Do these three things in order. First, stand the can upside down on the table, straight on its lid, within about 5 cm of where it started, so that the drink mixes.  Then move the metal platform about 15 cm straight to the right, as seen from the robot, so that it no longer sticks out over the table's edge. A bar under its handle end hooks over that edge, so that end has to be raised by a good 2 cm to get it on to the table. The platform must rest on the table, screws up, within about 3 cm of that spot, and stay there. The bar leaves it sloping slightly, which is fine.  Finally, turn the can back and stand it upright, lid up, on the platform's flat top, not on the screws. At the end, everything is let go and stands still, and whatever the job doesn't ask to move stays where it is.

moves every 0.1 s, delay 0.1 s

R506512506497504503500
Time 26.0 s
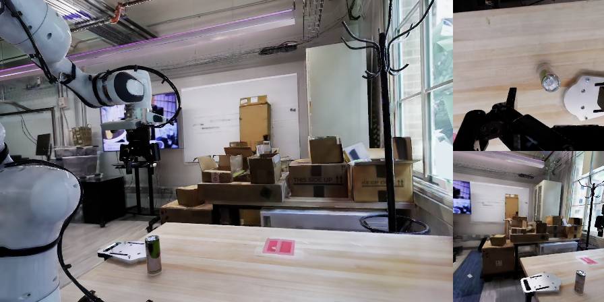C502 R425530452495600497407496538087e391444342

R512524512495507507500
R513526514495508508500
R517532520494510510500
R519535524493512511500
R518533525493512511500
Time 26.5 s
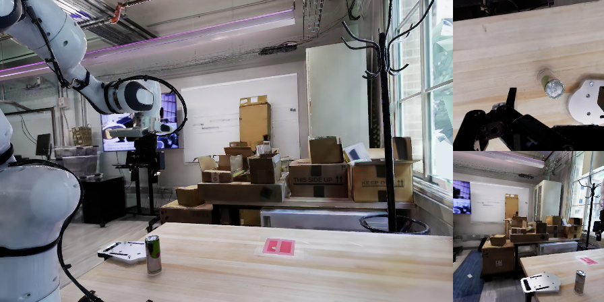C502 R428539454487599491411492545087e395442352

R519535527492514512500
R520537528491515513500
R518532526493513511500
R518534525492514512500
R517536525491515513500
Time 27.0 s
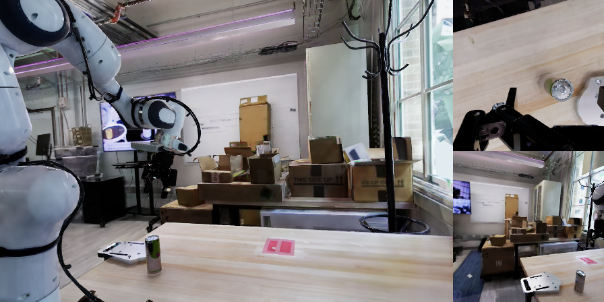C502 R434553460471595485420485559087e403442372

R514528521492513511500
R514530520490514513500
R512532520489515515500
R509522517491512512500
R510526517490513513500
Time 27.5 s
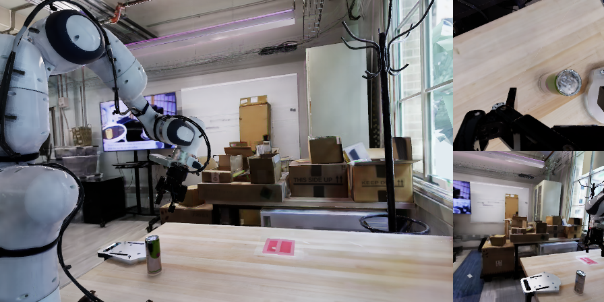C502 R438565466456588482433481572087e411447390

R509528518489514514500
R508531519488517517500
R509535520487518518500
R509536519486518519500
R508535519486518519500
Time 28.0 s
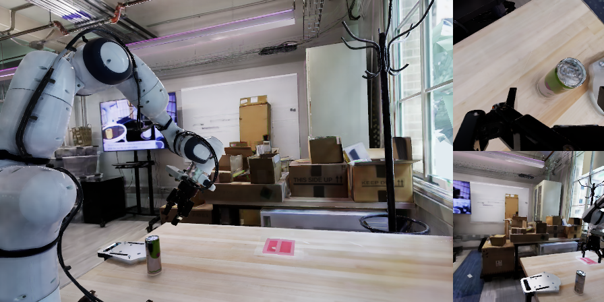C502 R440577471438576481451481585087e421457406

R505533518486518518500
R503530517487518518500
R500527516487518518500
R499524514487518518500
R499516512490514514500
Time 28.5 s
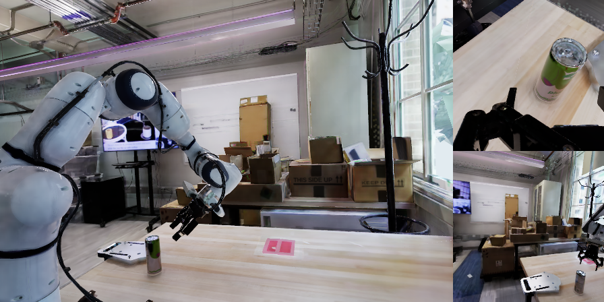C502 R440591474421559486474487596087e432471417

R498512511491512513500
R497508510492511512500
R496505510492511512500
R497504509494510510500
R497503507494509510500
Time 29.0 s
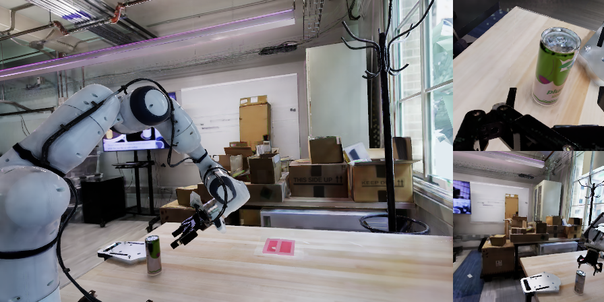C502 R439597476413548491487494599087e438480421

R497503506494508509500
R496502506494508509500
R496502506494508509500
R497500506495507508500
R499498506497506506500
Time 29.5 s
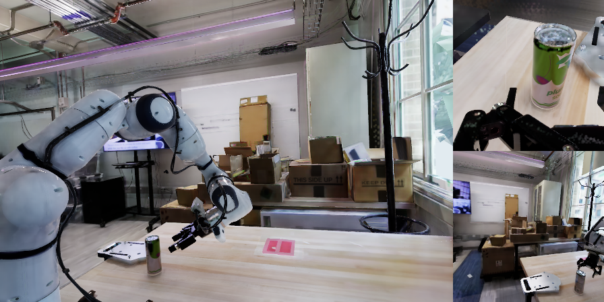C502 R437600476409541495494499600087e440484422

R500495506498504505500
R501493505499503504500
R501492505499503504500
R500493505499503504500
R501495504499502503500
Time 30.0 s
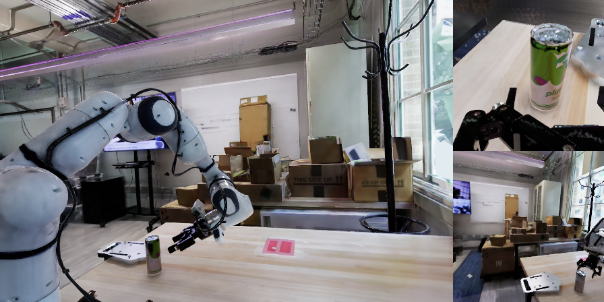C502 R437599477408539497497499600087e442486422

R501498502
hold
hold
hold
hold
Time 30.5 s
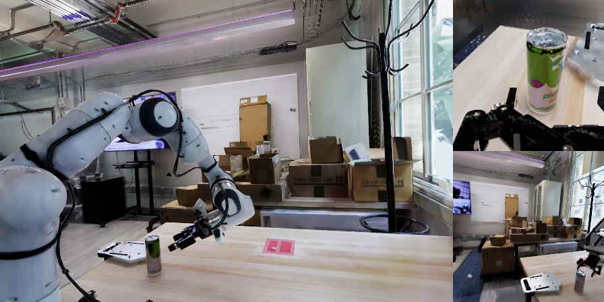C502 R438599478407537498498500600087e442486422

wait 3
R486505497
R473511494
R467513492
R462518492500500498493
R461519493501500497493
R466516495502500496494
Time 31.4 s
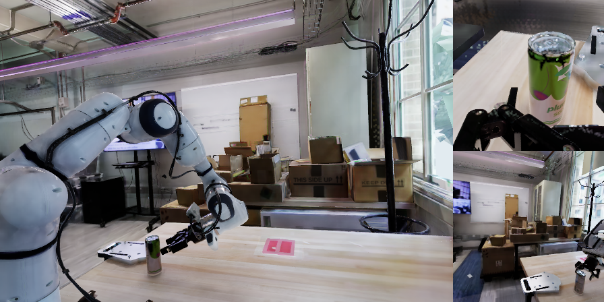C502 R428603477406534497498502600079e441486424

R472512495502500496500
R480508495503501496500
R487505495503501496500
R492503495503501496460
R495502495503501495460
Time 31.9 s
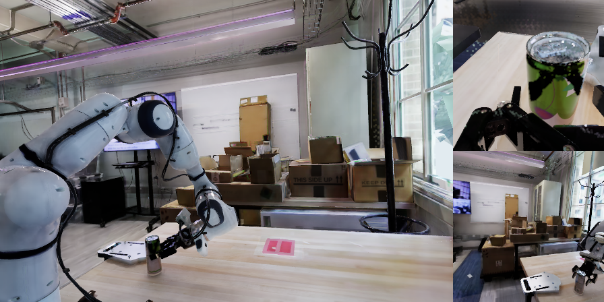C502 R420606477406534497498503600076e438486425

R496501495503500495460
R496501495503500495460
R496501496503500496460
R496501496503500496460
R496491496503500494460
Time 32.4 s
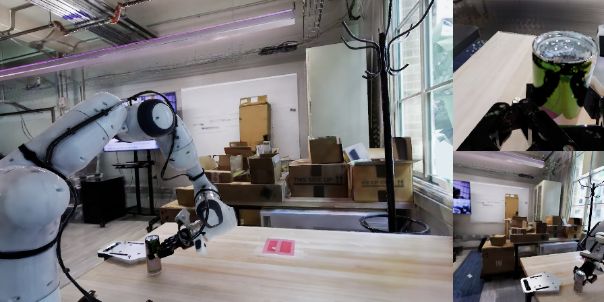C502 R420606476406534498498502600054e437484424

R496480496502500492460
R497475497502500487490
R497472496501500482490
R497477494500500477490
R496481492499499474490
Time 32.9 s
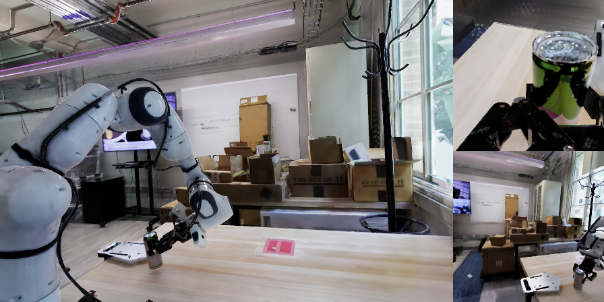C502 R420602478413549500499499600054e431475421

R496487489499499473490
R497491487498499472490
R498495486498499472490
R500497486498499472490
R501498488499499472490
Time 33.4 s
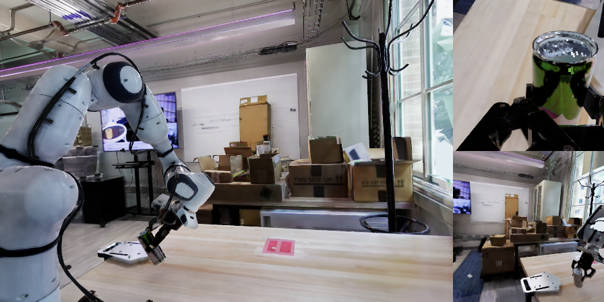C502 R418602478434575500499499600054e418461414

R502498489499499472490
R502499491499500472490
R503500492499500472490
R503502493500500472490
R504503494500499472490
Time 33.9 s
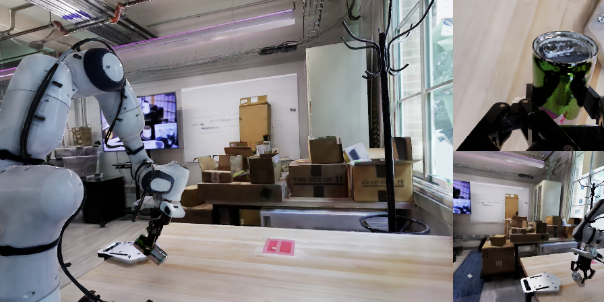C502 R418605476464593499499500600054e407454409

R504505495500499472490
R505507497501499472490
R505509499501500473490
R505511500501500473490
R506515501501500473490
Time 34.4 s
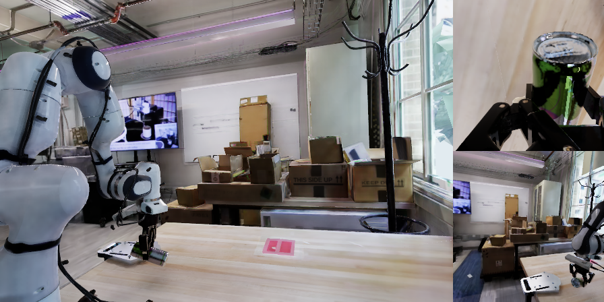C502 R419608474498600499499501600054e396454408

R507519503501499472490
R508522505501499473490
R509522507501499474490
R511521509501498478490
R513519511502498481490
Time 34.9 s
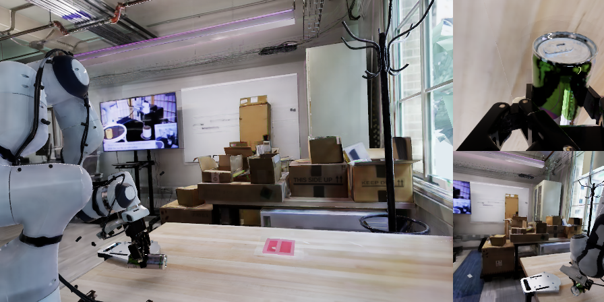C502 R417616472527596499500501600054e379459413

R515513513502498487490
R515508515501498491490
R514503515501498495490
R511500514501498496490
R509499513501498497490
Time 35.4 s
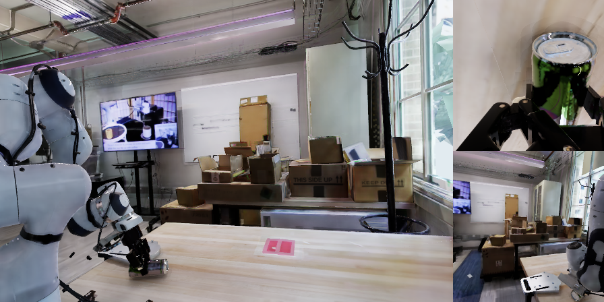C502 R419620472536593499500501600054e368466416

R508500512500498498490
R507501512500497498490
R507502511500497498490
R507503511500498498490
R507504511500498498490
R507505511500498498490
R507506511500498498490
R507506511500498498490
R506506511500498498490
R505506506500498498524
R504505502500498498524
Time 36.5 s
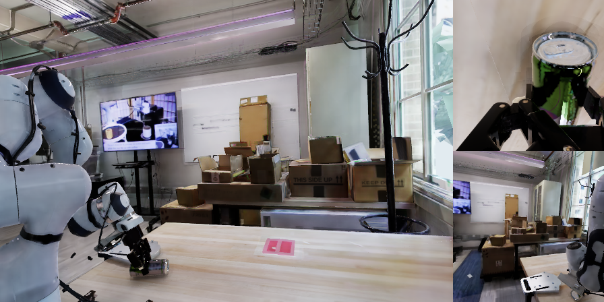C502 R419620473536593500500500600054e368466417

R505498502500498500524
R505489502500498503517
R505486503500498509508
R505484503500497516500
R505486503499497522500
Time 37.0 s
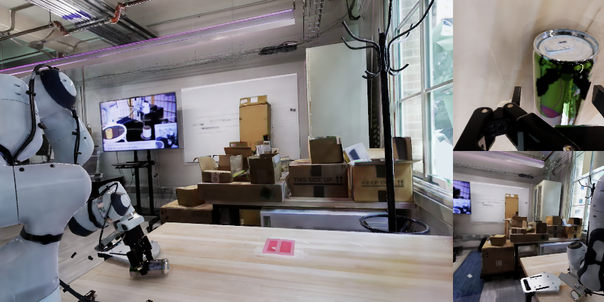C502 R420620472532595499501500600078e375464416

R505487504500497526500
R506487505501498528500
R505488504501498528500
R503491503500497527500
R501494503499496527500
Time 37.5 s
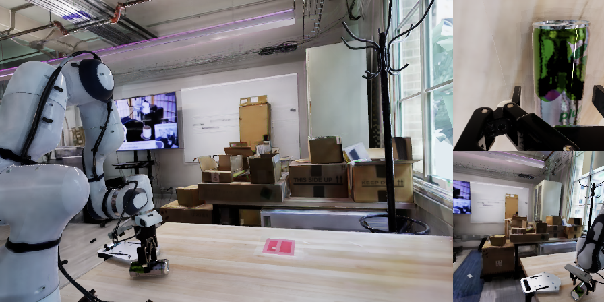C502 R422618472500600501501499600078e401458414

R499498504498496527500
R498501505499496528500
R498504507499497528500
R498508508499497529500
R498512509499497524500
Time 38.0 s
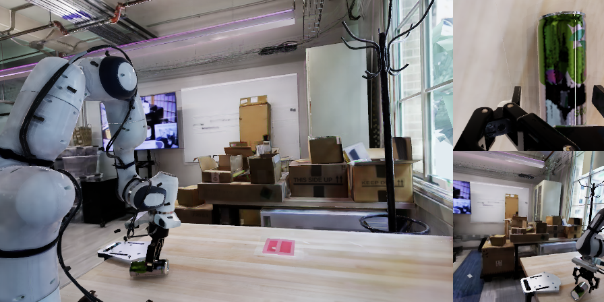C502 R423617471470595500500500600078e419459411

R498514510500498520500
R496515510500498516500
R494514509500498514500
R494510509501498511500
R496507508501498508500
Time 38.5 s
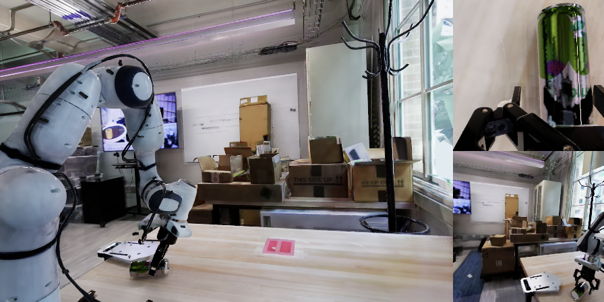C502 R423621471455589499499501600078e427464413

R497503507501499506500
R497501506500499505500
R497500506500499505500
R497500505500499505500
R499501505501499504500
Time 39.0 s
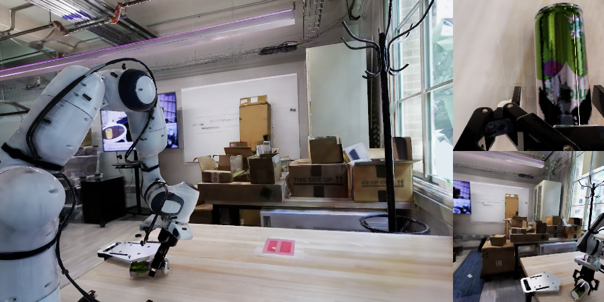C502 R423621472452588499499501600078e429465414

R500502503
R500502501
hold
hold
hold
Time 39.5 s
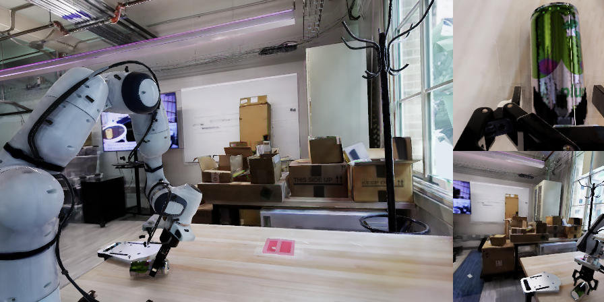C502 R423622473450586499498500600078e431467414

hold
hold
hold
hold
R501499499499500499460
R500499499499500499460
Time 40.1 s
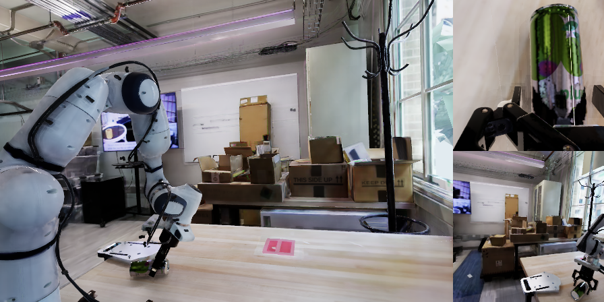C502 R423622473450586499498500600074e431467414

R500500499499500499460
R501500499499500499460
R501500499500500499460
R501501499499500499460
R501489499500500497460
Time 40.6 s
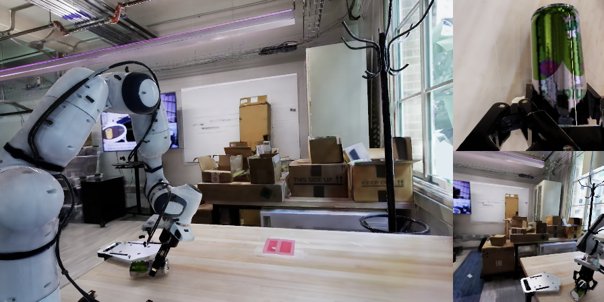C502 R423622473450586499498500600054e430466414

R501476499500500495490
R502467498500500488490
R503461497500500481490
R503463494500500474490
R502467492500500470490
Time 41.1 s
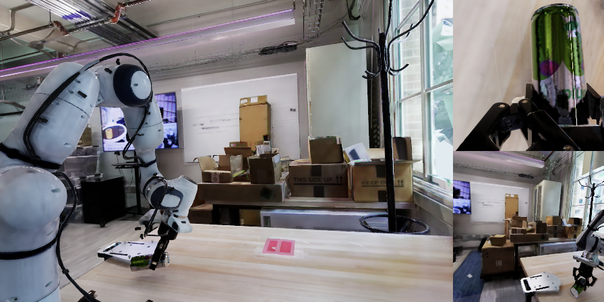C502 R424614475461592499499500600054e423461411

R502472491501500469490
R502476491502500470490
R503478492502500470490
R504479493503500471490
R503480495504500471490
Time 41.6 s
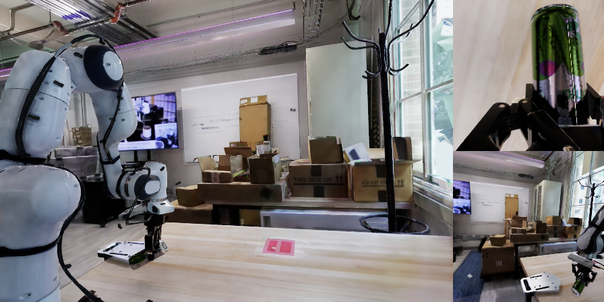C502 R424607472498600496498504600054e407452405

R501481497504499472490
R499482498505499473490
R498484499504499474490
R499485498503500474490
R501486498502500473490
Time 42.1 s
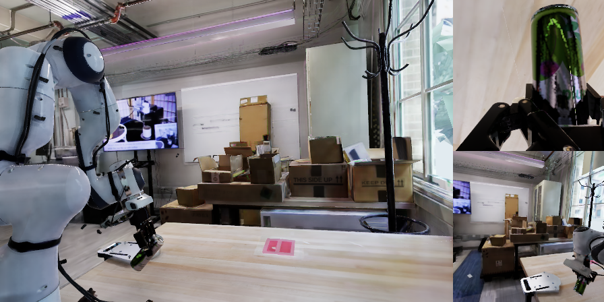C502 R424602471533594499499502600054e397450402

R502488501502499472490
R503489504502498471490
R503493507502498471490
R503498508502498471490
R503503509501498470490
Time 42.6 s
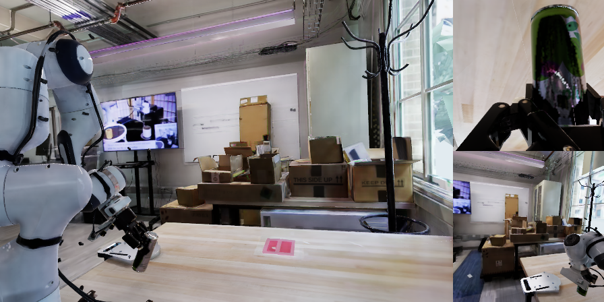C502 R424599468563577499501500600054e388451403

R502507510501497470490
R501511511500497474490
R500513512500497479490
R501514512500497482490
R502510511500497487490
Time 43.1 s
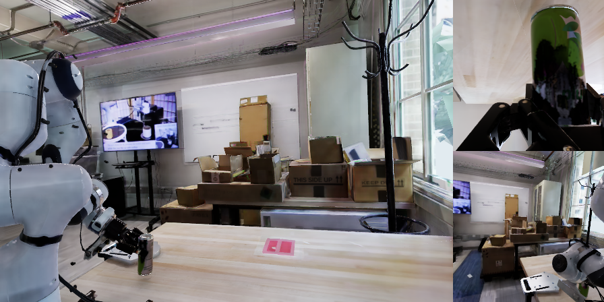C502 R424601468583556500501499600054e376459411

R502507510499497492490e479518512
R501504509499497495490e486511507
R501501507499497497490
R501501505
R501501504
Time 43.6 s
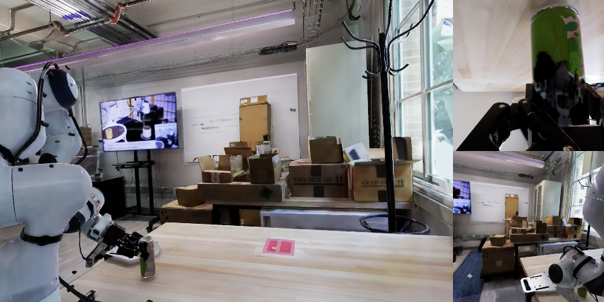C502 R424602470586551501499499600054e370463414

R501501504
R501501503
R501500502
hold
hold
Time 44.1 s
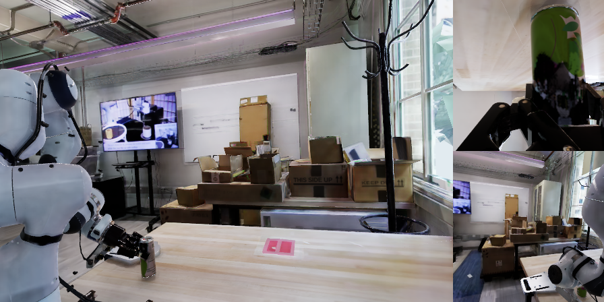C502 R424603470587550502499499600054e370464415

hold
hold
hold
hold
hold
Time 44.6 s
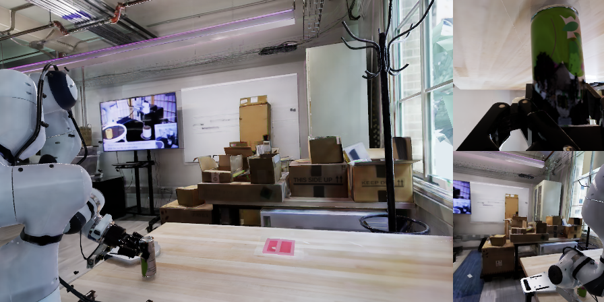C502 R424603470587550502498500600054e369464415

R499502500
R499504500
R499506500
R499508500
R499509500e488509503
R499510500e486510503
R498511500
R496513499
R496513499501502503490
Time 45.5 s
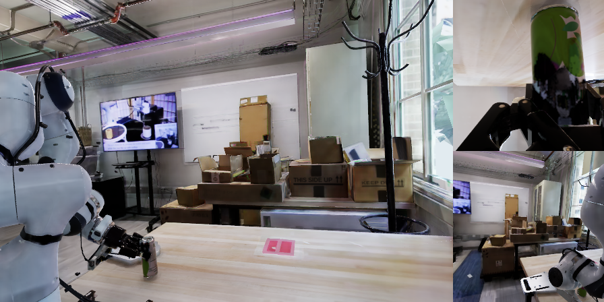C502 R425603471588547503496501600054e367465415

R497512498501503503490
R497511498501503503532e488507500
R497510498501503504532e487506499
R484503499501503504532
R470498500500502504525
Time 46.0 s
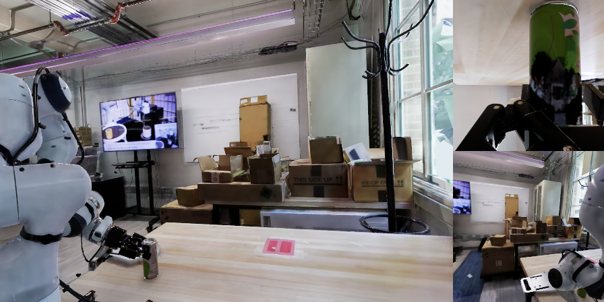C502 R425603471588547503497500600071e365466414

R459494505497497507516
R455489509494492510507
R464489507494493510500
R464489509492492512500
R463490512491490514500
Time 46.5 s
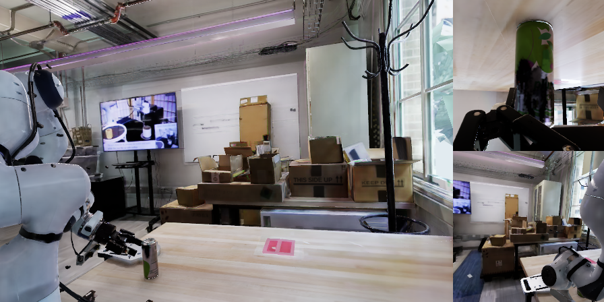C502 R412600476584553509487504599087e363463410

R466494511491490514500
R463497516491490515500
R463500520491489516500
R465502521491490515500
R465503524491489515500
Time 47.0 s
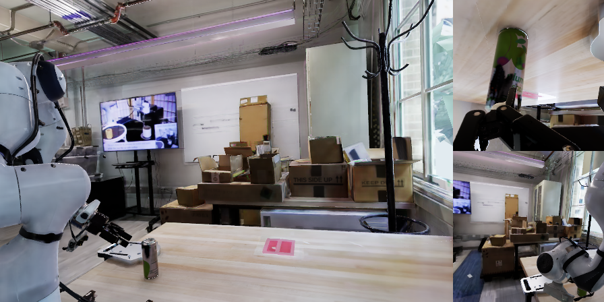C502 R399597484575564515471512595087e367459407

R464504527491489515500
R465505527491489515500
R464506530491489515495
R464507532491488515495
R466509532491488515500
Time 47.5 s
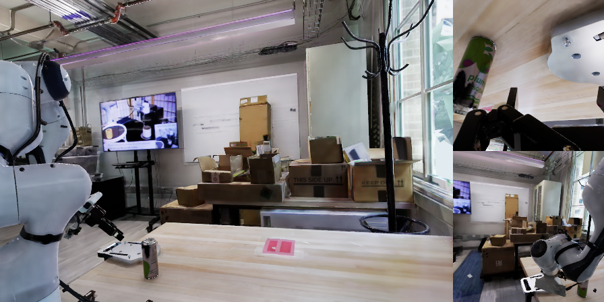C502 R387596495562576518454517587082e370459408

R466511534491488515491
R466515535490487515491
R467517535491488513493
R467519537491488514491
R466521538491487514491
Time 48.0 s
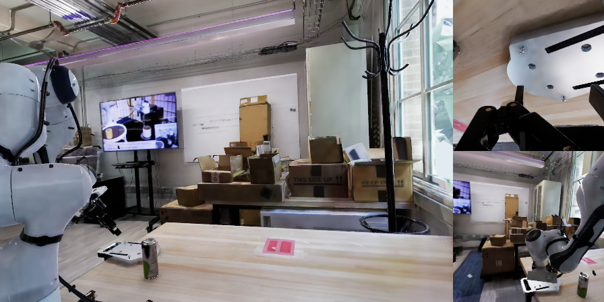C502 R376597507547586518438518576070e373461413

R469521535492488513494
R469523537491487514491
R467524538491486515491
R471523533492489514491
R472524533492488515489
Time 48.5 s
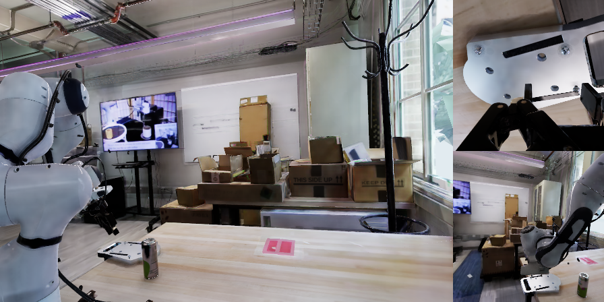C502 R366601519532594515423517562054e376467421

R473525531491488515491
R475523527492489514494
R478523524492490513495
R481522519492491512495
R482521515492492511495
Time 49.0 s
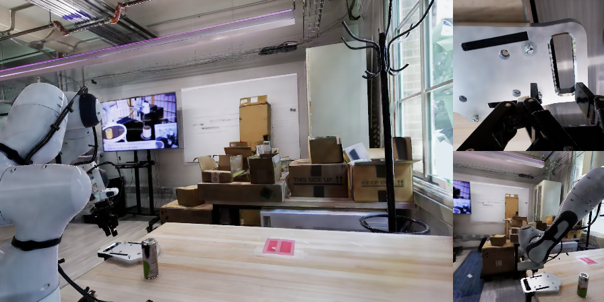C502 R359606528517598510412510547041e381475429

R484519512493493510500
R487515508494496508500
R489514505494497507500
R490513503494497507500
R489513503494496508500
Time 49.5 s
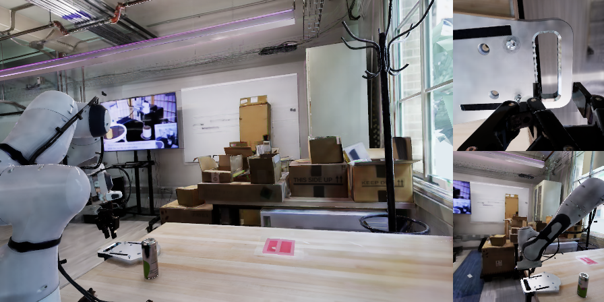C502 R356610532509599506407506538040e384481434

R490514503494496508500
R491514503494496508500
R493512501495498507500
R494510500496500505500
R494507499496502504500
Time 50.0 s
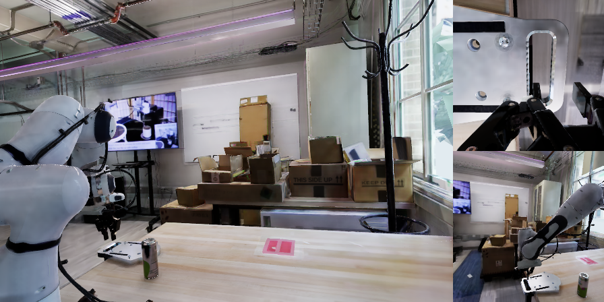C502 R355612533503600503405502531040e386484436

R494506498497503504500
R494505498497503504500
R496505498497503503500
R498505498498502502500
R499504499
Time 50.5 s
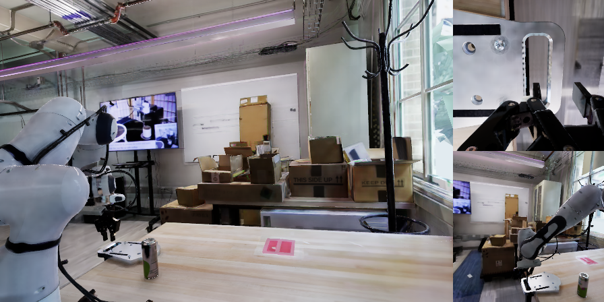C502 R354613533501600501405501532040e387485437

R499502500
hold
hold
hold
hold
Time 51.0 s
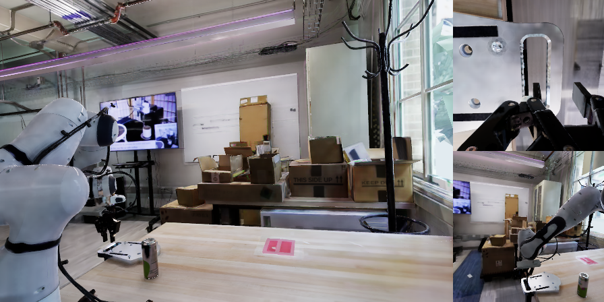C502 R353614533500600500406500533040e387487437

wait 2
R497505498
R493510498
R493516499
R494521501
R496523503
R498524505
R499523505
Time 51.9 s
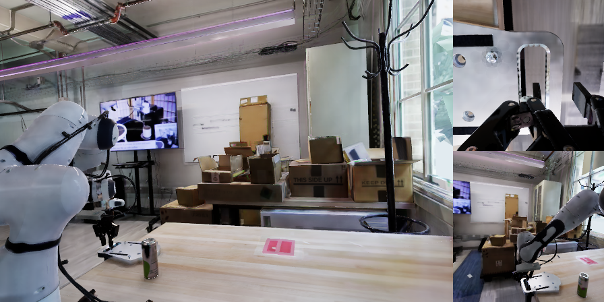C502 R352620531500600497405501532040e387489439

R499521505
R501518505503500500500
R503514504504500500500
R503510505504500499500
R503506506504500499500
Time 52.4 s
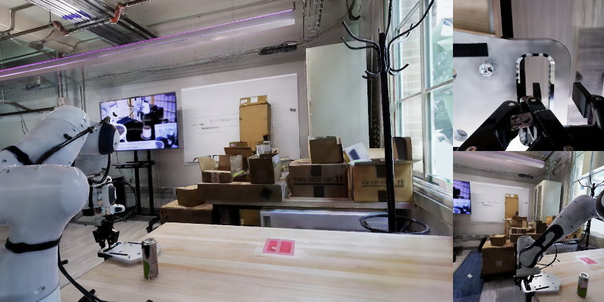C502 R352625530499600496405501533040e387493440

R503504506504500499460
R502502507504500499460
R502502507504500499463
R502502507504500499473
R502497505504500501480
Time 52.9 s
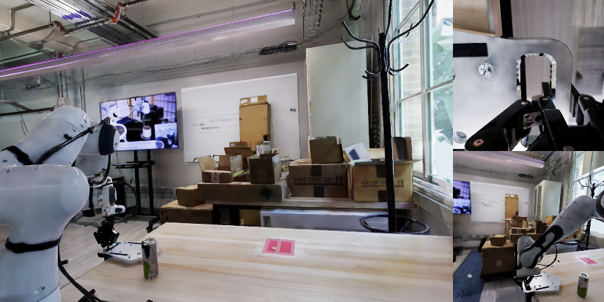C502 R352626530499600497405500533020e387493440

R502491505505500503480
R502482504506500506480
R503474502505499508490
R503466500505499510490
R503459497504499511490
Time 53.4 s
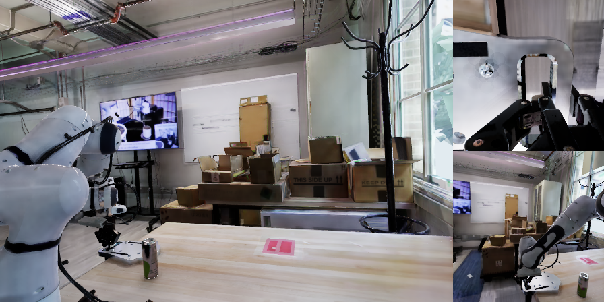C502 R352625532494600502406494533021e389492440

R503461496503499509490
R503467495502498506490
R502474494501498503490
R501478494501498502490
R500479495
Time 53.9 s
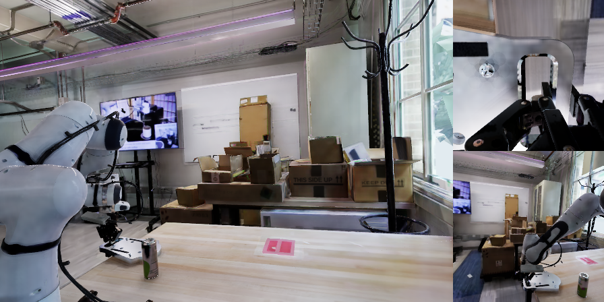C502 R353620532488599504406488533021e394488439

R500479496
R500480497
R501482498
R500486499
R500492499
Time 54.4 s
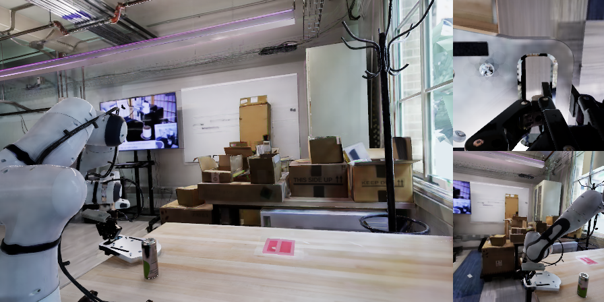C502 R353616531487599505406486532020e395485437

R499497500
hold
R498502501
R498502501
R498502501
R498502501
R498502501
R498502501
R498502501
R498502501
R502502500
R506502499
R515502496
R525502493
R538502489
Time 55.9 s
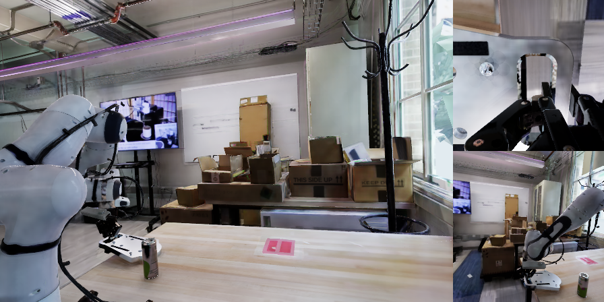C502 R354615531487599505406486532020e396483436

R548502485
R556500481
R559498479
R557497478501498499490
R500500500500500500490
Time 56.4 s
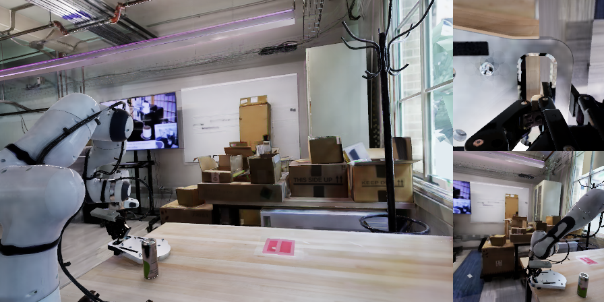C502 R365617528487599503407486534020e401482436

R500500500
R493500503
R492500503
R494500503
R496500504
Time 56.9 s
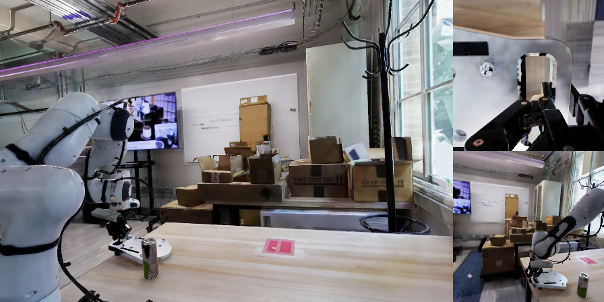C502 R365617527486599503407486534020e401482435

R497500504
R498500503
R499501502
hold
hold
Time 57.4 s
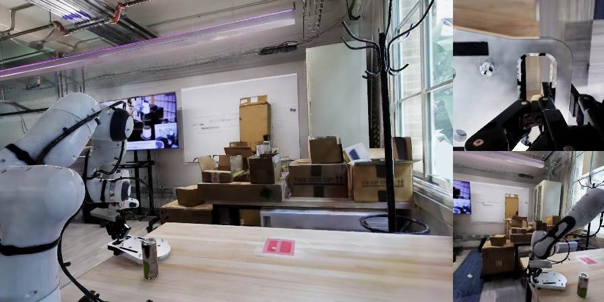C502 R365616528486599503407486535020e401482436

hold
hold
hold
hold
hold
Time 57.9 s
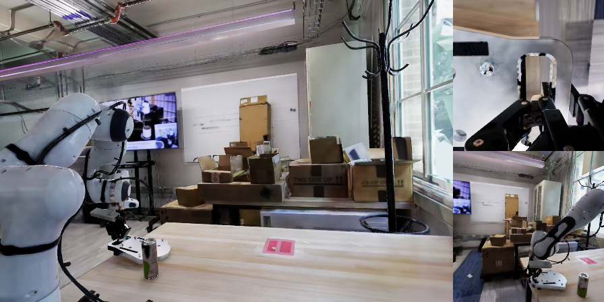C502 R364617528487599503407487534020e401482436

hold
R502498501501498498490
R502496501501497496490
R502493501502497497490
R503489501502498499490
R505489501
R505489501
R505489501
R505490500
R505490500
R505491500
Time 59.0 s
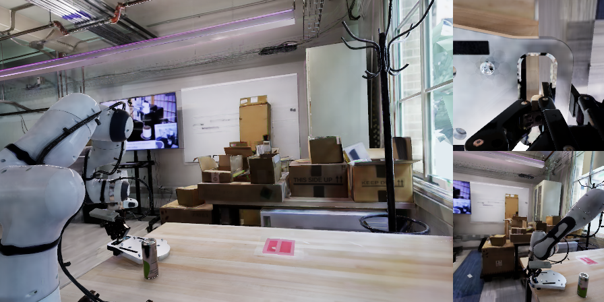C502 R364616528488599504406487533020e400482436

R504492498
R503495497
R502498495
R502500496
R502501497
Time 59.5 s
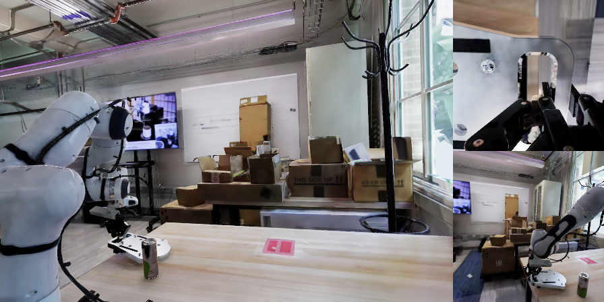C502 R364614528488599504406487532021e400480435

R503501499
R503501499
R503501500
R502501500
hold
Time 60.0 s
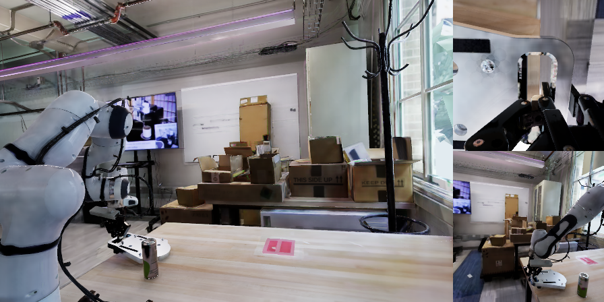C502 R365614528488599505406487532021e401480434

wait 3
R502501499
R505501498
R511501496
R517501495
R523501493
R527500492
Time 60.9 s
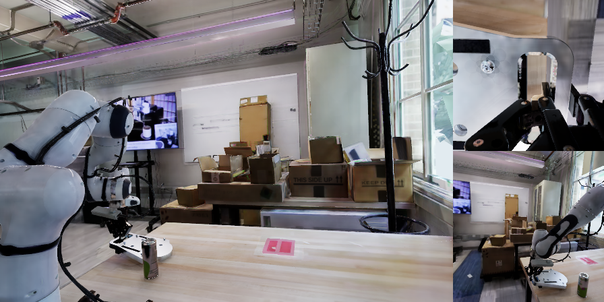C502 R369614527488599504406487532021e402479434

R529500490
R530499489
R529499489
R527499489
R524500490
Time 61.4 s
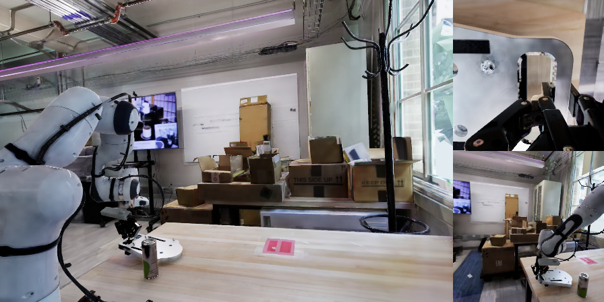C502 R381615524489599504406488532020e407477432

R522501491
R517502492500500500490
R514503494
R509505496500500499490
R506506497500500498490e496501501
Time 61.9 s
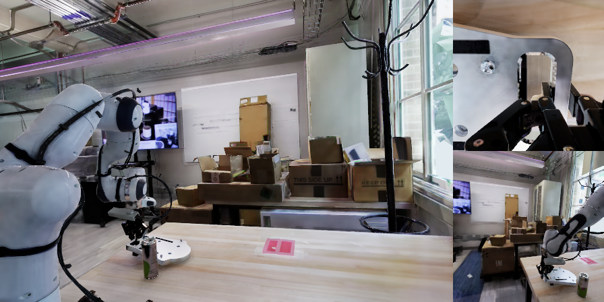C502 R389615521489599504406488532020e410476430

R503507499
R501507499499500497490
R500508500499500497490
R499509501
R499509502
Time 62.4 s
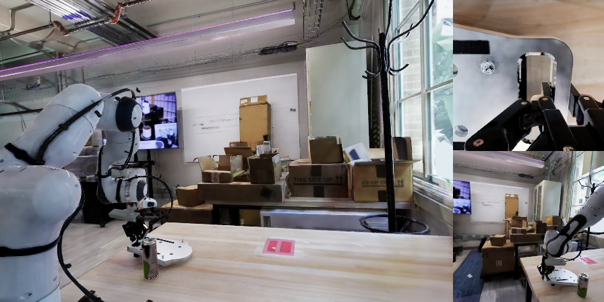C502 R389616520491600503406490531020e410476431

R499509503
R499509503
R499510503
R499509503500501498517
R499507503500501498517
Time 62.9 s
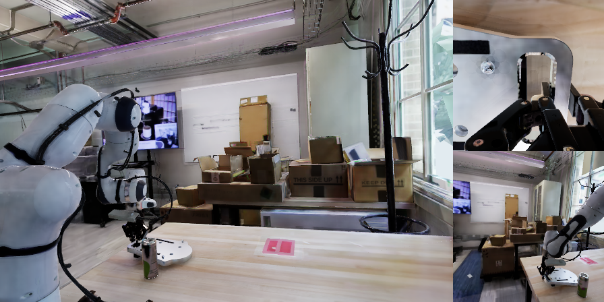C502 R389617520491600503405491531020e409475430

R499493502500501498517
R499480498499501498509
R498474490495497497500
R497472480490493495500
R495476474485487493500
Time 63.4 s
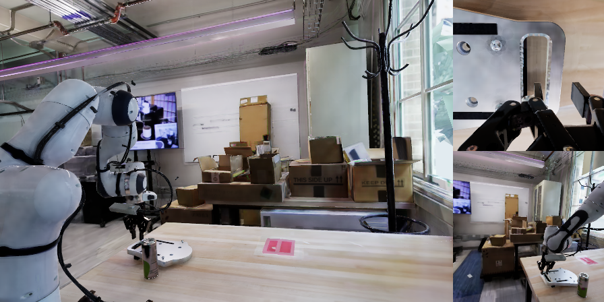C502 R391606522494600504405494529037e408470427

R495481473483483492500
R495487474481481491500
R497492477481480490500
R498496478481479489507
R499499479481479489507
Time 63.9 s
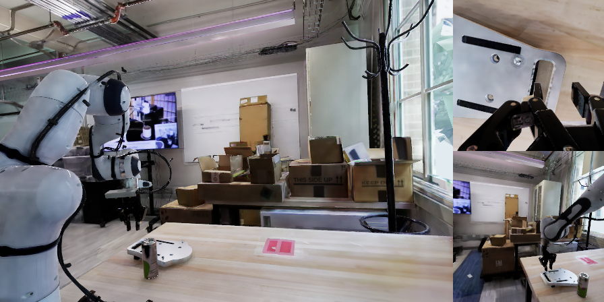C502 R391594511506599484401507507039e404465422

R500501478481479489514
R501502479482479489508
R501504479482478489514
R502505478482478488507
R502508478482479488514
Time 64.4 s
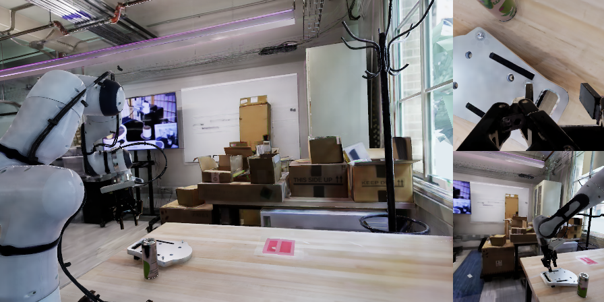C502 R391589501523592468404517479061e400465422

R503510479482479488508
R504512479482479488514
R505515480481479489507
R505517481481479489514
R506519481482479488508
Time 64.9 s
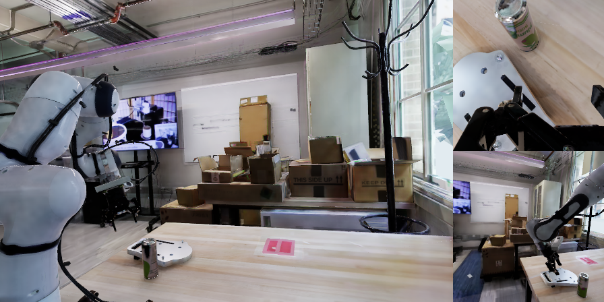C502 R393586490544580459415521451078e395466423

R507521482482478488509
R508523482482478488500
R509524482482478488500
R510525482482478488500
R512526484483478488500
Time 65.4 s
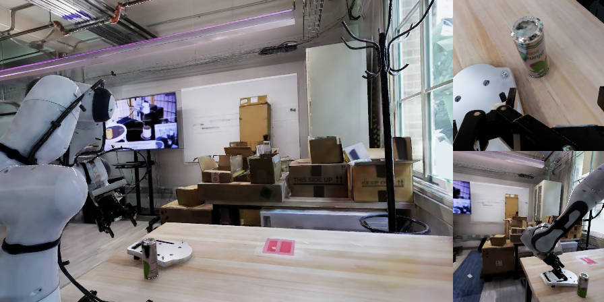C502 R397588482563564457434517427087e391468426

R513526485483478488500
R513527488484479489500
R513526492485481489500
R511525495487483491500
R507521499491488493500
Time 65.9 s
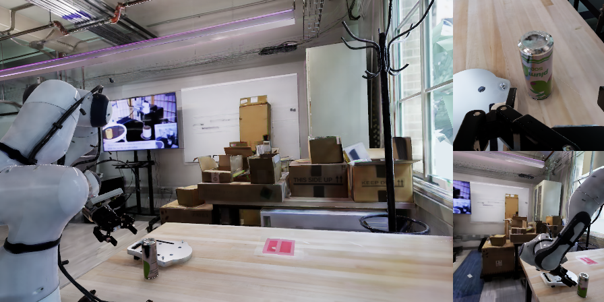C502 R402592475579549463454508412087e388471428

R506520502493490494500
R506519503494491494500
R507519504494491494500
R506521503494490493500
R506522502494490493500
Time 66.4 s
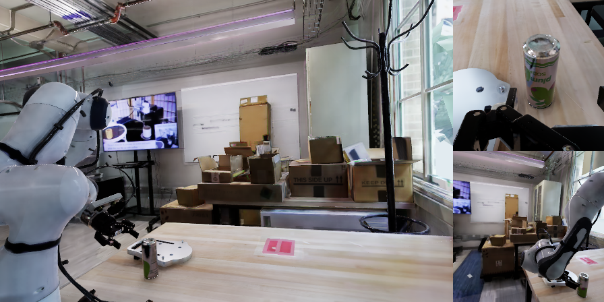C502 R405594474584544467462502407087e387473429

R504521502494491494500
R502519503496493495500
R500517505498495496500
R499515506499496496500
R499515506499496497500
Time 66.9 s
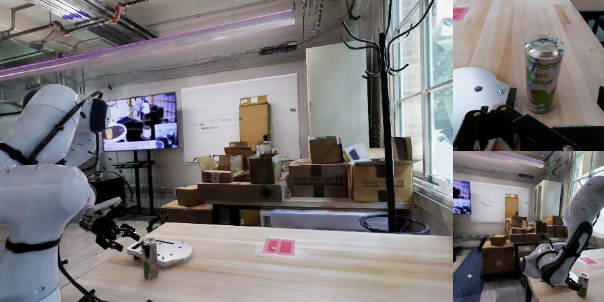C502 R406596473586541470467500406087e386475430

R498515506499497497500
R498515505499497497500
R498513504
R498509503
R499504502
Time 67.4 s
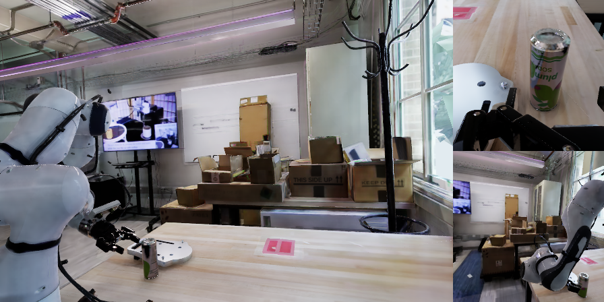C502 R406599474589538473471499404087e384477432

hold
R500498501
R500497499
R500498498
R500498498
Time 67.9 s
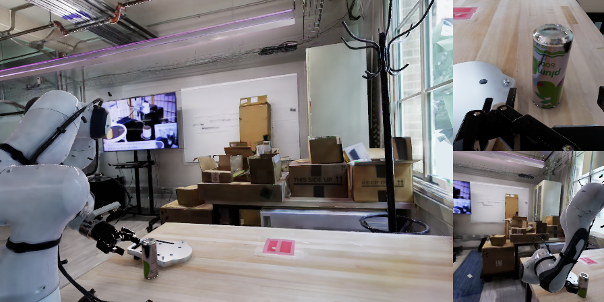C502 R406600475589537472470500405087e384479433

R500498498
R500498497
R500498497
R500498498
R500498497
R514504494
R527509490
R533513490
R539517491
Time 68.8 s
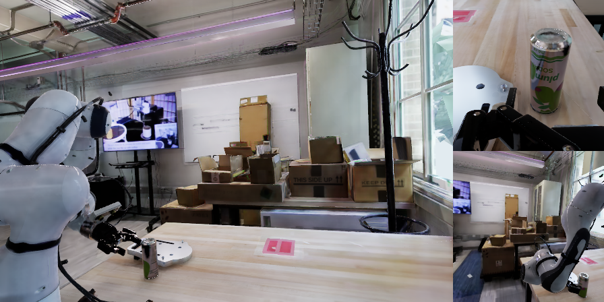C502 R410600473589535471469500405087e385479433

R539520492501500503495
R533518494501499503493
R526515496502499503494
R517512498502499503500
R511510500502498503500
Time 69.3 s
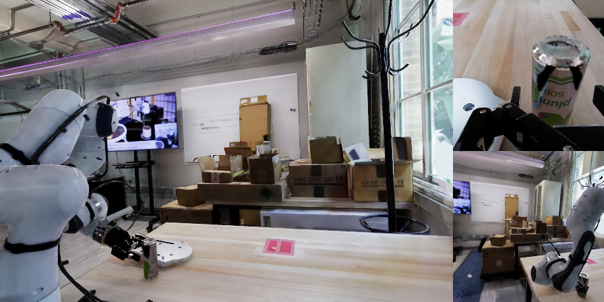C502 R422604469589535470468499405079e390479433

R506508502502498503460
R504507503502498503460
R503506503501498504460
R503506503501499504460
R504506503501499503460
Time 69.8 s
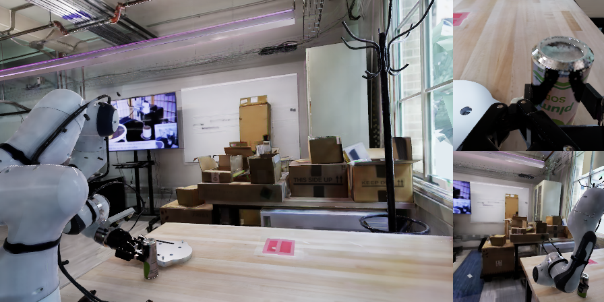C502 R423605469589535471469500405053e390478433

R504506503501499503460
R503496502501499504460
R502485502501499506460
R501480501503499512490
R501476499504499517490
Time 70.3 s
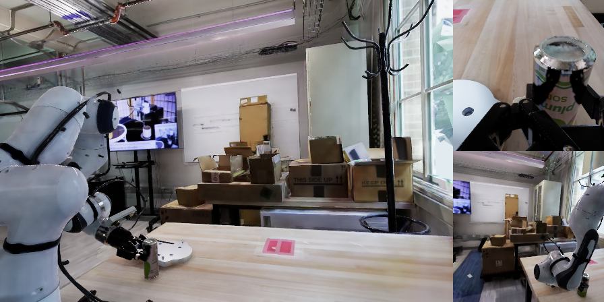C502 R424604470587540472469501405053e393474430

R500478496506499522490
R499481492506500524490
R498486488506500526490
R496490486506500526490
R495493486506500527490
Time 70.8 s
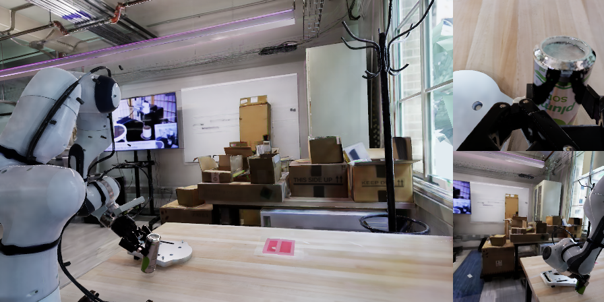C502 R425601470572566479470502405053e400461418

R494495487506500527490
R494496489506500527490
R494497491507500526490
R494498493507499526490
R494500495507499526490
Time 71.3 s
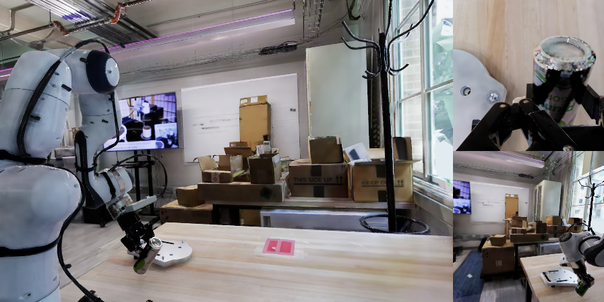C502 R423603466545588486469500405053e406452406

R495501497508499526490
R496503499508499526490
R497505501508499525490
R498508503509499525490
R498510505509499525490
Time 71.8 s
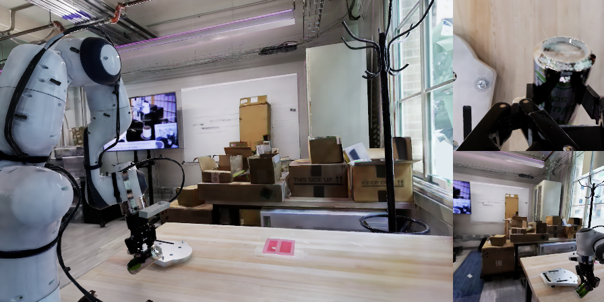C502 R422607464514599495468499405053e413450399

R498513506509499525490
R497518508509498526490
R496522510510498527490
R495523512510499526490
R494524515510499525490
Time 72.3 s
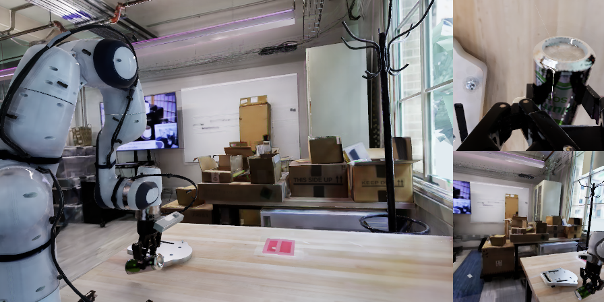C502 R422612461484599503469498405053e427454397

R492522518509500522490
R491519522508500519490
R492513524507500513490
R493508523506500509490
R494504522504500505490
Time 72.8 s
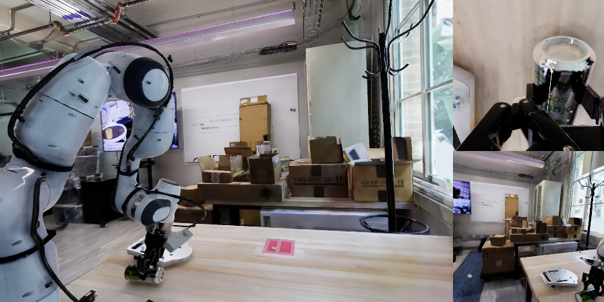C502 R421619461467594509469498405053e445463393

R496502519503500503490
R500500500500500500490
hold
hold
hold
hold
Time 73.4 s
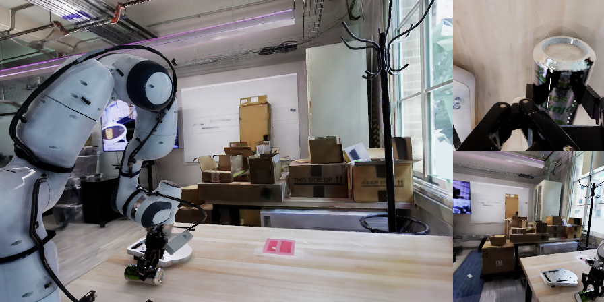C502 R421619461467594510469499405053e446464393

R500499500500500500525
R500498500500500500525
R499497498500500500525
R499496497501500499518
R499494497501500499509
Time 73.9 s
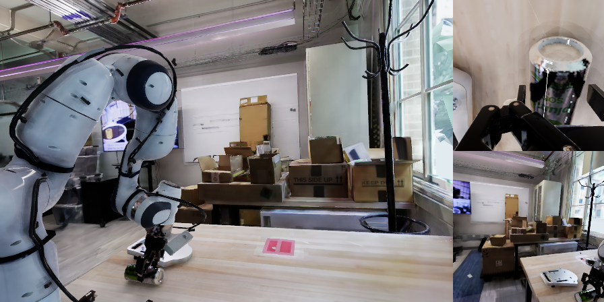C502 R420619460466594509469498405078e446464393

R498493497
R498491499500499492500
R499489502498499486500
R499491504495499480500
R498491505493499475500
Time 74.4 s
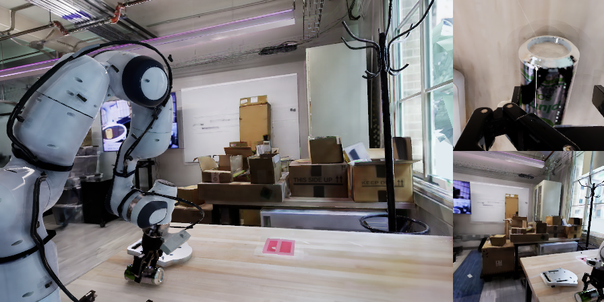C502 R420619457473596507469498405078e439461396

R498490507493499473500
R498489508494500472500e408480529
R499490508494500472500e414487523
R500493507494500471500e421493519
R501497506493500471500e428500518
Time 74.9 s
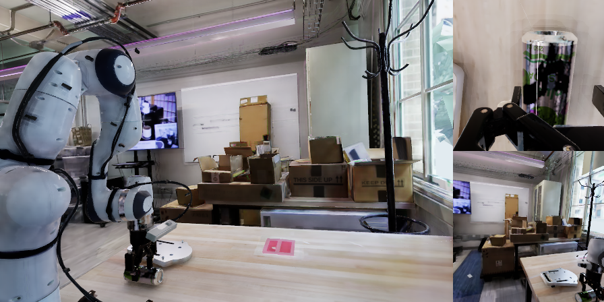C502 R418618458502600498470499405078e413455407

R502500505491501469500e434505518
R504502508491501469500e440510519
R504505510491501469500
R507510511493500475500
R510513511494500481500
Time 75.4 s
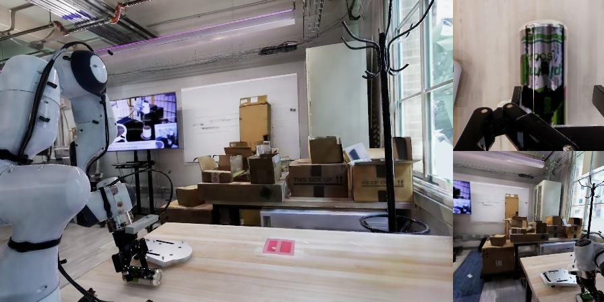C502 R415617457534593489470500405078e394455411

R512515510495500485500
R512514510496500487500
R511510509497500490500
R508507509498500492500
R507503509499500494500
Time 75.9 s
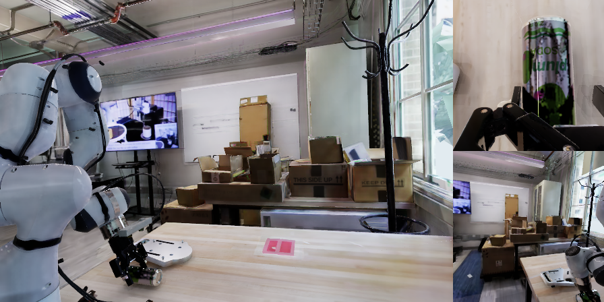C502 R416621457543589485469499405078e388459416

R507501509499500495500
R507500508499499495500
R507500507499499495500
R505501506499499496500
R503502504
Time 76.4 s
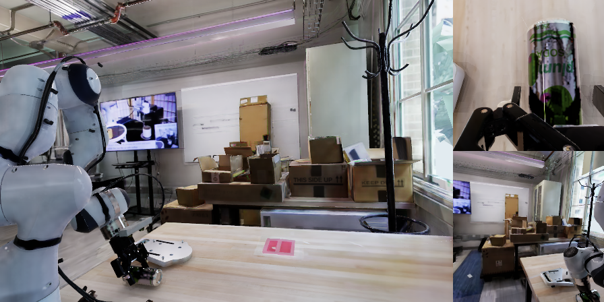C502 R418621459547587485469500405078e386461417

R501502502
hold
hold
hold
hold
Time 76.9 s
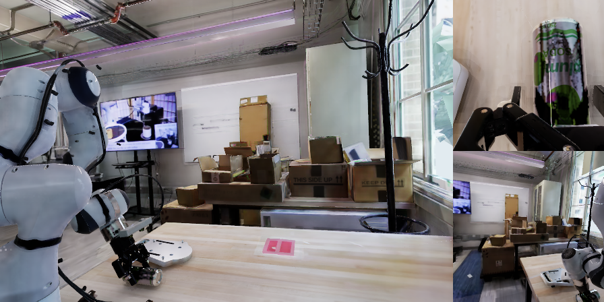C502 R418622460548586485470500405078e385462418

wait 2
R499499499500500501460
R499500499500500501460
R499500499500500501460
R499500499500500501460
R499500499500500501460
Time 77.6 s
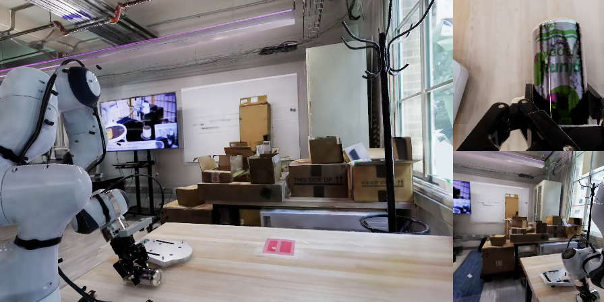C502 R418622460548586485470500405054e385462418

R499501499500500501460
R499488500500500501460
R499475500501501502460
R499458504504502508490
R500443506506503514490
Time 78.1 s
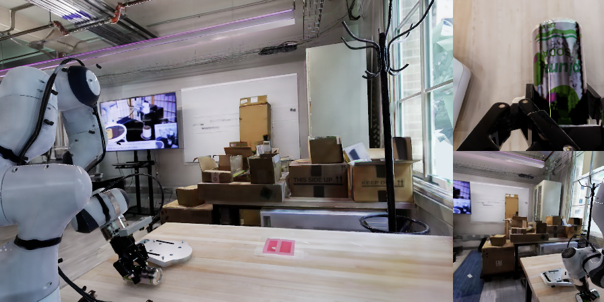C502 R418619461547587486469501405054e388459415

R501440510509503521490
R501442512511504525490
R498452517512503527490
R497461521513503528490
R496471527514502527490
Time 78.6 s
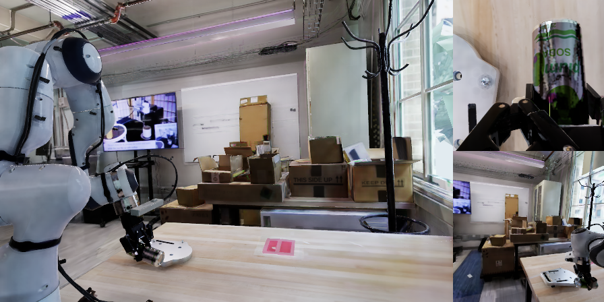C502 R419602467521598494463502407054e398449401

R498478532515502526490
R501483537515502525490
R503485540515502524490
R506486546515503523490
R506487549515503523490
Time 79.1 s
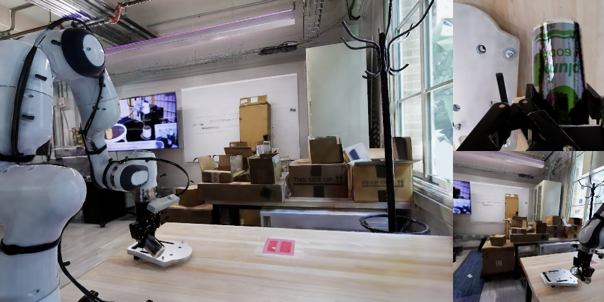C502 R419595477488599511456504410054e403448396

R505491550513502525490
R504493552513502526490
R505495552514502526490
R505496553514503526490
R505498551514503526490
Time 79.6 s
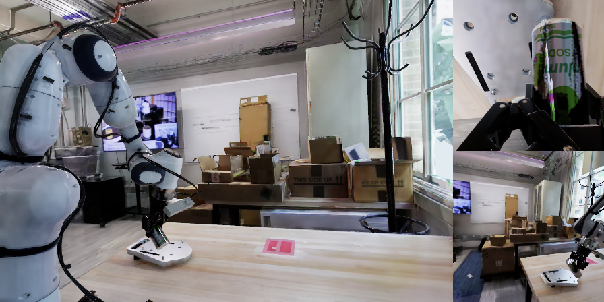C502 R421591491461588526450504413054e410451401

R504499549514504526490
R504502546515504526490
R504504542515504525490
R504505534512503519490
R504507529511503518490
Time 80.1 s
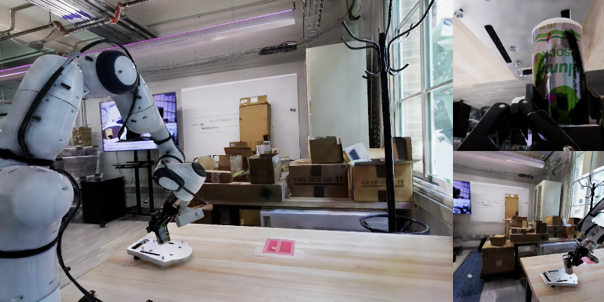C502 R422591502439569540446500416054e421458409

R502506526511503517490
R500505524511503517490
R501504520509503513490
R502505518508503512490
R501505516508503511490e525521507
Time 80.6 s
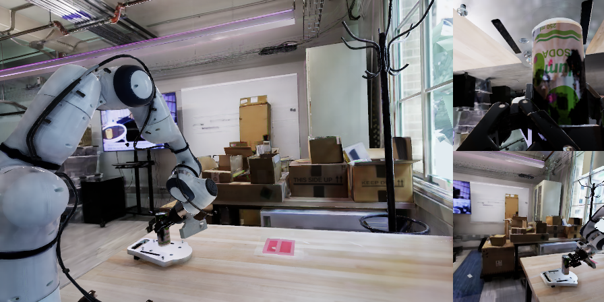C502 R423594507430555546444498417054e429465413

R501506515508503511490e525522507
R501506514508503511490
R502504513507502509490
R502502512506502506490
R501499512505502504490
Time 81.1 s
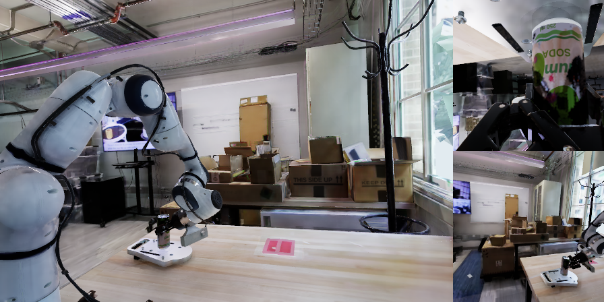C502 R423597508426546549443496418054e434470415

R500497511504502503490
R500496510504502503490
R500496509504502503490
R501498507503501502490
R501500504
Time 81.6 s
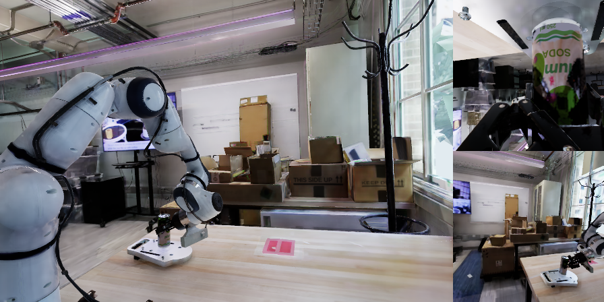C502 R423596510426543551442497419054e435471415

R501501502
hold
hold
hold
hold
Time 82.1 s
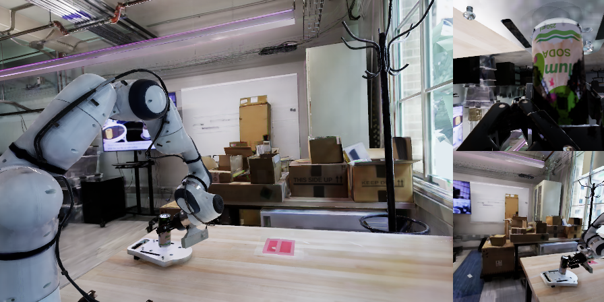C502 R423596511426542552442498419054e436472416

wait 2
R500502499
R500505499
R500507499
R500509499
R500509500
R501509501
R501508501
R502508501
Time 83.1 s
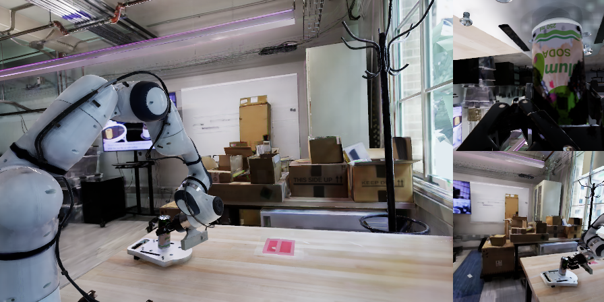C502 R423598510425542552442497418054e437473417

R502507501
R502506501
R502504501500501500533
R502503501500501500533e505502498
R510497495500500499533
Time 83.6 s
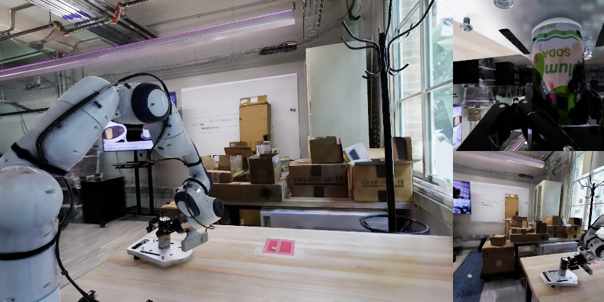C502 R423599511425542552442497419062e438474416

R519492488500500499525
R531484477499500499516
R537475467498499499507
R538468463498498499500
R534466462497498499500
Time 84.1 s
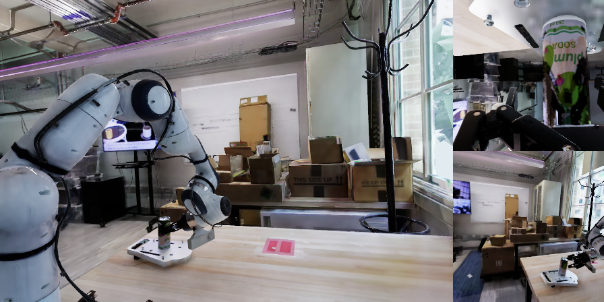C502 R434593507426540555440500420087e440472412

R519475469496497499500
R505486477495497499500
R495496483494497499500
R491501486494497499500
R491503487494497499500
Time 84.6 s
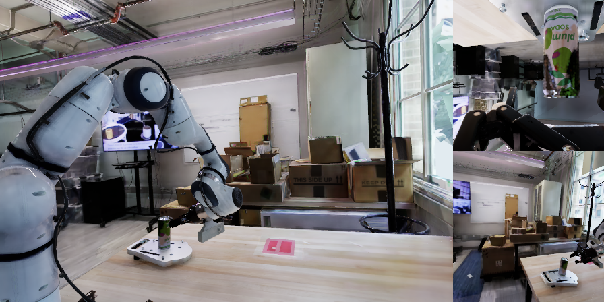C502 R441586503427539555440501420087e440468407

R492503488495498499500
R494501490496498499500
R497500493497499499500
R500500496
R501501499
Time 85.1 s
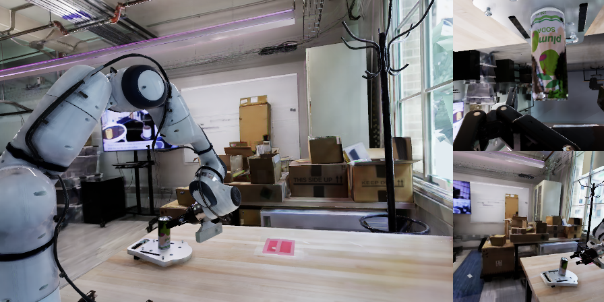C502 R438586500425542552442497418087e439467407

R502502500
R502503501
R501503501
R501502501
R501502502
R501502502
R501502502
R501502502
R501502502
R500502502
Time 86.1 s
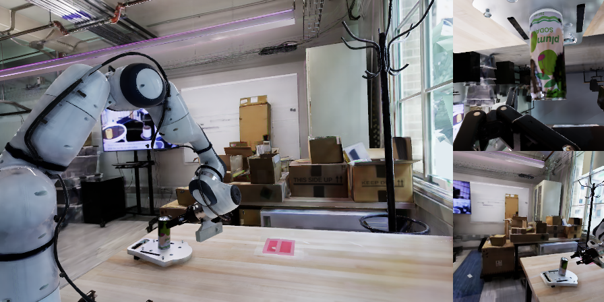C502 R439586499426542552442497419087e439466407

R500501501
R500501501
hold
hold
hold
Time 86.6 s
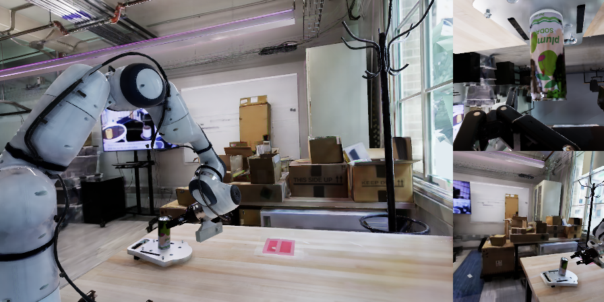C502 R439587499426543552442497419087e438466407

hold
hold
hold
hold
hold
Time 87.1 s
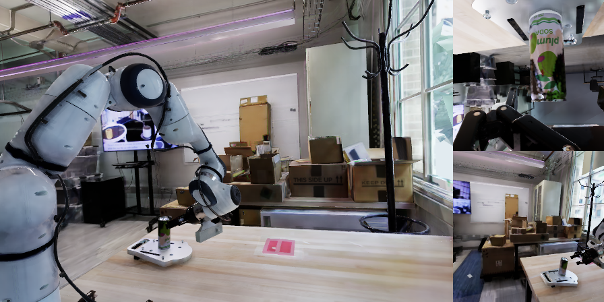C502 R438587499426542551442497419087e439466407

done
